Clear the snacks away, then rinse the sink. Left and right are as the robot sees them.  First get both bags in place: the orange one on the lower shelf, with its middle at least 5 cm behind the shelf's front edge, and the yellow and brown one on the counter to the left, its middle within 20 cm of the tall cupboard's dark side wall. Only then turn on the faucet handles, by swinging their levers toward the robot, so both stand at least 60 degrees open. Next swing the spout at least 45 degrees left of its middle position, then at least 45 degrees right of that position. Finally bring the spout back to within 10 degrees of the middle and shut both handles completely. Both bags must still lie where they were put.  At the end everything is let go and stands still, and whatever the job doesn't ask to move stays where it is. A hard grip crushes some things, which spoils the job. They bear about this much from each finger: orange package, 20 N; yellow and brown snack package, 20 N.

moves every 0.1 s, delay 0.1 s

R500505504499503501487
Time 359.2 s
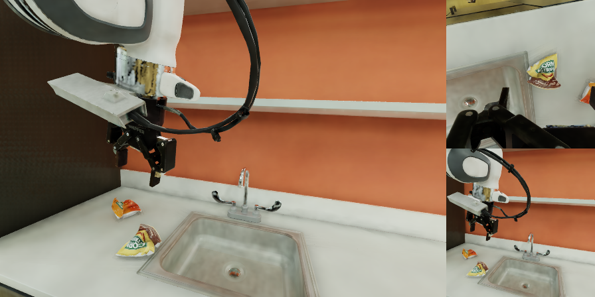C510 R459533338480595523411472537083e411447223

R501511508497507501487
R502520516495513502490
R502528524493518503500
R502535529492522503500
R503539532491524504500
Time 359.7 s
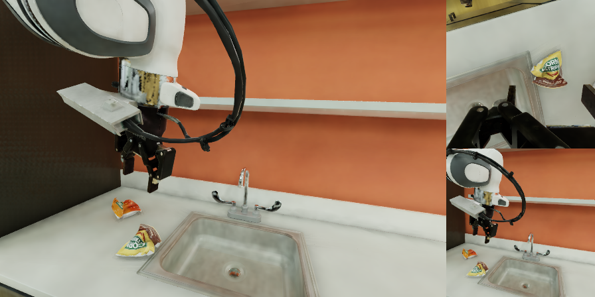C510 R459538341481596522417472548070e412444227

R503541534490525504500
R504541535490525504500
R505539536490525504500
R506538538490525503500
R506537538490526503500
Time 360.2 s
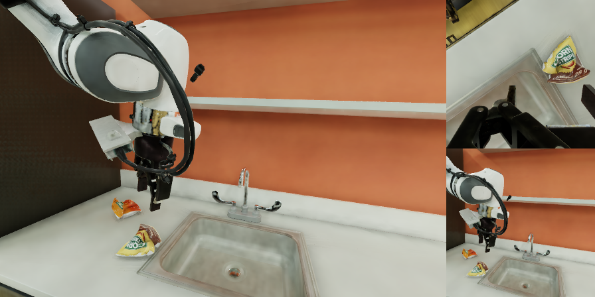C510 R459552350482597517436475573070e418436246

R506538539490526503500
R505539539490526503500
R505539539491526503500
R505540540491526503500
R505540540491526502500
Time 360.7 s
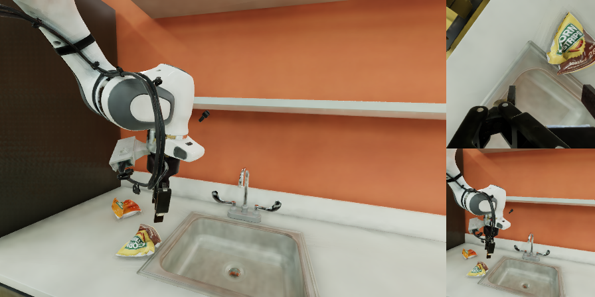C510 R461567361483598510466484593070e425434270

R505539539491526502500
R504537537492524502500
R503529531494519501500
R503525528495517501500
R502520525496515501500
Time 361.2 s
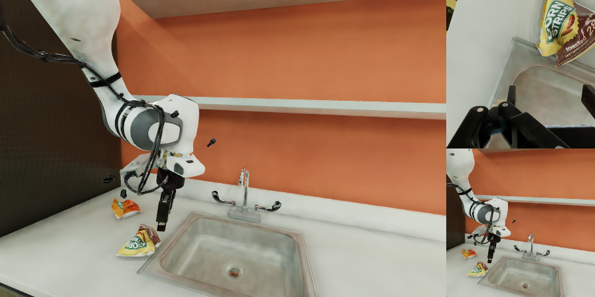C510 R462579371483598504491494599070e431437289

R502516523497513501500
R501514521497512501500
R501511518498510500500
R500510516498509500500
R500509515499508500500
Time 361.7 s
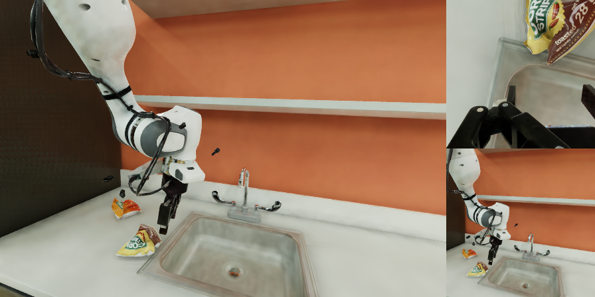C510 R463584375483598502503498600070e433440296

R500508514499507500500
R500508514499507500500
R500507513499507500500
R499505512500505500500
R499503510500504500500
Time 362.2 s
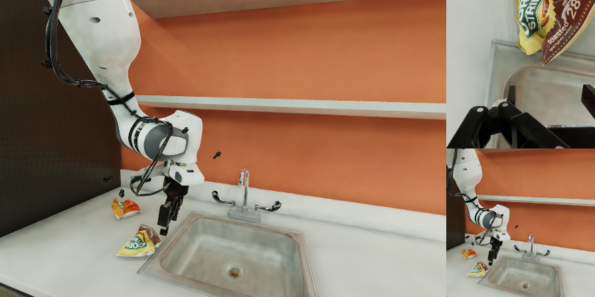C510 R463587377483599501510501600070e434442300

R499501508
R499500508
R499500507
R499500507
R499500506
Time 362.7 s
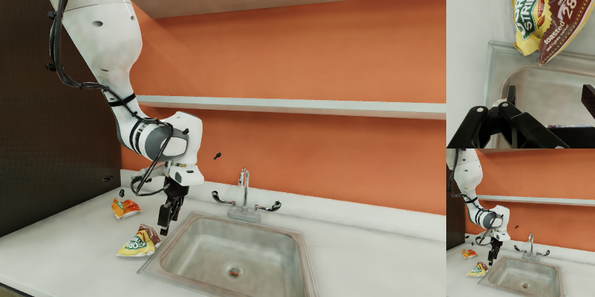C510 R463587378483599501511501599070e434442301

R500500504
R501501502
hold
hold
hold
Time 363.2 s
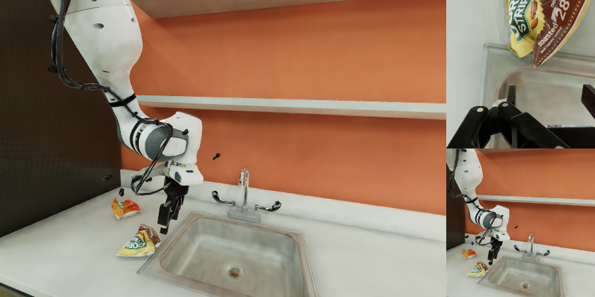C510 R463587380483599502512500599070e434443302

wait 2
R500510499
R499522500
R497536501
R496547501
R495545501
R491541503500497501500
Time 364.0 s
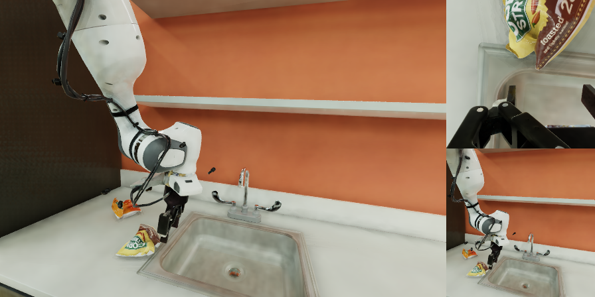C510 R463598379484599502515501599070e435446308

R487535506501497501500
R475523508501497501500
R463514509502496501500
R454506509501497501500
R449501508
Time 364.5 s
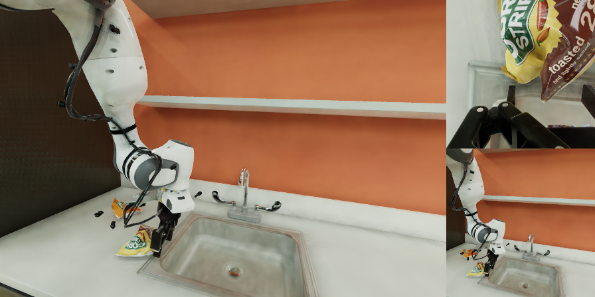C510 R456607381483599501514501599070e436451316

R456499504
R455498501
R455498499
R460497498
R457496498
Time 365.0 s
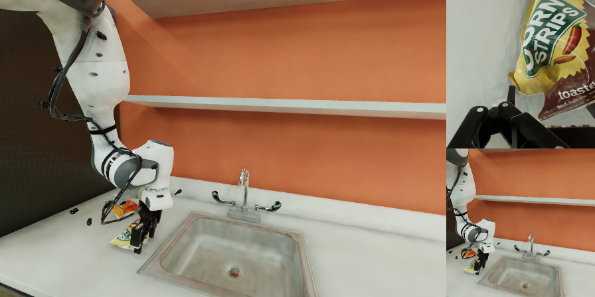C510 R439608384483598501512501599070e430452318

R455496498
R460496498
R457495498
R455495498
R460495498
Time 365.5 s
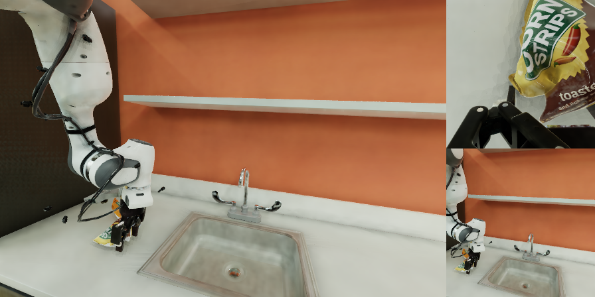C510 R424608386483599501512501599070e424452318

R457496498
R456496499
R461497498
R458497499
R456497501
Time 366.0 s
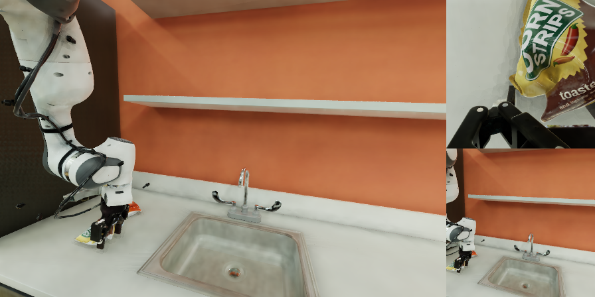C510 R409608387483599501512501599070e418452318

R461498501
R458498503
R456499505
R461500505
R458501505
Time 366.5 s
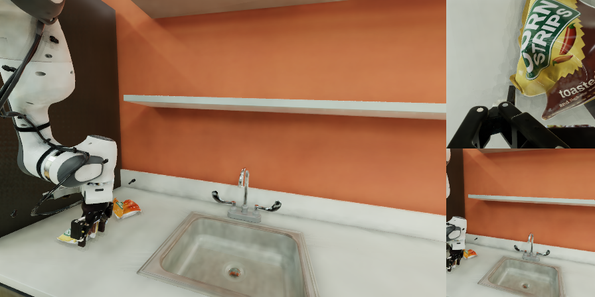C510 R394607388483598502513501599070e412452318

R456502505
R462502505
R459502506
R458501506
R464501506
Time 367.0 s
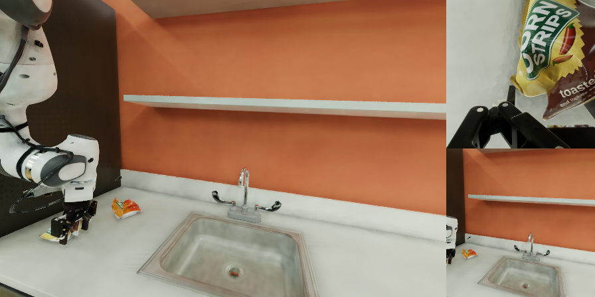C510 R378607390482598502513501599070e405454319

R463501506
R464502506
R477496504
R489490502
R506473500
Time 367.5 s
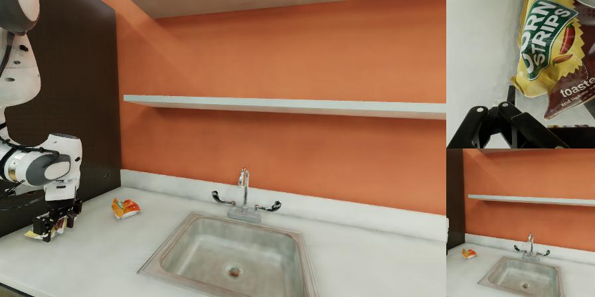C510 R364606392482598503513499599070e400455318

R517457498
R520438495
R518424491
R514427486
R511436481
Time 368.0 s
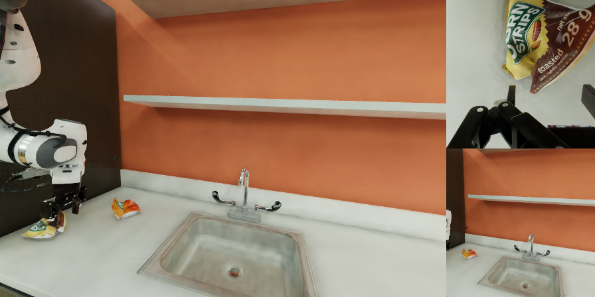C510 R368593396482598504514499599070e402450313

R509458479498498498500
R508477480498498498500
R507491482498498498500
R507497484498498498500
R506498486498498498500
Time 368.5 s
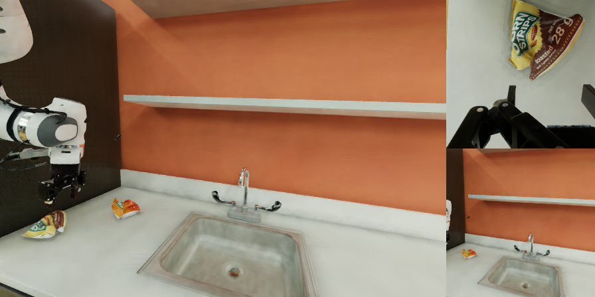C510 R369581394481598504513499599070e406443304

R506496488498498498500
R505495490
R503494493
R502495495
R501497498
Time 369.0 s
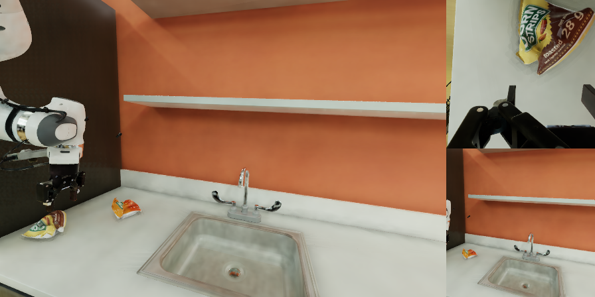C510 R370580392483598502512500599070e407443302

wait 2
R500502501
R499502501
R499502502
R499502502
R499502502
R499502502
R499502502
R499502502
R503503510500497500460
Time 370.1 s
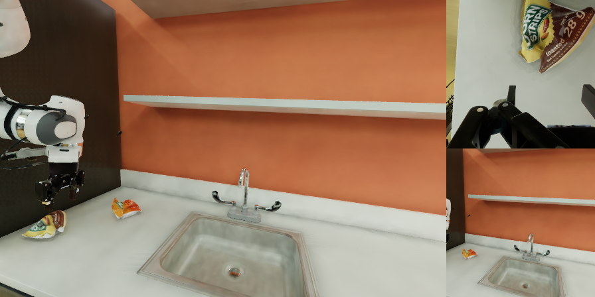C510 R370579391483598502512500599070e407442302

R506504518501493499460
R512505532501486499460
R517506542501481499460
R517506540500482499460
R519508544500481499462
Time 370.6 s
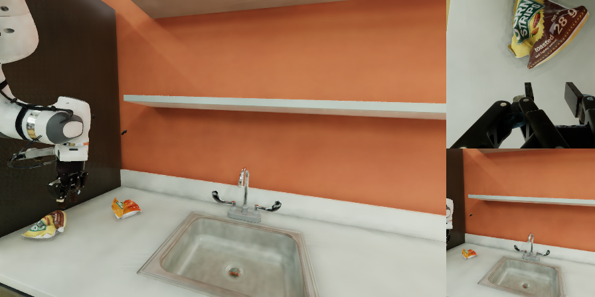C510 R373580397484599501501499600032e407444305

R518509545500479500472
R515508542500480500482
R516508545500479500492
R516508547499478500500
R514507543499480501500
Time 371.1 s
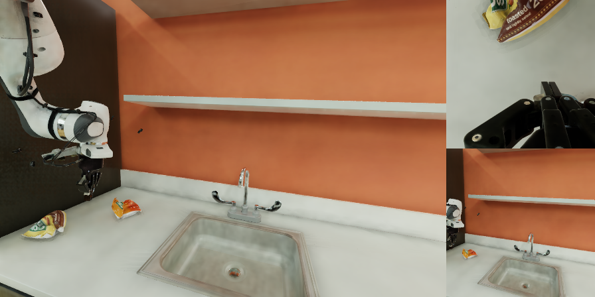C510 R381581412487599498478499597000e407451316

R514508546500479501500
R515509548500477501500
R512508543500479501500
R512508545499479502500
R513509547499478502500
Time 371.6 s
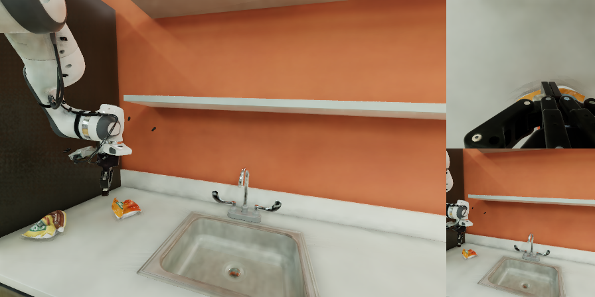C510 R388583425490599494456500590000e408460325

R511508544499479503500
R513508547500479503500
R514509549500477503500
R512508545500479503500
R510508543500481503500
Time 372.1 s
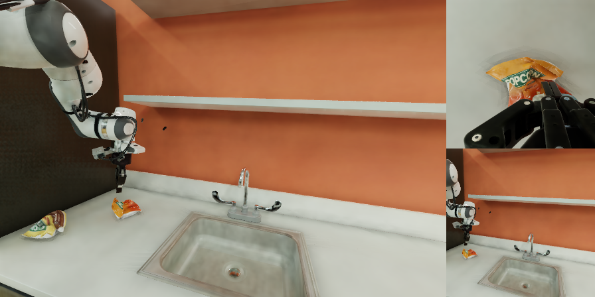C510 R393585438492599492438502578000e410470334

R508507539499483503500
R507506536500484503500
R506505532500486504500
R505505527500488504500
R504504523500490504500
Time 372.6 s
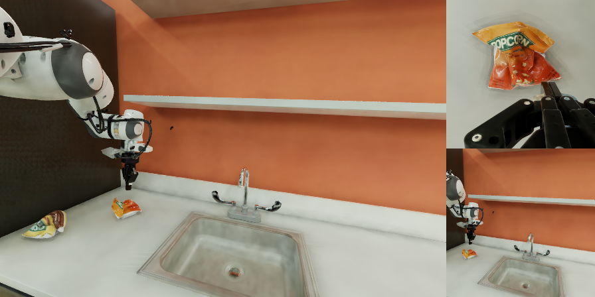C510 R398587449494599489425503566000e412483341

R503503520500491504500
R502503519500491504500
R502502517501492504500
R502502517501492504500
R503502516501492504500
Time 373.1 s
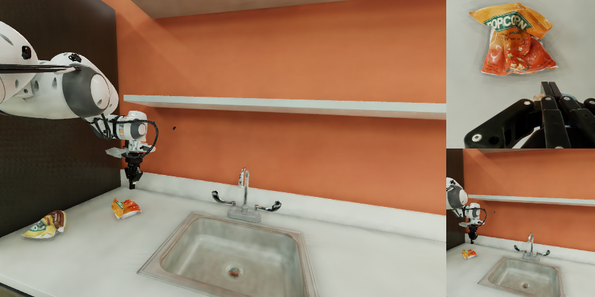C510 R399587453495599488421503561000e412492344

R502502512500493504500
R501502510500495504500
R500502508501496504500
R500501506501496504500
R500500505501496504500
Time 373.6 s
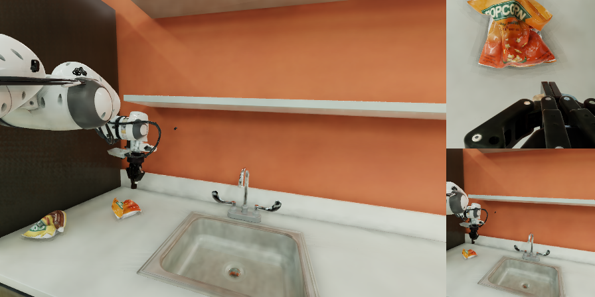C510 R400588455495599488419503559000e413497346

R500499504501496504500
R500500504500497503500
R501500502
hold
R498501501
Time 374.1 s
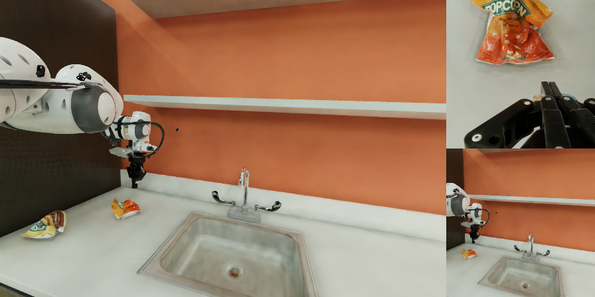C510 R400587456493599488417501556000e414498346

R498501500
R498500499
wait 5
R501510499
R502522499
R502536500
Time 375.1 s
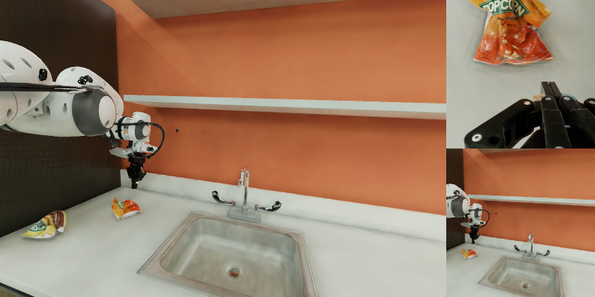C510 R399588456492599488417500556000e414500347

R502548501
R502544504
R500539505503500500500
R499532505504500500500
R494520499504499500500
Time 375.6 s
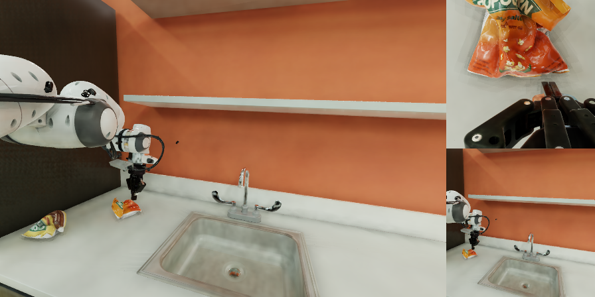C510 R400604454492599486417502556000e414506347

R489511491503499500500
R488505488502495500500
R490499487501492500500
R491495487501486500500
R491494488501481501500
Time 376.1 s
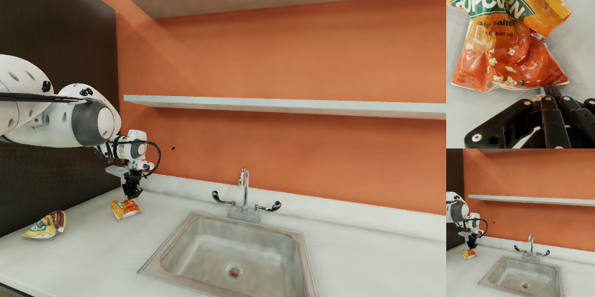C510 R396608453493599487414501552000e412505347

R490495487501478501500
R488496487501475501500
R488497486501474501500
R489497485501473501500
R489497484501473501500
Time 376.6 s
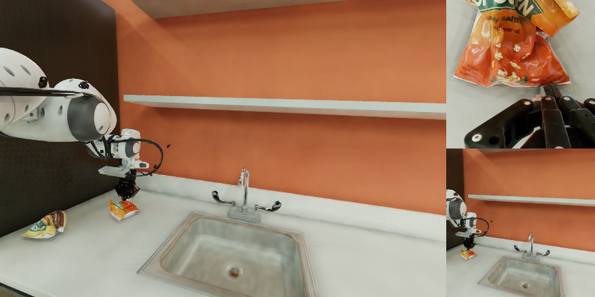C510 R391607449497599485403501525000e410502347

R490496483502473501500
R492496481502473500500
R493495479501473500500
R494495478501473500500
R495495478501474501500
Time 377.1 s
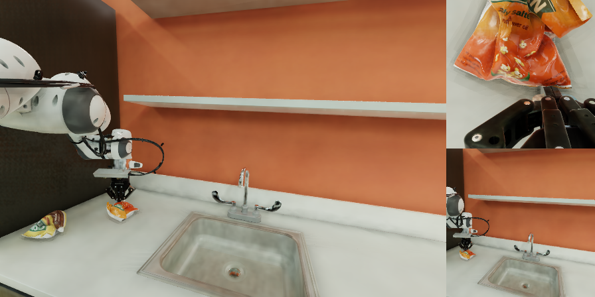C510 R387608445502599485400501491000e408497345

R497495480501477501500
R498495481501481501500
R498489490501487501500
R497483497501492501500
R496469506502495501500
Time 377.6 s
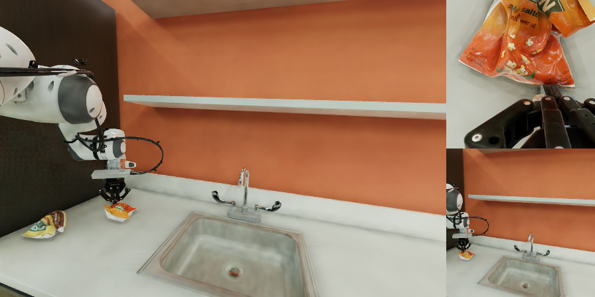C510 R385607441505599485406500467000e408492344

R495457511
R496443508
R497434505
R499438500
R499446497
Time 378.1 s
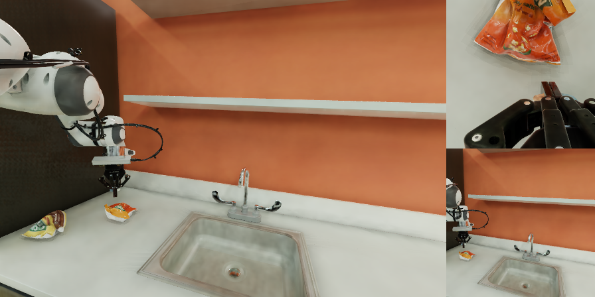C510 R384591445506599487407501465000e407487342

R500466495
R499483495
R499495495
R499501495
R499501495
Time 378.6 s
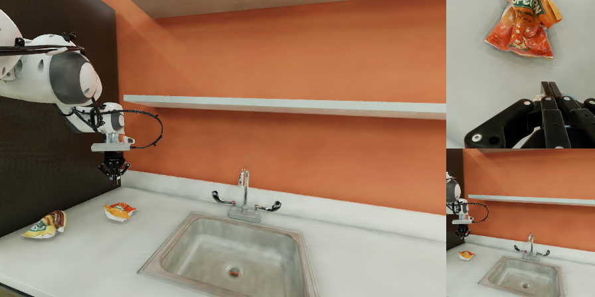C510 R384580445506599487407501464000e408482340

R498501496
R498501496
R498500497
R498499498
R498498498
R499498499
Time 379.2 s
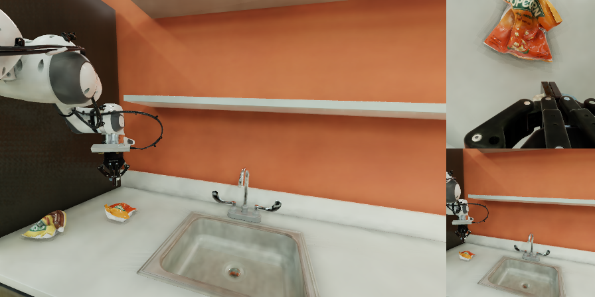C510 R384581444506599486407500464000e408482340

R500498500
R500498501
hold
hold
R501501501
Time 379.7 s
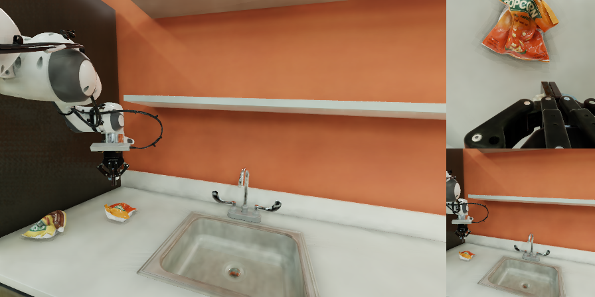C510 R383580444505599486407500464000e408481340

R501501501
R502501501
hold
hold
hold
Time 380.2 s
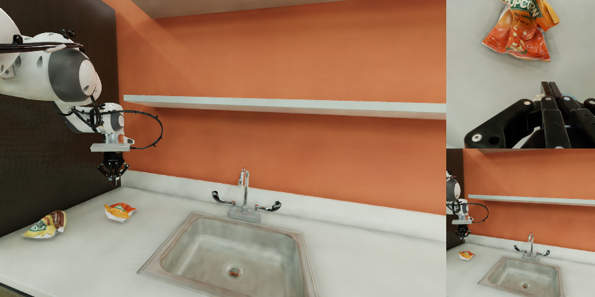C510 R384580444505599487407500464000e408481340

hold
hold
R500500494502502497540
R501499488504503495540
R503498476508506490540
R505496465511508486540
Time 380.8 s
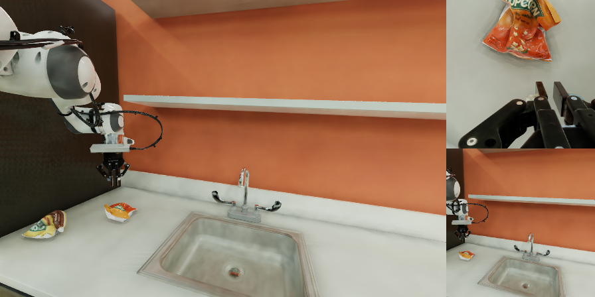C510 R384581443506599490406502465021e407477337

R506495461511508484540
R506493459511507485540
R507494465509506487540
R507495471508506489534
R507502477509505487525
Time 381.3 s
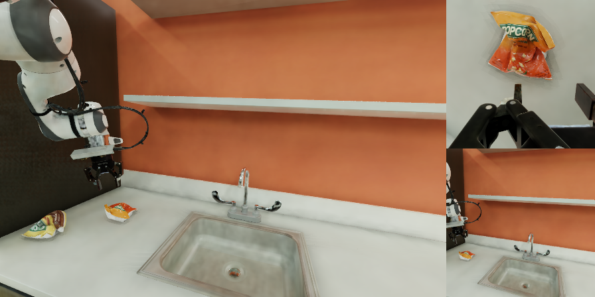C510 R384580433519598499406518473063e403465329

R506508481510505484515
R503516487509503483506
R500519493507502484500
R499518499506501486500
R499516505506501488500
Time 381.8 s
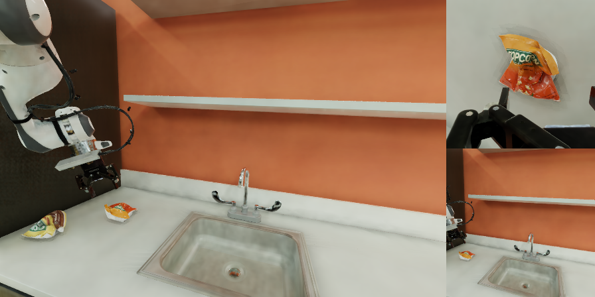C510 R387584425534594505409535478083e399462325

R499514509505501490500
R499514510505501491500
R498513511505500492500
R498513512505500491500
R497513512505500491500
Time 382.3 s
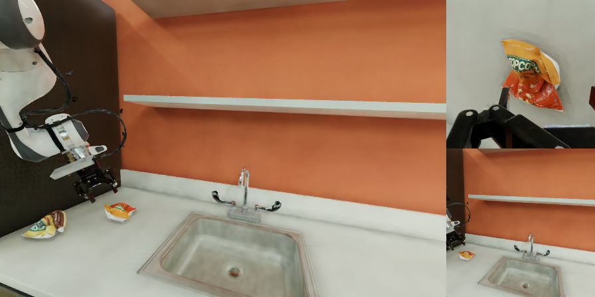C510 R388588424542590507412543479083e395464325

R496512513505500492500
R495509513504500493500
R495506514504500495500
R495503515504500495500
R496502515504500496500
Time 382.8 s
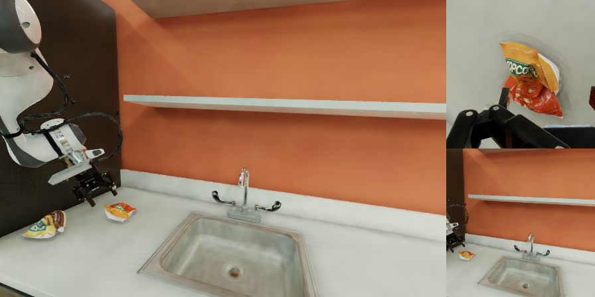C510 R388591423545589508414546479083e393465326

R495502515504500496500
R495502514504500496500
R495503512503500496500
R496502509502501497500
R498501505
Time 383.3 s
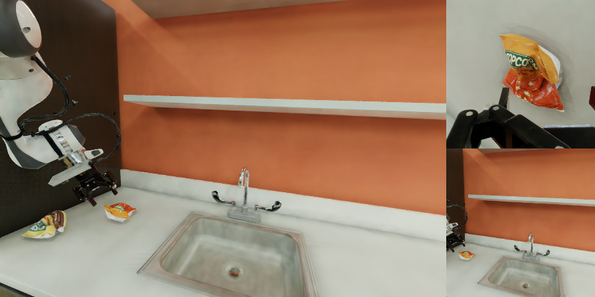C510 R386592427548587511415549481083e392467327

R501498502
R502497500
R502497499
R501498498
R501499497
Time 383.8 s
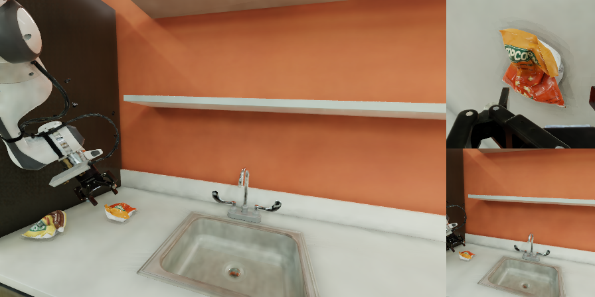C510 R387592428549586511416551482083e391469327

R500499497
R500499497
R500499497
R500499497
R500499497
R505507497
R509515498
R513522499
R514526503500501501500
R512527506
R510526508
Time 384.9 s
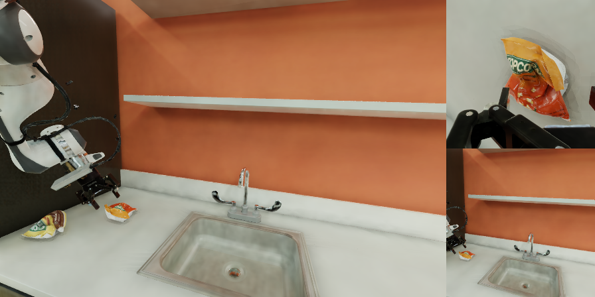C510 R391596426551586508416551482083e391470328

R508523509
R506519509502499502500
R504517510502499502500
R503515510502499502500
R503515510502499502500
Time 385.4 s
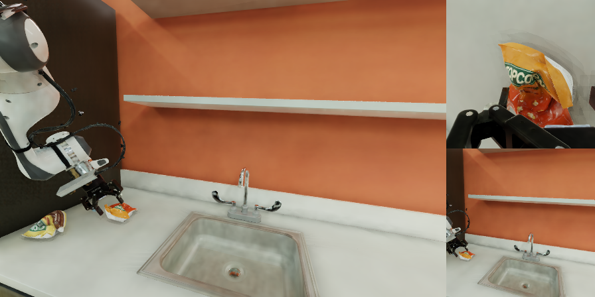C510 R393601426550586508416551481083e391472330

R504515510503499502500
R503514510503499502500
R502512510503500502500
R501509509
R500508509
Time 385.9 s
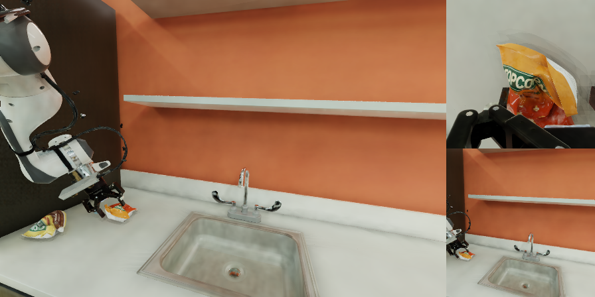C510 R395604426550586508416551482083e392474331

R499507509
R499507509
R500506508
R500505506
R500503504
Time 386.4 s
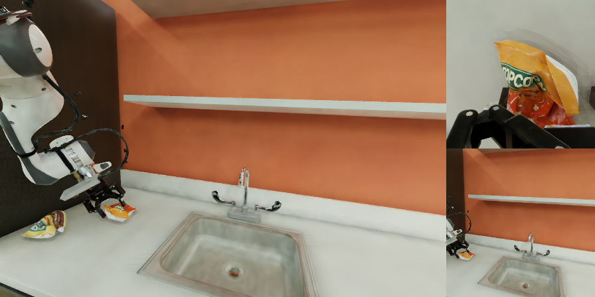C510 R395605428549587510415550482083e392474332

R499501502
hold
hold
hold
hold
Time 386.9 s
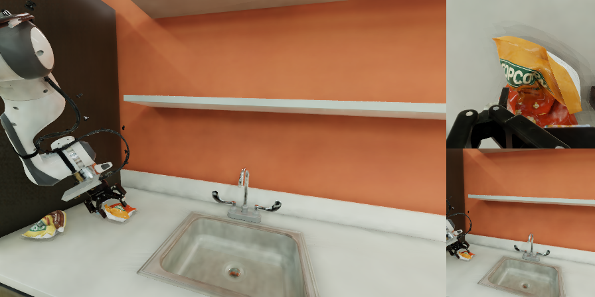C510 R395605429549587510415550483083e392475332

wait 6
R499499499499500500484
R499499499499500500484
R500500498499500500487
R502500498
R503501498
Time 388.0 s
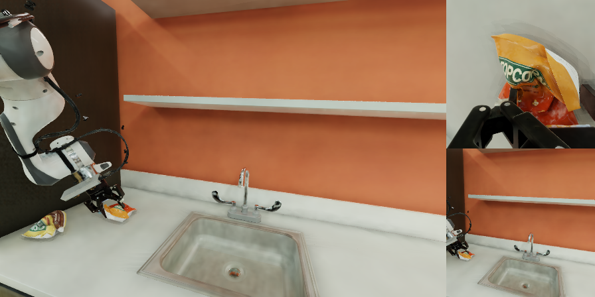C510 R394605429548587511415550483067e392475332

R503500498
R503500498
R503500498
R502500498
R501500498
hold
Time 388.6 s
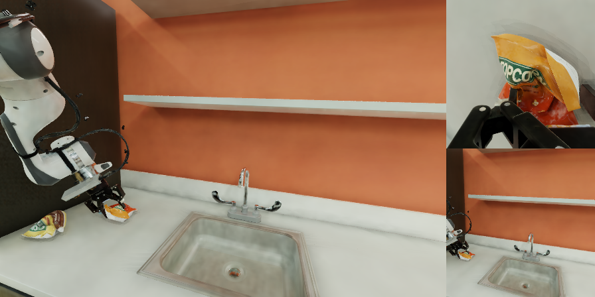C510 R395605429549587510415550483067e392475332

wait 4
R500490499
R500480499
R499464499
R498448500
R497436499
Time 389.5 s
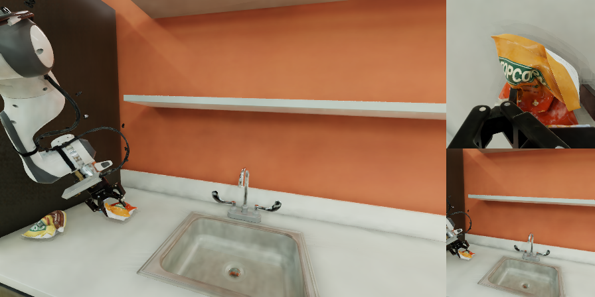C510 R395600429550586510416551482067e393472331

R497429497
R497437494
R497447492
R497467492
R497482492
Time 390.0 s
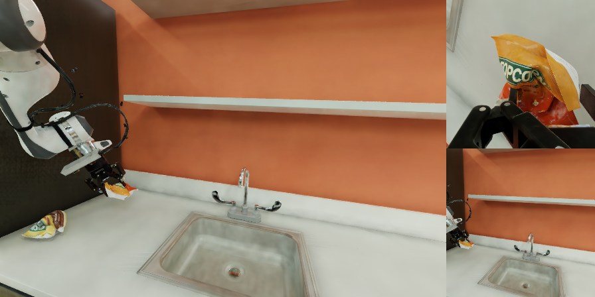C510 R395581430550586510416551482067e395464326

R497493493
R497497494
R497497496
R497496497
R497495498
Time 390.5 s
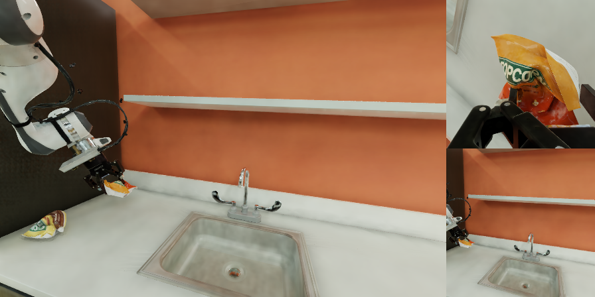C510 R395579429550586509416551482067e396462324

R498495498
R498496499
R498498500
hold
R499502501
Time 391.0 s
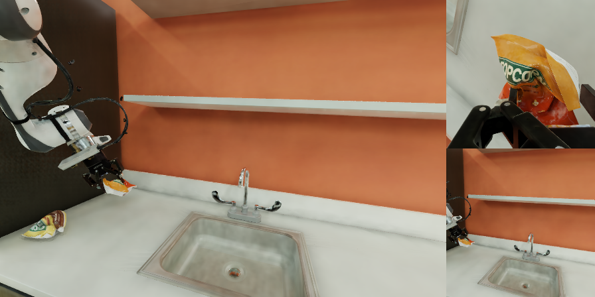C510 R395577428549587509415550482067e396461323

R499503501
R500502502
R500501502
R501500502
R501500502
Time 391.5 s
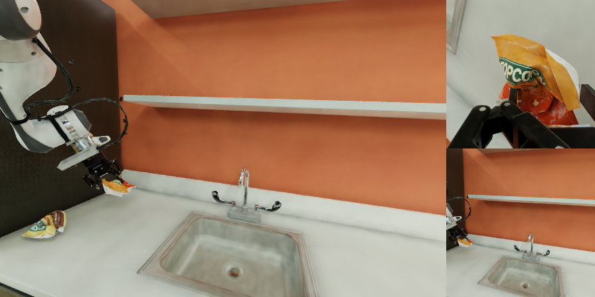C510 R394578428548587510415549482067e396460323

R501500502
R501500502
R504489500501498499500
R506479499500496499500
R511459495500492499500
R515441491500489499500
R520427487500487499500
R523420483500485499500
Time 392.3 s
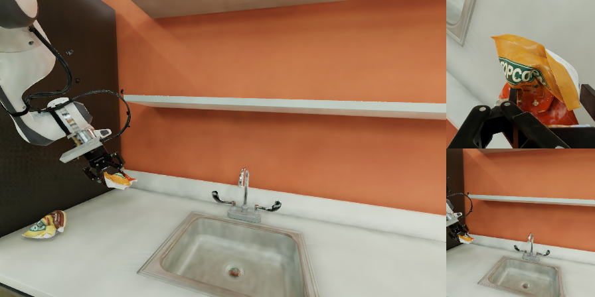C510 R396566429547587514416549475067e400455317

R525419480500485498500
R526420478500485498500
R527422477499486497500
R527423478499486497500
R527423479499486497500
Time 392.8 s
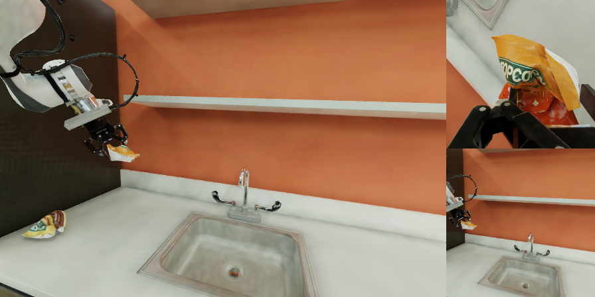C510 R402539426543588522421548463067e408443303

R527423480499487497500
R526424480499487497500
R525424481499488497500
R523425481499488498500
R522426481499489498500
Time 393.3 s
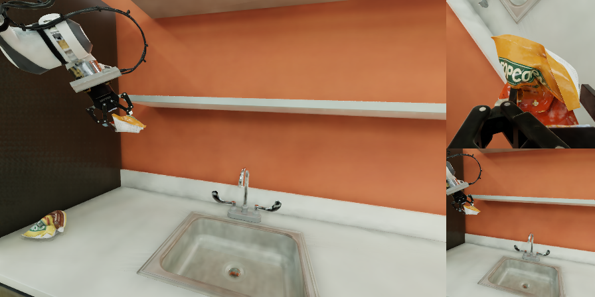C510 R410511421540587530429550451067e416436287

R522426482498489498500
R522424484498489498500
R522423488498489499500
R522423492498490499500
R522432502498490499500
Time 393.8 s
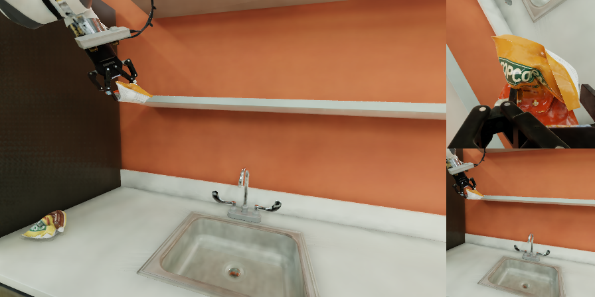C510 R418481415534587536438550440067e422433275

R522440511498491499500
R522457526497491499500
R522470538496492498500
R517483539496495498500
R515494546496496498500
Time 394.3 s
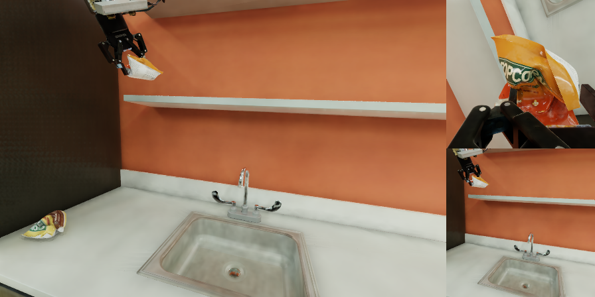C510 R425465418529587540445549433067e423434276

R513500550496497498500
R514501555496497498500
R512500545497498498500
R512501546497498498500
R512502548497497499500
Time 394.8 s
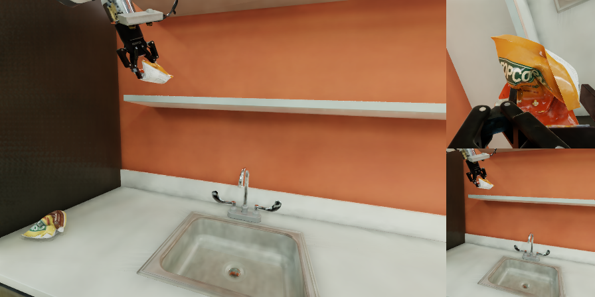C510 R430466433527588539448548429067e419437290

R514502552497497499500
R513501542498498499500
R513503545497498498500
R513505546497497499500
R513504548497497499500
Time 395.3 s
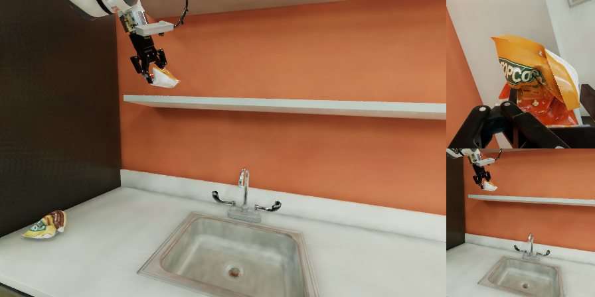C510 R434467446525588539451547426067e417443304

R511504538498498499500
R510509534498498499500
R507512529
R506513525
R506512521498499500500
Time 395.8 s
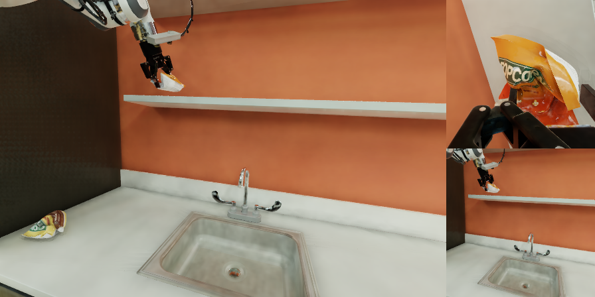C510 R437470457525589539453546424067e417451318

R505513515
R504513510
R503512507
R502511505
R502512505
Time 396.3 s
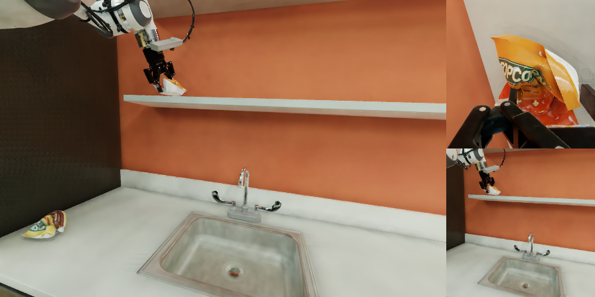C510 R438474461525589538454546424067e417456323

R503513505
R503514506
R502511505
R502509504
R502506504
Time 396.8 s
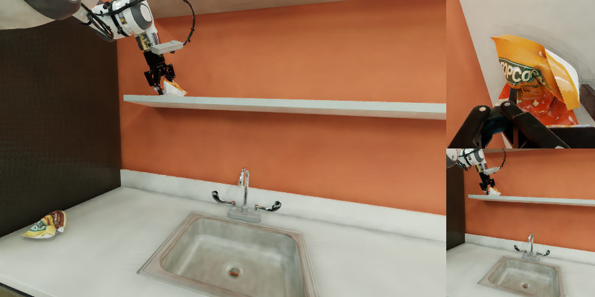C510 R438476462525589537454545423067e417456323

R501505503
R501505503
R501505503
R502504503
R502503502
R502501502
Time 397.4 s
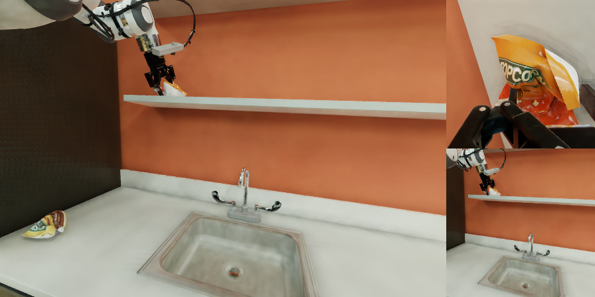C510 R438477462524590538454545423067e418456323

hold
hold
hold
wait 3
R501499501500499499517
R501498501500499499517
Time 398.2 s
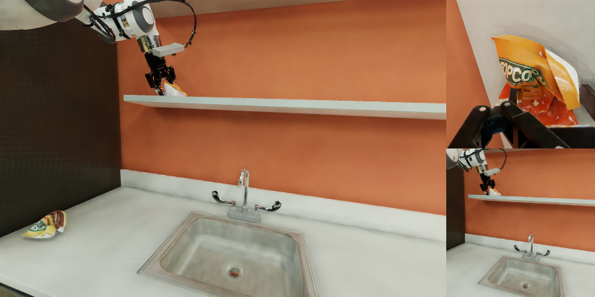C510 R439478462524590538454544423068e418456323

R501498501500500499514
hold
R498490495
R496480490
R492469482
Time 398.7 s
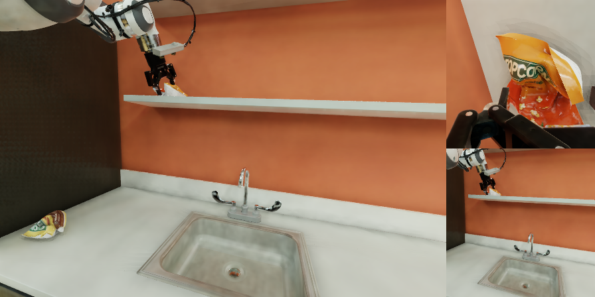C510 R438476463524589539455546424083e418456323

R489463475
R488468463499502501500
R489476453499503501500
R491488442498505503500
R492498434498506504500
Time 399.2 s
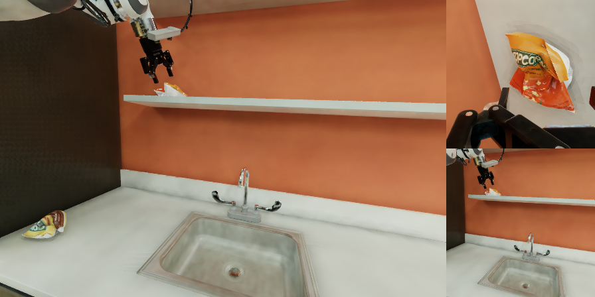C510 R436464457525588540455548425083e417453319

R493505431499507505500
R494510443500505504500
R493514442500505505500
R493516440501506505500
R494516436501507505500
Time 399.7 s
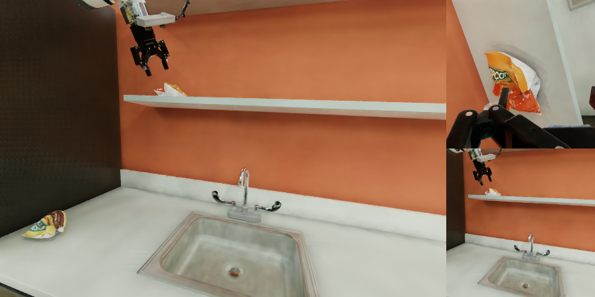C510 R436462442526588539450547427083e418441301

R493514444501506505500
R496519443502507506500
R500524443503510507500
R502527448503510507500
R507535453504513508500
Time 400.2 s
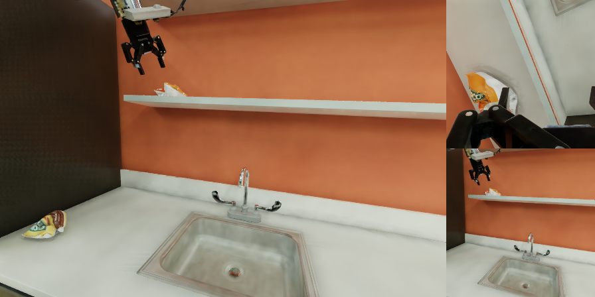C510 R436464427525589539442546433083e421435285

R511541458506515509500
R512541464505514508500
R517545469506516509500
R520547472506517510500
R520546475506517510500
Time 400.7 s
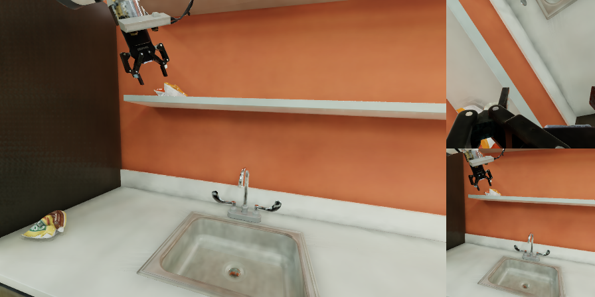C510 R441475418525588540429545446083e425433273

R521547475506517510500
R521548476507518511500
R519545476507517510500
R520546476507518510500
R521546476507518510500
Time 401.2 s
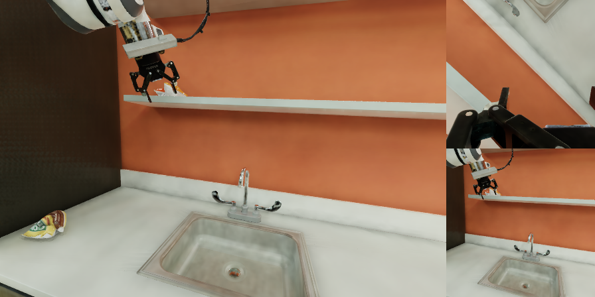C510 R450489415524587542416540464083e426433268

R519544477506517510500
R521545479506517510500
R522546481506517510500
R523547483507518511500
R516537485505514508500
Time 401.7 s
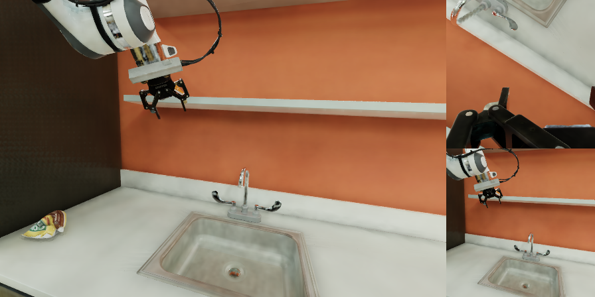C510 R460505411524586544407533486083e427433267

R517538489504513508500
R519539493504513508500
R524544496505514509500
R519539496504512508500
R520540499503512508500
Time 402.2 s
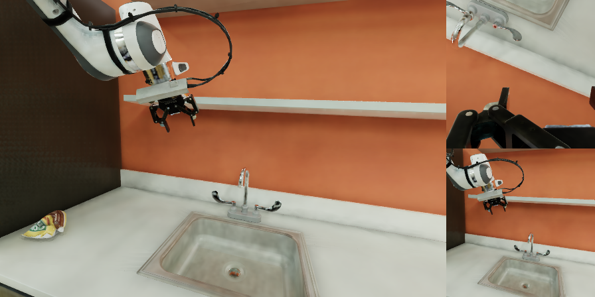C510 R467515411524586546404528499083e427433269

R520541501504513509500
R523543504504513510500
R519537502503511508500
R521538504503511508500
R523537507503511507500
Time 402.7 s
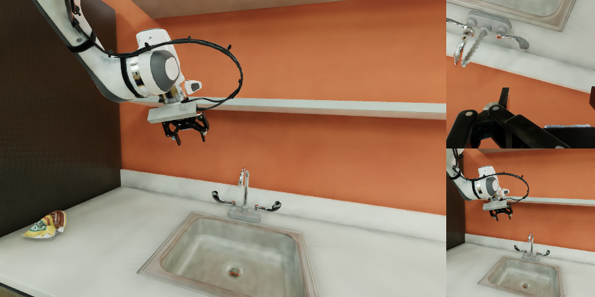C510 R476527413524585547403521511083e428434279

R527539510504511508500
R523532508502509506500
R525532510502508505500
R524529510502507504500
R524528510502506504500
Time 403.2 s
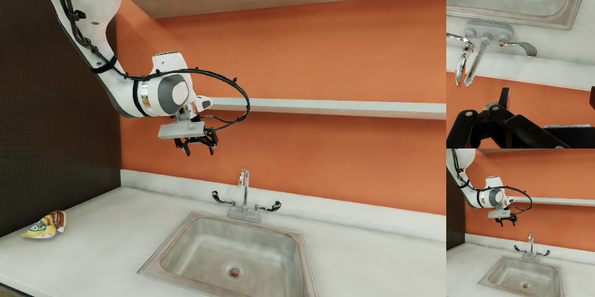C510 R484538417523585547403514521083e429437290

R522526509501506503500
R517522507501505503500
R513518506501504503500
R510515504501504503500
R509512502501503503500
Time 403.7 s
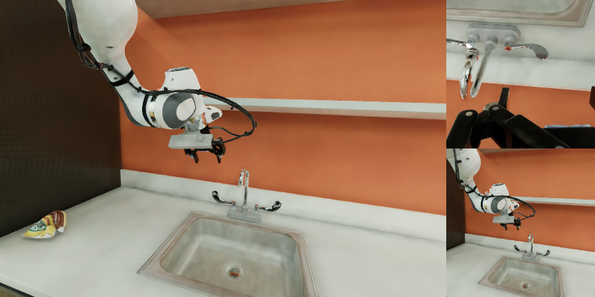C510 R491545421523585547404512527083e430440299

R508511501501503503500
R507510501501503503500
R507510500501503502500
R507510500501503502500
R505509499501502502500
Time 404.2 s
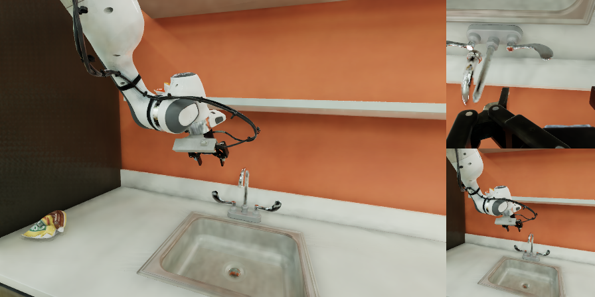C510 R493548422523585547405510529083e431442303

R503507498501502502500
R501505497
R500503496
R500503496
R500503495
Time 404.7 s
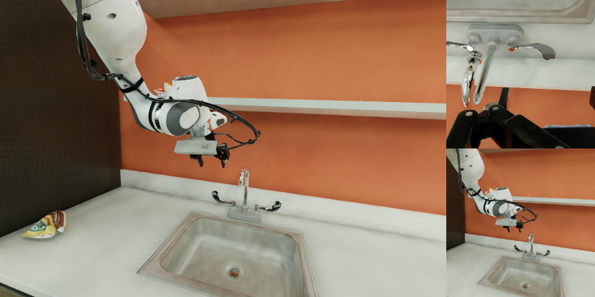C510 R494549423523585548405510530083e431443304

R500503495
R499502496
R499502496
R498501497
R498501497
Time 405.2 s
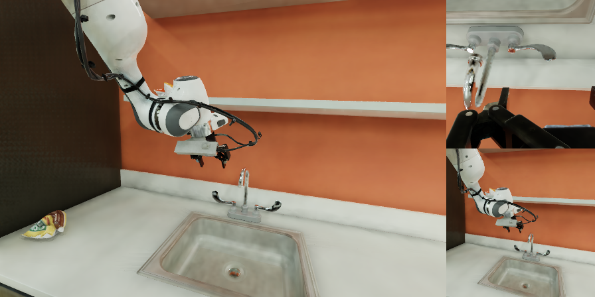C510 R495550423523585548405508531083e431443304

R498500498
R499499498
R499498499
R499498499
R499498499
R499498499
R499498499
R499498499
R499498499
hold
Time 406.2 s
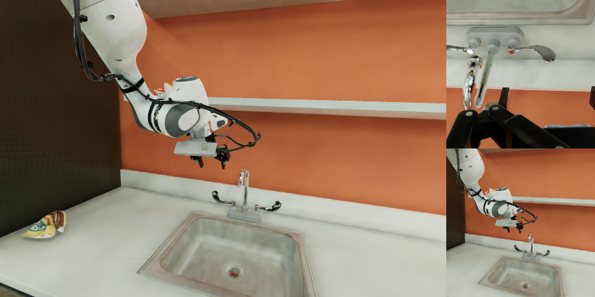C510 R495550422523585548405508531083e431443304

hold
hold
hold
hold
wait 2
R501508509500500500460
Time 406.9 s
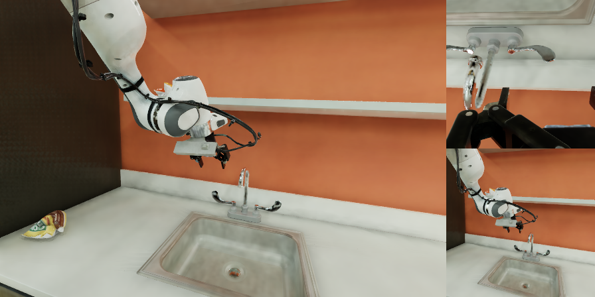C510 R494550422523585548405508531083e431443304

R501515518500500500460
R503525530500500501460
R507532540501500501460
R511537547501500500460
R514540551502501500460
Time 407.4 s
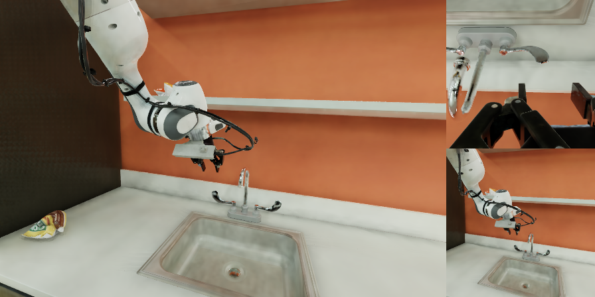C510 R492554426521585548405507530046e432446308

R515541553502501499460
R515541555502501500469
R514532545502501500479
R513533544503501500489
R512535543
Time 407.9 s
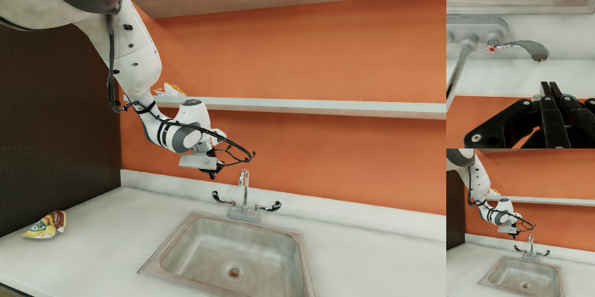C510 R494565440520585548405506529001e435456321

R511539545
R511546542
R510552538502502500500
R510548532503502501500
R509543524503502501500
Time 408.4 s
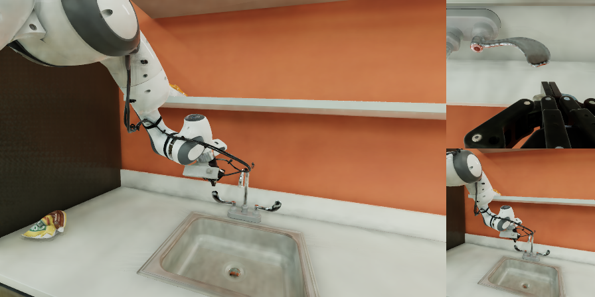C510 R495578450520585549404506528000e438467330

R508537517503502501500
R506526500502502500500
R502518486
R501511472
R500508459
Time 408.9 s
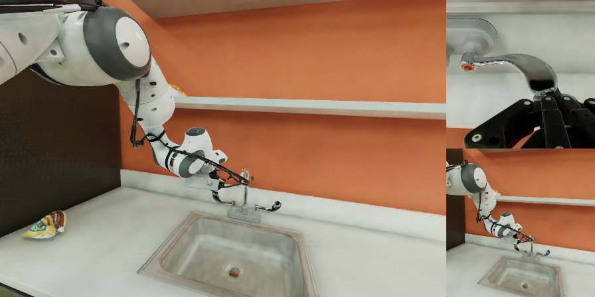C510 R496587451521584550405506529000e441474334

R500505461500501500500
R504504454498502500500
R508505450498502499500
R506504459
R513505458498501499500
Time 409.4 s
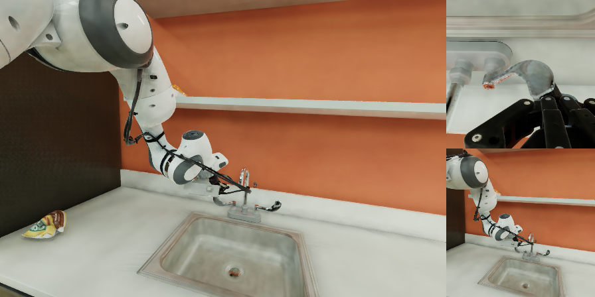C510 R498588439523583550405508530000e444469330

R520504458497501499500
R517503468
R515500473
R510497478499501499500
R500486477
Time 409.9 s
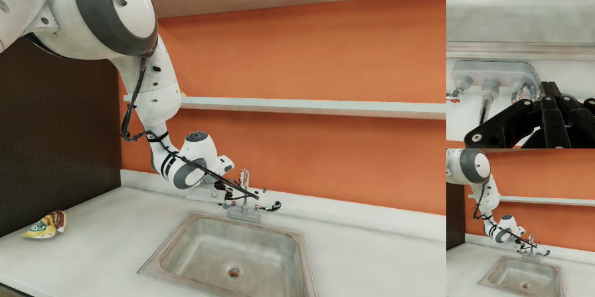C510 R504588428525584548406510531000e447464324

R492475474
R487469472
R484465471
R487475476
R490486483
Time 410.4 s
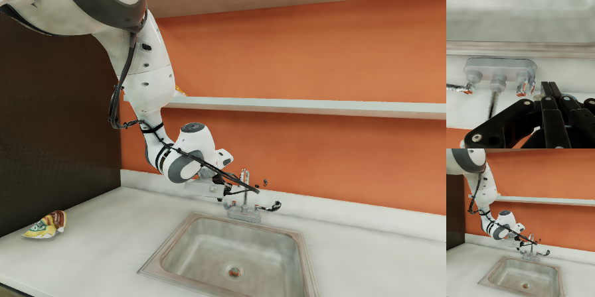C510 R501579421526583549406511531000e445457319

R494496489
R497502493
R499504496
R499503497
R500502499
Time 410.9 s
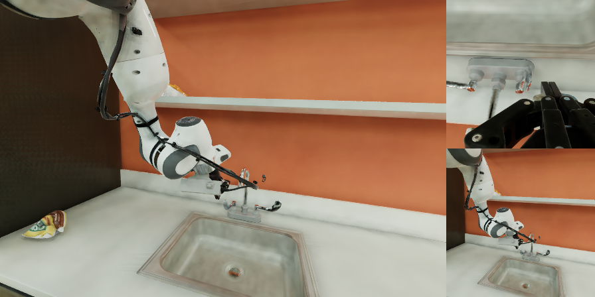C510 R500577418526584548406511531000e443454316

hold
hold
hold
hold
hold
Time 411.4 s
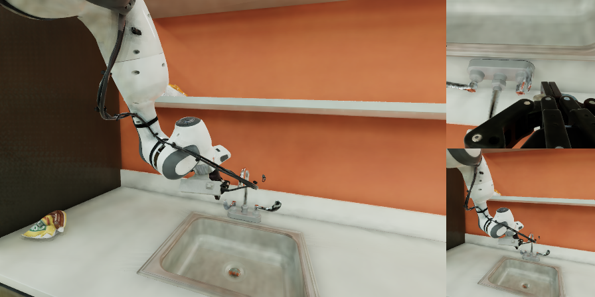C510 R500578418526584548406511531000e443454316

hold
hold
R511500497
R522499493499500499500
R535498488499501498500
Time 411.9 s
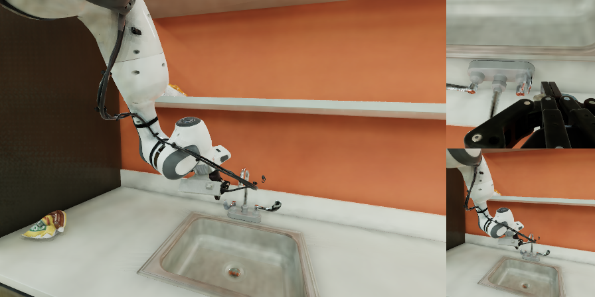C510 R501578417526584547406511532000e443454316

R545498486498500497500
R549497485497499496500
R550498485497498495500
R550498486497498495500
R550500487497497495500
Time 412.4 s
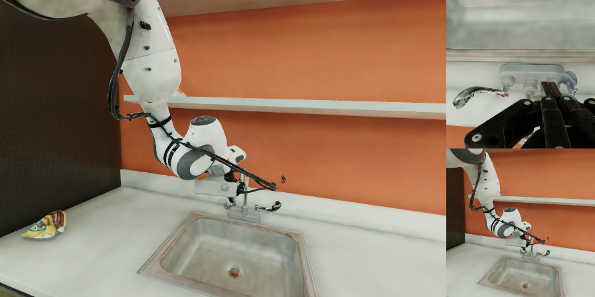C510 R517576410530584544408514536000e448454313

R538502492497497496500
R540503495497497496500
R543504497497497495500
R549504497497497495500
R554504503497497495500
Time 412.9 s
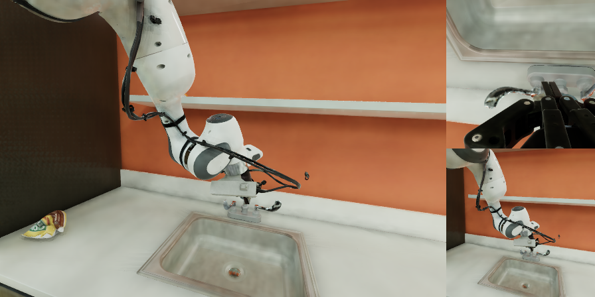C510 R529575406533585542409518536000e451455312

R556505511498497495500
R549505516498497496500
R544506527499497497500
R541506535499497497500
R541506542499496498500
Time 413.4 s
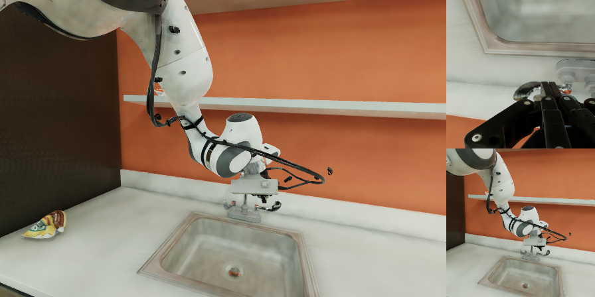C510 R544574408535585540409521537000e456460315

R541506546499497498500
R541507548500498498500
R540507550
R531509539
R531512540
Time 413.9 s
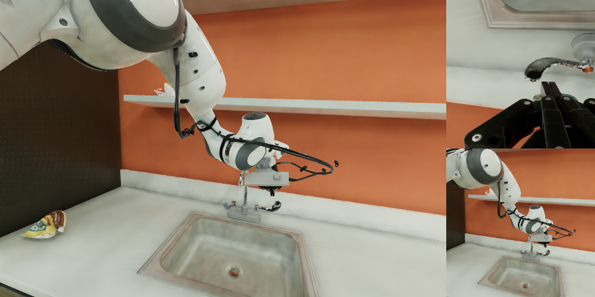C510 R555572421534585541408521535000e461470321

R532515541
R528514533
R526525531
R524537528
R521545523
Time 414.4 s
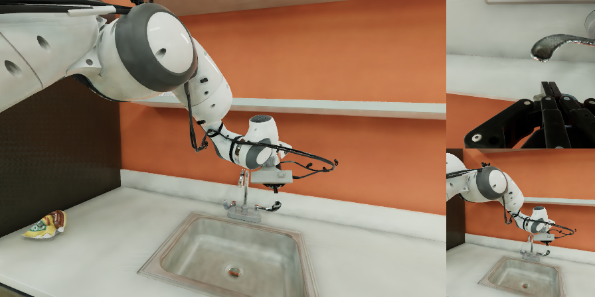C510 R561575432534585541408520534000e465482326

R519549518
R514540505
R510529493
R504516477
R498506465501500497500
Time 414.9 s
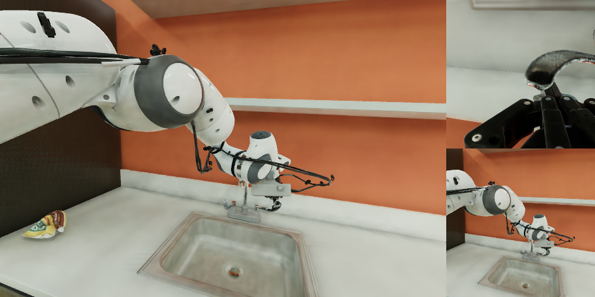C510 R563588435534585540408521534000e467493330

R496504467
R484502461
R475501457
R476501463
R468501463
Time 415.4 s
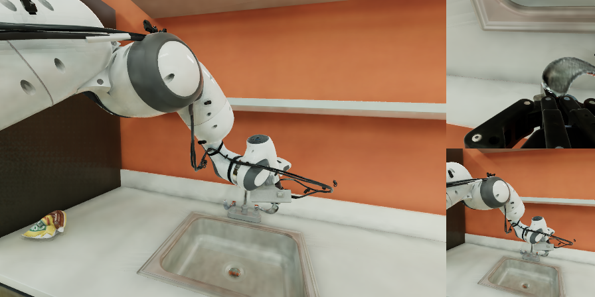C510 R561589427537584540410523536000e466486328

R463501462
R468502468
R466503471500497501500
R464504473500497501500
R473497471
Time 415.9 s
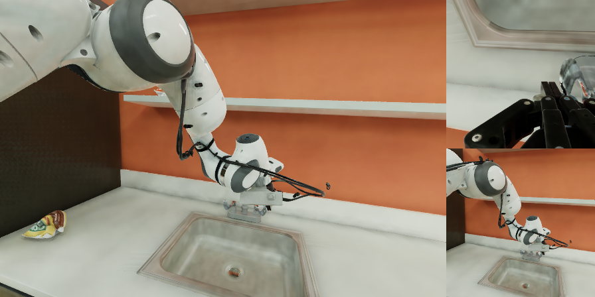C510 R551588420536584541409522536000e463476324

R481491469498498500500
R489478463498498500500
R494466461497498500500
R488461465498499501500
R479460471498500503500
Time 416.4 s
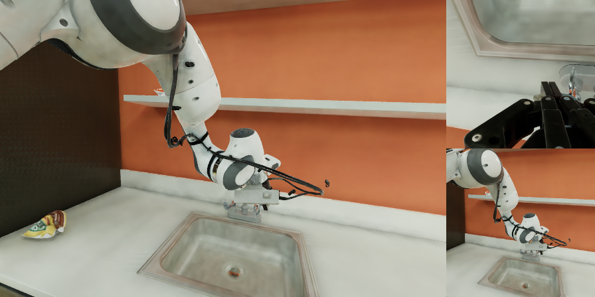C510 R547582412536584540409522536000e460467320

R464466481498500505500
R454471489499501506500
R451477495500502506500
R451480497500503507500
R456483497500503506500
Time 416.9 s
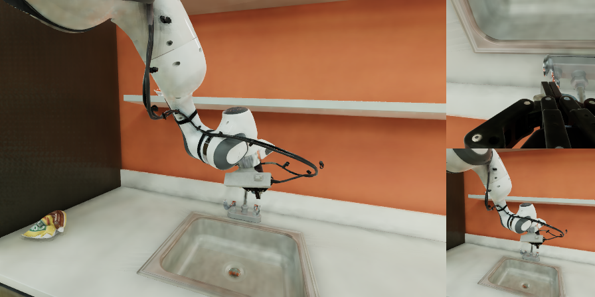C510 R536570409532587539409517537000e452456313

R463484496500503506500
R470486495500503505500
R477489495500502504500
R482491495500502503500
R485494496
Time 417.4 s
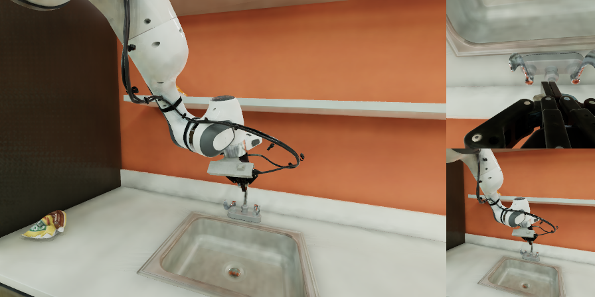C510 R524565410527588538409511540000e445450310

R486495496
R487496497500501502500
R488495497
R489495497
R490494497
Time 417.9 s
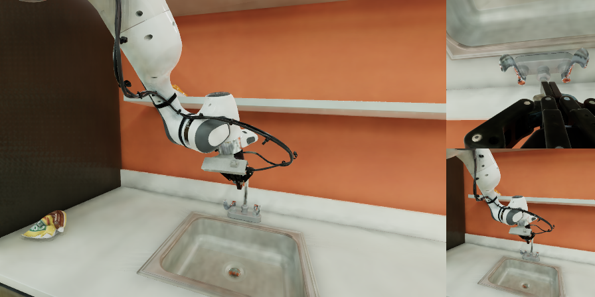C510 R519563410526589538410509542000e442448309

R492496497
R494498497
R496499496
R498500496
R499499497
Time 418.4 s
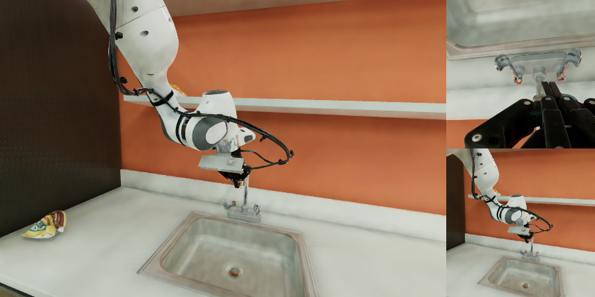C510 R517562410525589538410508542000e441447308

R500499498
hold
hold
hold
hold
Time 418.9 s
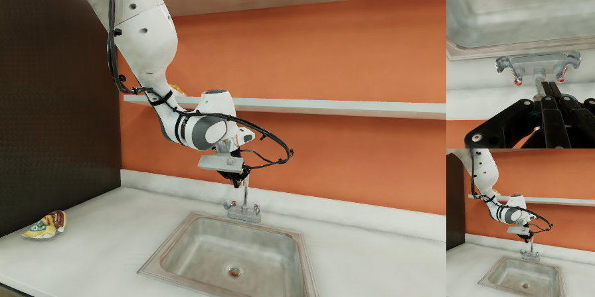C510 R517562409526589537409509541000e441447307

hold
R505502510500501501540
R508504518500501501540
R513507529500500501540
R517510538500500501531
R518513541500500501522
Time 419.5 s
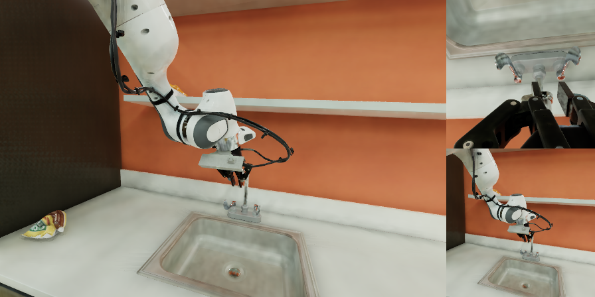C510 R518561412525589537410508542026e442448308

R517516541501500501513
R507515535502502502500
R498513530503504503500
R490510526504506504500
R485506525505507505500
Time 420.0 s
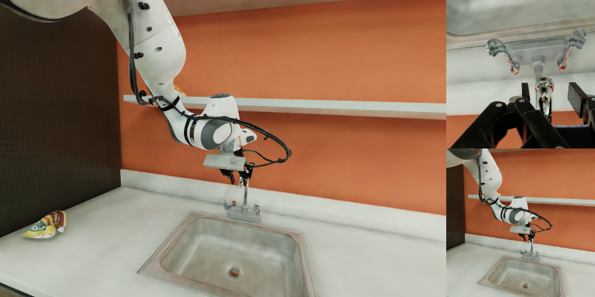C510 R520563420525589538410507544044e444453314

R483505525506509505500
R484505525507510506500
R485505526507511506500
R486505528508511506500
R488505530508511505500
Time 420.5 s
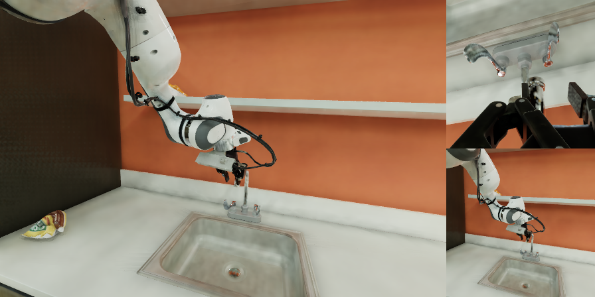C510 R513563425523589540416498555044e442453316

R491505532508511505500
R494506532508511504500
R496506532507510504500
R499506532507509504500
R500506530506508503500
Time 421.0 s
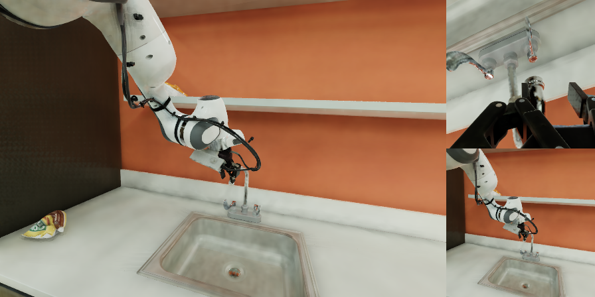C510 R510563430523588542423490563044e440454318

R502507528506508503500
R503507524505506501500
R504508524505505501500
R505508524505505501500
R505508525505506502500
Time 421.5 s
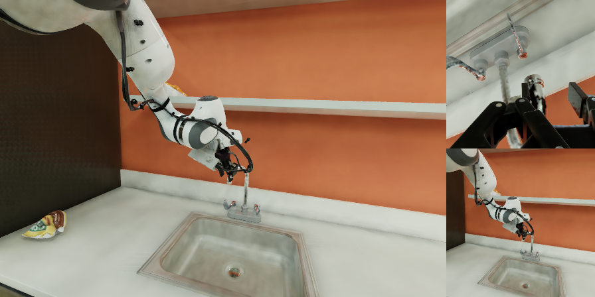C510 R508563435522587544429484568044e439456320

R505509524505505501500
R504509521504504501500
R504510518503503500500
R503510515502502500500
R503510514
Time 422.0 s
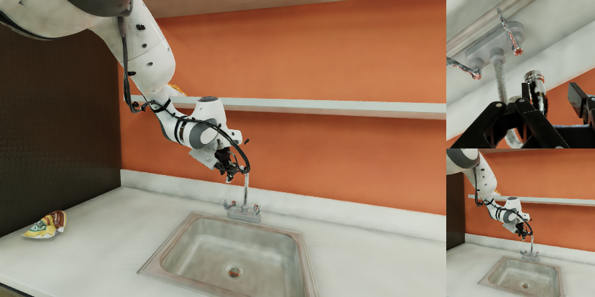C510 R509562437523586545432481571044e439457321

R503510513
R503510512
R502510508
R502510503
R501510499
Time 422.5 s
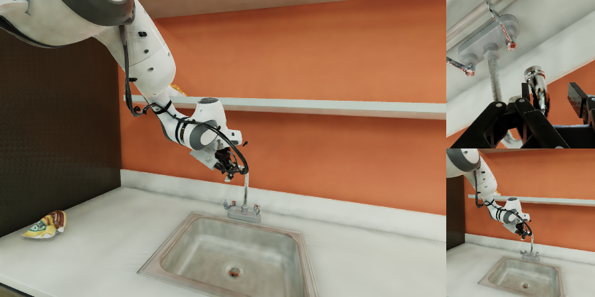C510 R510562441524585547433480571044e439459324

R499510497
R498507497
hold
R500492501
R501488501
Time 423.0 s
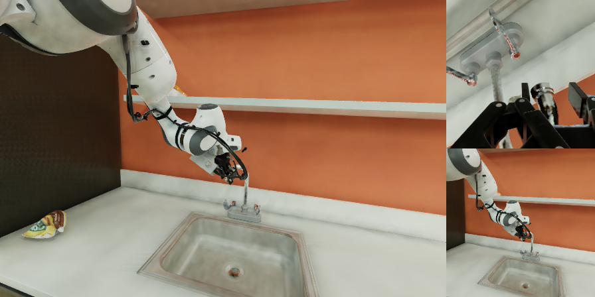C510 R509567440524586545433481572044e439461325

R501490499
R500492498
R499494497
R499496497
R498499496
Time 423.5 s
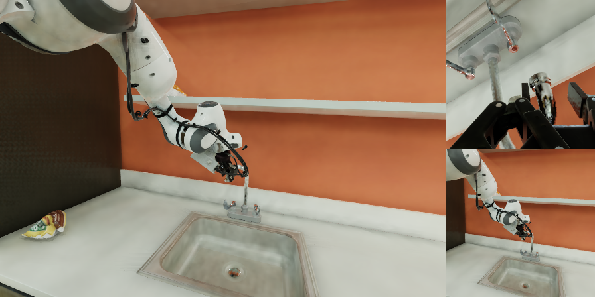C510 R510564442524585546432481571044e439461325

R498501496
R498503495
R498503496
R498503497
R499501498
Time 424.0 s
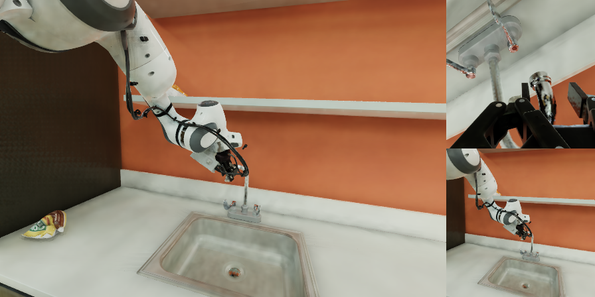C510 R510565441524585546432481571044e439460325

hold
hold
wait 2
R504501494500499499500
R509501488499499498500
R513500482498498497500
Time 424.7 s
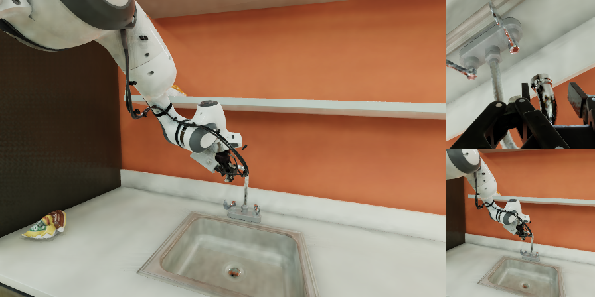C510 R510565440524586546432481571044e439460324

R515499479498497497500
R512498478497494495500
R510498478496492494500
R512498477495490493500
R513499476494489492500
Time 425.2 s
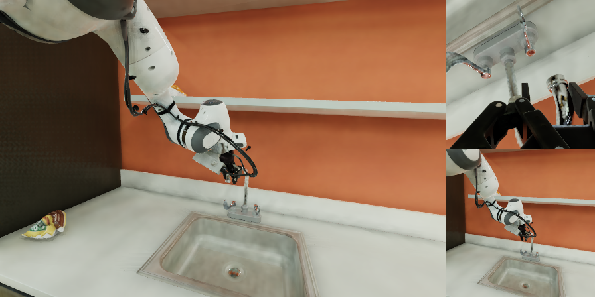C510 R513565433523587544426487566044e441457321

R516499477494489492500
R518500477494489492500
R520500478493489492500
R522501479493489492500
R525501481493489493500
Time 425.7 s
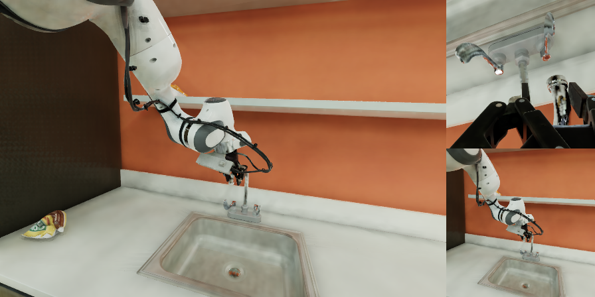C510 R516564427524588542417496556044e442455318

R527502482493488493500
R529502485493488493500
R531502487493489492500
R532503491494489492500
R532503495494488491500
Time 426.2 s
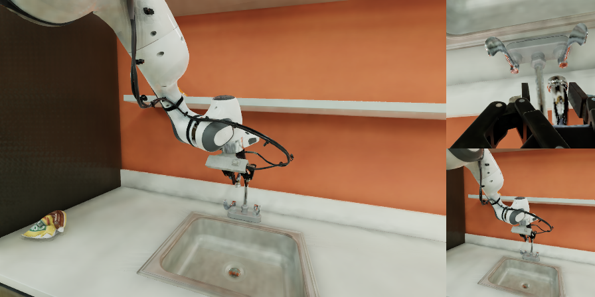C510 R523564421524589539410506543044e445454315

R532503499495488491500
R534504502495488491500
R535505506495488491500
R537506510495488491500
R537507514496488491500
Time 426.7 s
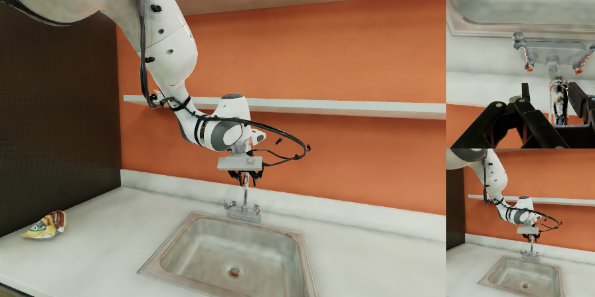C510 R530563418526589538405515528044e449454314

R537507518496488491500
R535508521497489491500
R533509523497490492500
R529510524497491493500
R526510522497492493500
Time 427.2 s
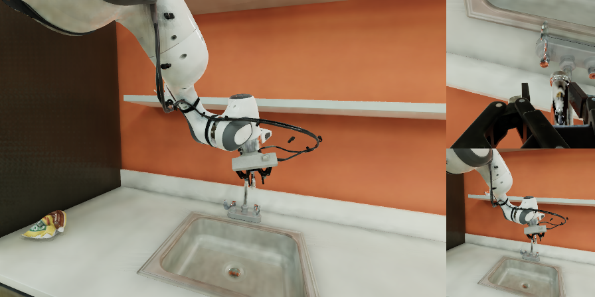C510 R537562420527588538404524513044e453457315

R524511520498493494500
R523511518498494494500
R522511517498494495500
R522511515497494495500
R521511514497495495500
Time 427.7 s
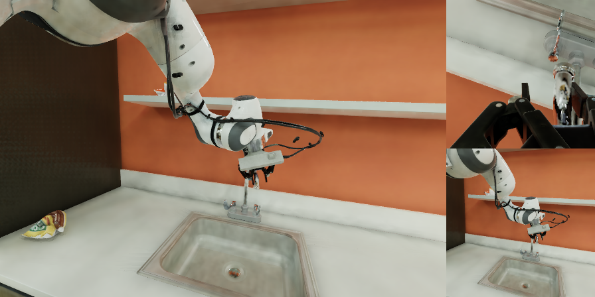C510 R541562424528588539404529504044e456461317

R519511512498497496500
R517510510499498496500
R516510508499499497500
R515509507
R514508506
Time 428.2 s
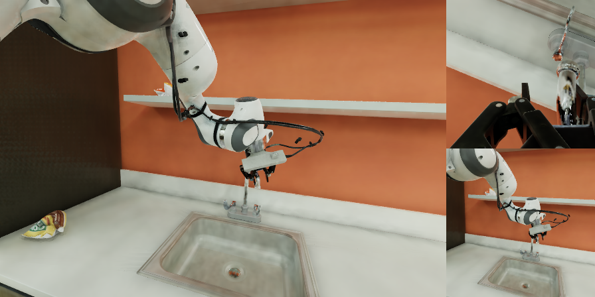C510 R543563426528588539405531500044e457463318

R514508506
R513508505
R510506504
R507504502
R504502499
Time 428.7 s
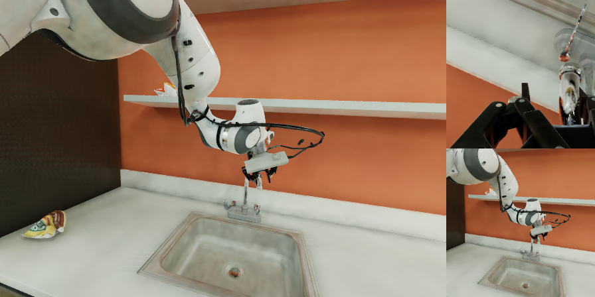C510 R545565428530587539405533499044e459466319

R502500498
R500499497
R500499496
R500499496
R500498497
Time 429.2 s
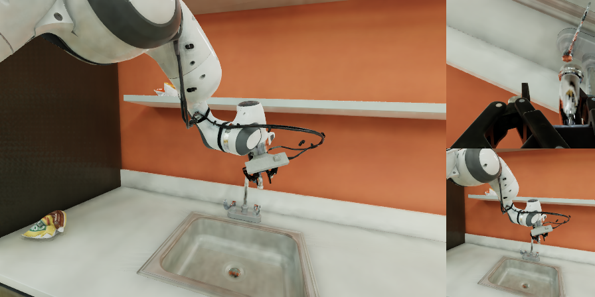C510 R546565428530587539405533499044e459467320

R500498497
R500498497
R500498497
R500498497
R492498495500501501500
R485498494500502501500
R477499492501504502500
R469498490501504503500
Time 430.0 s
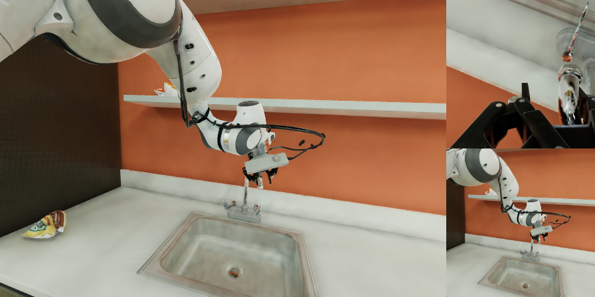C510 R546565428530587539405532502044e459466320

R466498487502506504500
R465498486503508506500
R465496488504510506500
R464494491505511507500
R463493496506512507500
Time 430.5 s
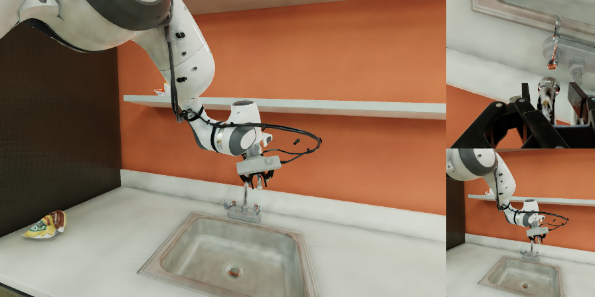C510 R539567422529589536404526513044e455462318

R461493499507512507500
R460494503507512508500
R459494505507511508500
R464495507505508506500
R465495509505507506500
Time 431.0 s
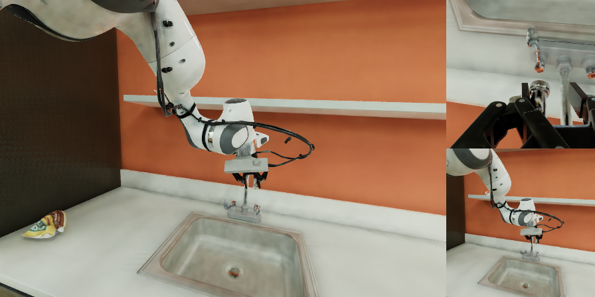C510 R534566420528589536406519527044e451458317

R466495511505506505500
R466495512505506506500
R467496512505504505500
R467496513505504505500
R467496514505503505500
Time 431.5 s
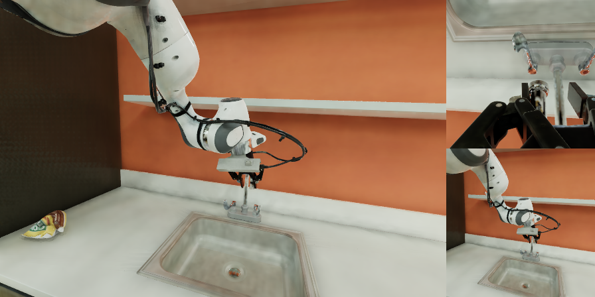C510 R530566420527590535408514536044e449457316

R466496515505504505500
R466497516505504505500
R468497516504502504500
R471497516504500503500
R473497516504499502500
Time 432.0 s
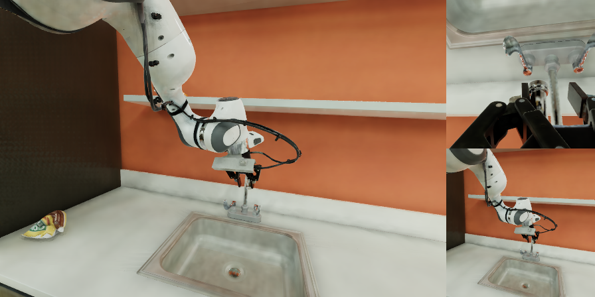C510 R527566420526590535410510541044e447456316

R474497515503499502500
R475497515503499502500
R475497515503499502500
R478497515503499502500
R483498513503498501500
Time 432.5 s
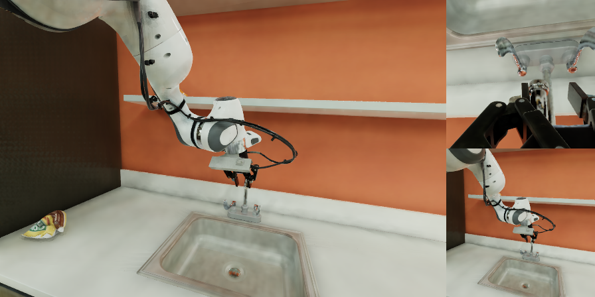C510 R524565421525590536410509542044e446455316

R500500500500500500500
R500500500
R504500497
R505500496
R506500496
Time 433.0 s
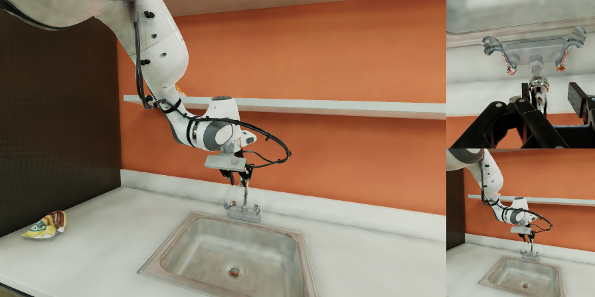C510 R520565423524590537409508541044e445455316

R506500496
R506500495
R507500495
R502501486500501500500
R498501476501502500500
R494503465502502499500
R491503458503502499500
R495507462503499497500
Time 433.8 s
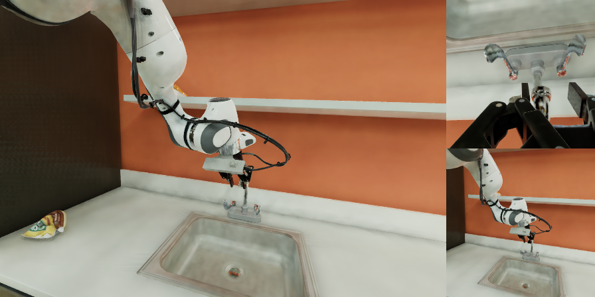C510 R519567418526589537410508543044e444453315

R500511469503496495500
R505515478502492492500
R508517484502490492500
R510516489502490492500
R512515493502491493500
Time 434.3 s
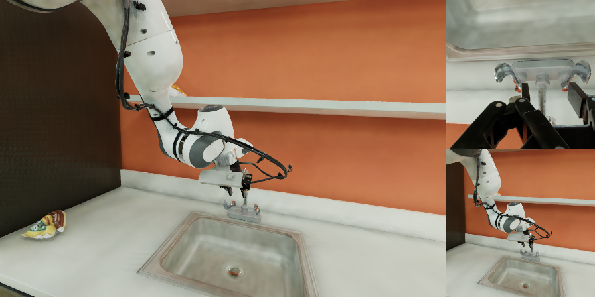C510 R519571409530586541409513540044e445451311

R512513496501493494500
R511512498501494494500
R510511500501494495500
R510511500501494495500
R511512499500494495500
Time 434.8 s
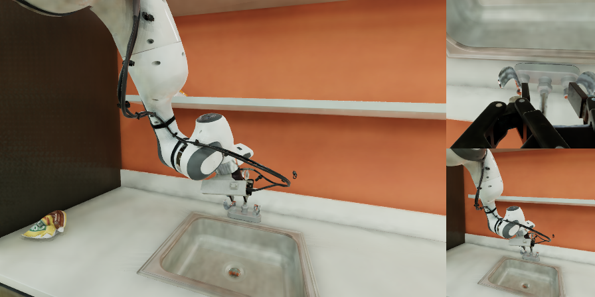C510 R520575408532584544408517534044e449453312

R512511498500494495500
R510509499500495495500
R508506500500496496500
R507504500500496497500
R506503500500496498500
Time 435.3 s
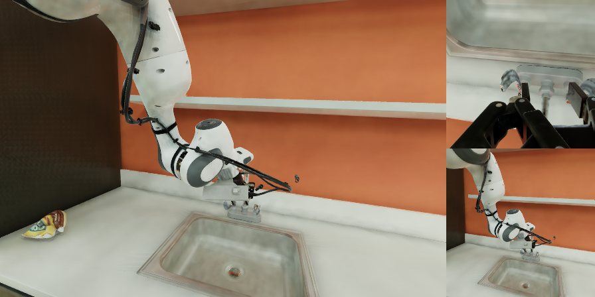C510 R522577407534583545407520532044e451455312

R506502500500497498500
R507502500500497498500
R506502499
R504502500
R502502501
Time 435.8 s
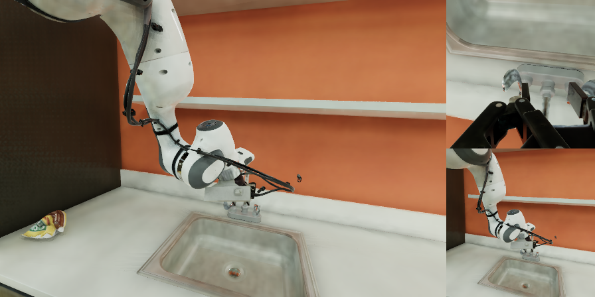C510 R523578407534582546407522530044e453455312

R501501502
R500500503
R500499503
R501499502
R502499502
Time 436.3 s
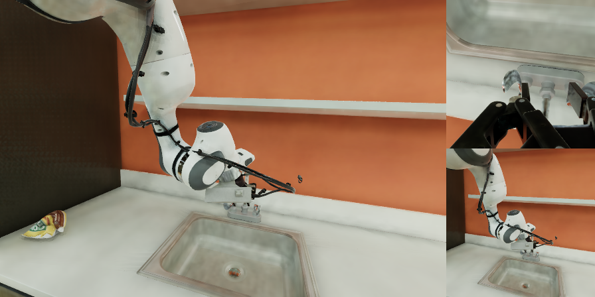C510 R523578407534582546407522529044e453455312

hold
hold
hold
hold
hold
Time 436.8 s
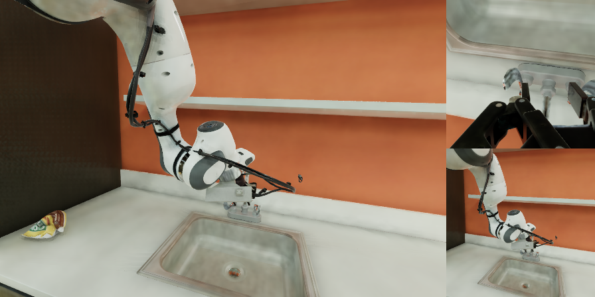C510 R523578408534582547407522529044e454456312

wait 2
R503511502499499499500
R505521505498497497500
R510533510497495495500
R515540514497494494500
R525535519498495494500
R534527523498497494500
R544516522499498494500
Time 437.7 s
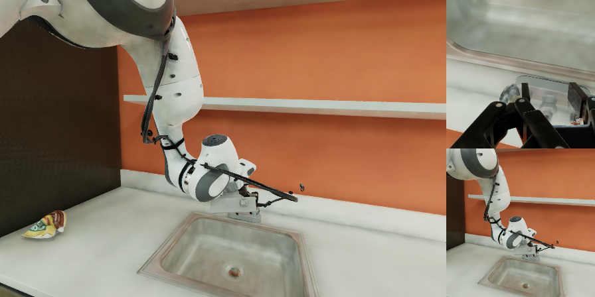C510 R527589410534583545406525524044e458463318

R549507519499499495500
R539503514498499496500
R539501515498500498500
R539501516
R534501516
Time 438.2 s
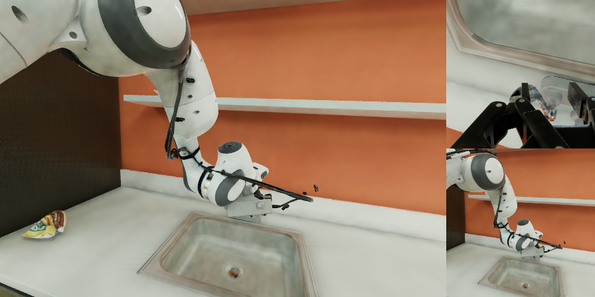C510 R542591415538581544408530524044e463473322

R531501518499499498500
R527502518
R521502517
R517502517
R514502515
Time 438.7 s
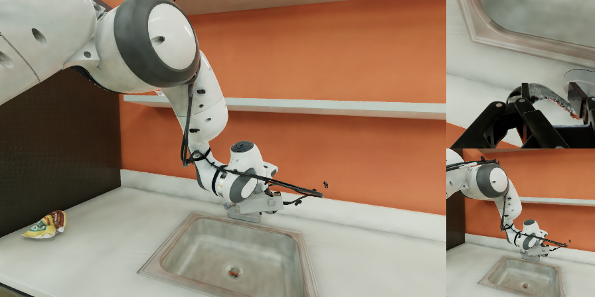C510 R551591420539581544408531524044e466478324

R512501514
R511501512
R509501510
R508501509
R508501509
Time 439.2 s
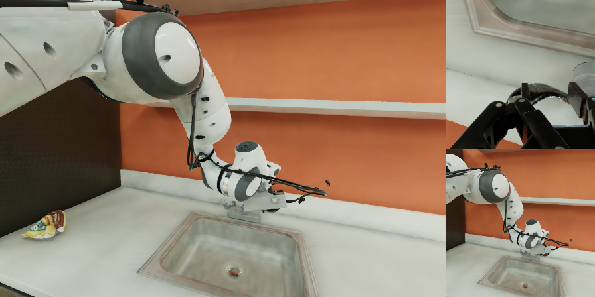C510 R554592424539581544408532524044e467482325

R508501510
R506500508
R504500506
R502500504
R501500503
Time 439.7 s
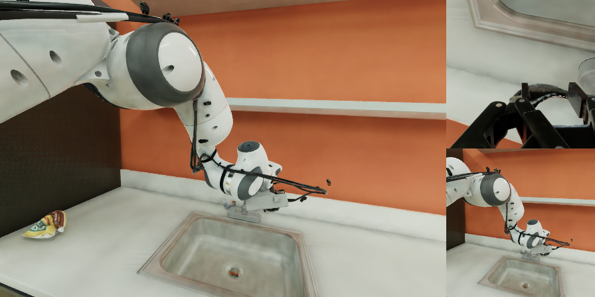C510 R556592426539581544408532523044e467484326

R501500502
R501500502
R500500503
R500500503
R500500503
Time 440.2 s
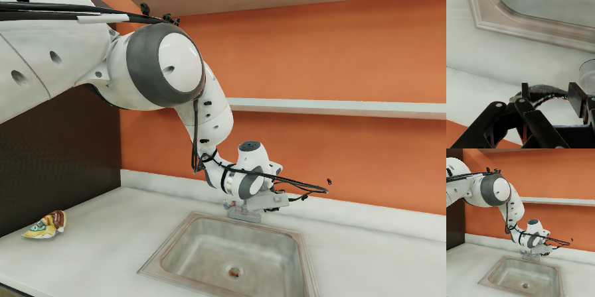C510 R556592426539581543408532523044e468484326

R500499503
R500499503
R500499503
R500499503
R500499503
R498495493501500500460
R497491483500501500460
R490487470501501500460
R483483458501502501469
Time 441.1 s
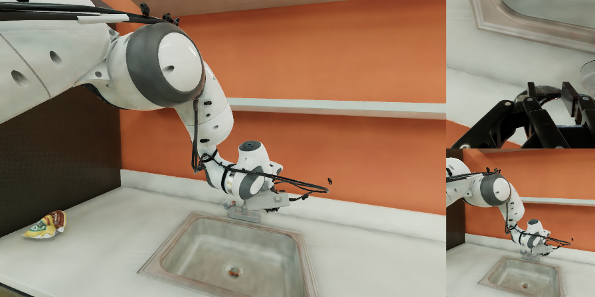C510 R557592425539581543408532523026e467484325

R480483458501501501479
R467485457501502503489
R455486458502503505500
R450488461503503505500
R443490465505505507500
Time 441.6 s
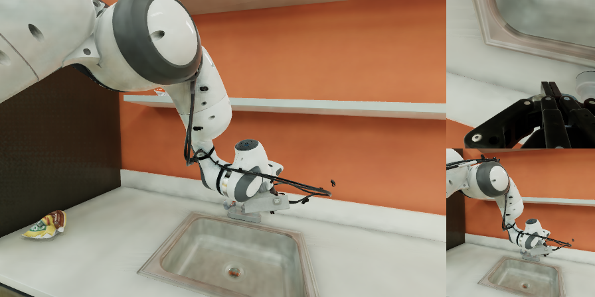C510 R553589416540581543409532525000e466476322

R440491468506507508500
R441491471506508509500
R440492479507510510500
R439491486507511511500
R440492492508512511500
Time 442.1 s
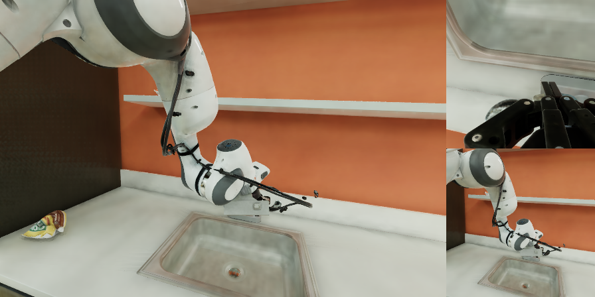C510 R535590412536581546408521534000e462468319

R440492498508512511500
R441493501508512511500
R449493500507511510500
R454495506506509509500
R459496512505507507500
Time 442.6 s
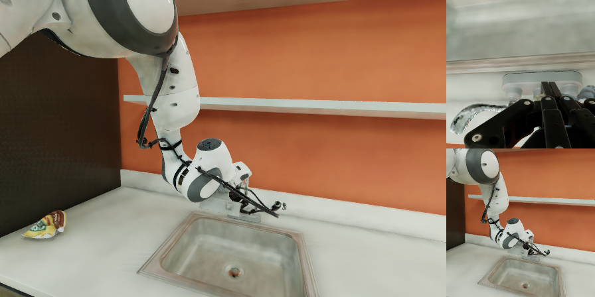C510 R519590418531581549410508544000e457466320

R469496508503505505500
R468496512503504505500
R466496515503503505500
R473497511502503504500
R470498517502502504500
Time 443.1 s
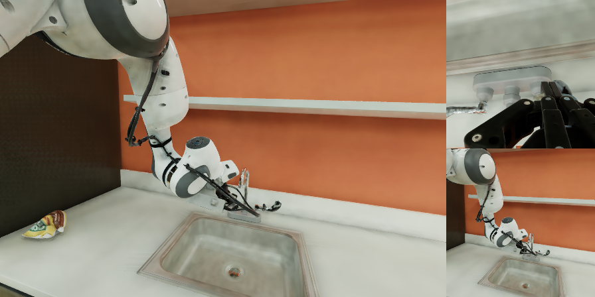C510 R507589426527581552411501546000e452466323

R471499521502502504500
R476501518501502504500
R480502519501502504500
R485502517500502504500
R490502512500502503500
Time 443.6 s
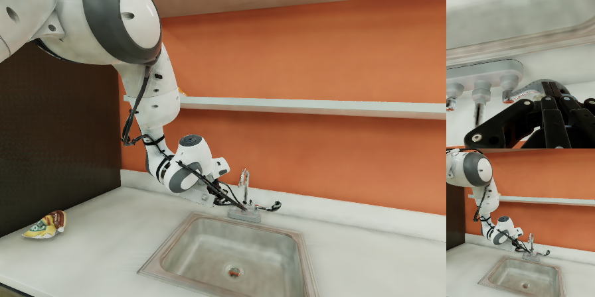C510 R499589434525581554411497545000e449467326

R493502511500502503500
R494502509500503503500
R494502507500503503500
R494502506500503502500
R495502504500503502500
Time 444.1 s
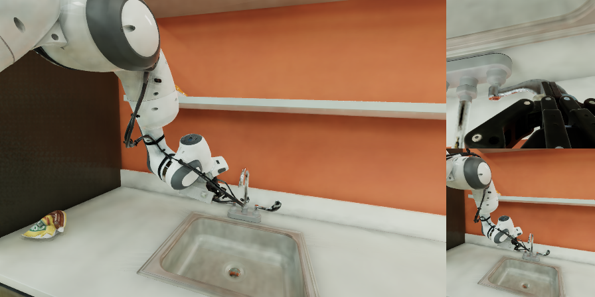C510 R497589439523581554411496545000e447469329

R495502504500503502500
R495501504500503502500
R496501504500503503500
R496501503500502503500
R496500503501502502500
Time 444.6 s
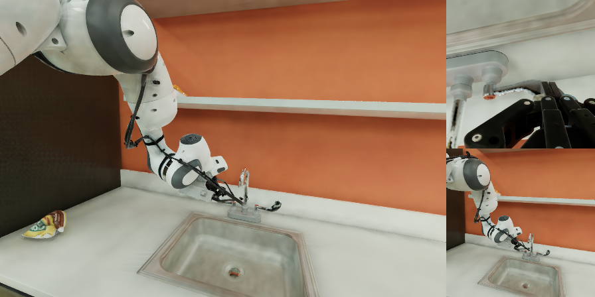C510 R497589441523581553411496545000e446470330

R496500503501502502500
R496500503501502502500
R496500503501502502500
R496500503501502502500
R496500503501502502500
R496500503501502502500
R496500503501502502500
R496500503501502502500
R496500503501502502500
R496500503501502502500
R496500503501502502500
R495493493500502502540
R494486484499501501540
R492470471497499500540
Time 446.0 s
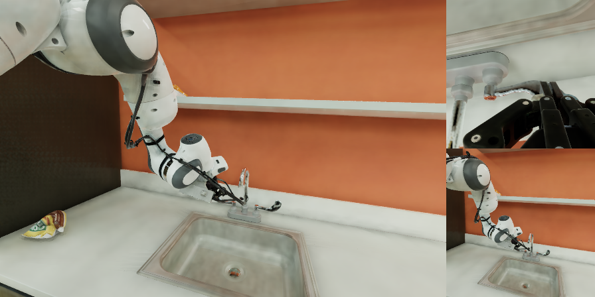C510 R498589441524582553411496545007e445470330

R487454459496497500540
R485435452494494498540
R485446454494495499540
R485441451493493498540
R484440452492492497534
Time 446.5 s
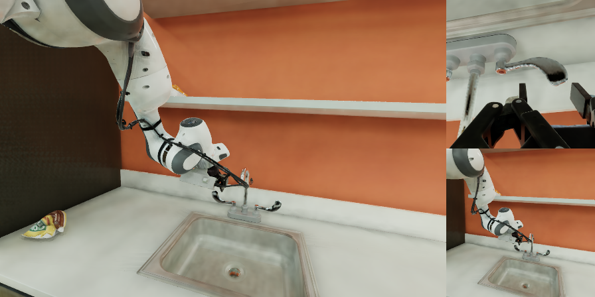C510 R498574436524582552409500542054e441460323

R486436452492490496525
R486441455493491497515
R485449458494493498506
R486470464495495500500
R486487470496497501500
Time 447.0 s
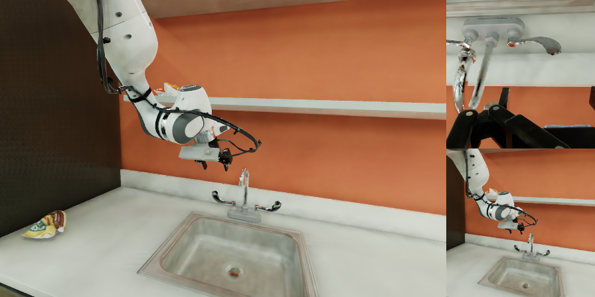C510 R497551428524584549406508532083e435447309

R487500475497499502500
R489505479
R490505481
R490504482
R491502484
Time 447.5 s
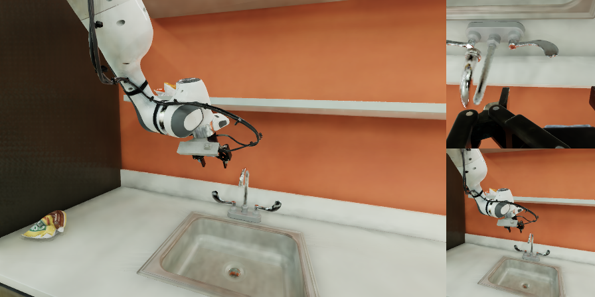C510 R496550425523585548405508531083e433444306

R493500487
R496499491
R498499496
hold
R501501502
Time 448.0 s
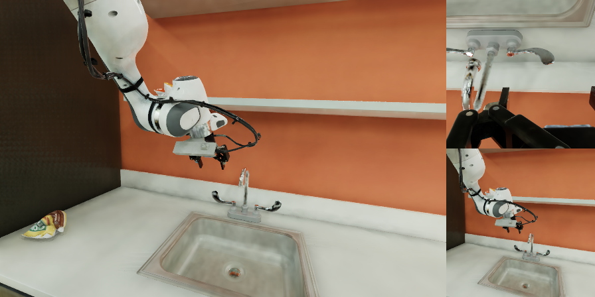C510 R494550421522585547405508531083e433443303

R501502503
R502502503
R502502503
R502502503
R502502503
R502502503
R502502503
R502502503
R502501503
R502500503
R502499503
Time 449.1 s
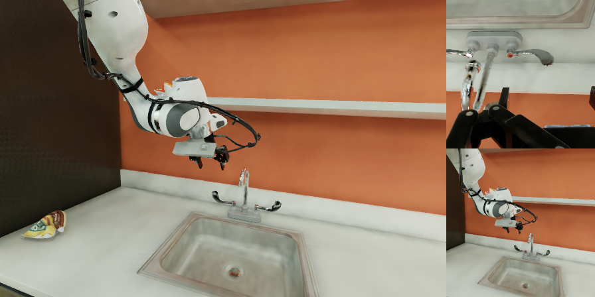C510 R494551421522586547405508531083e433443303

R501499502
hold
hold
hold
hold
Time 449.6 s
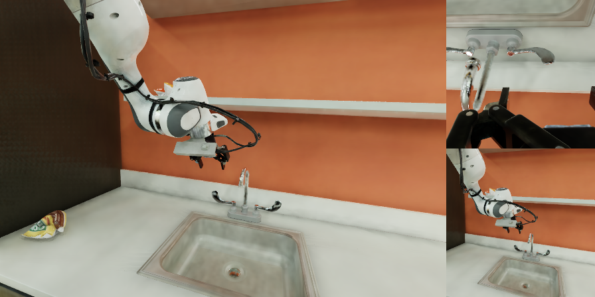C510 R494551422522585547405508531083e433443303

hold
hold
hold
hold
hold
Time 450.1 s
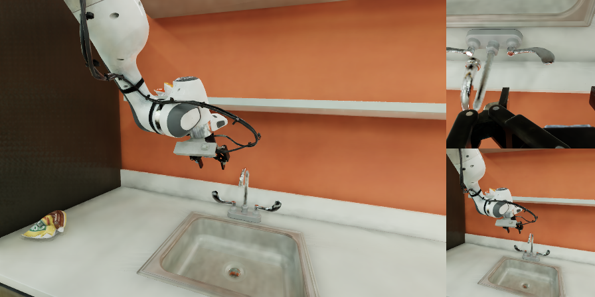C510 R494551422522585547405508531083e433443303

done
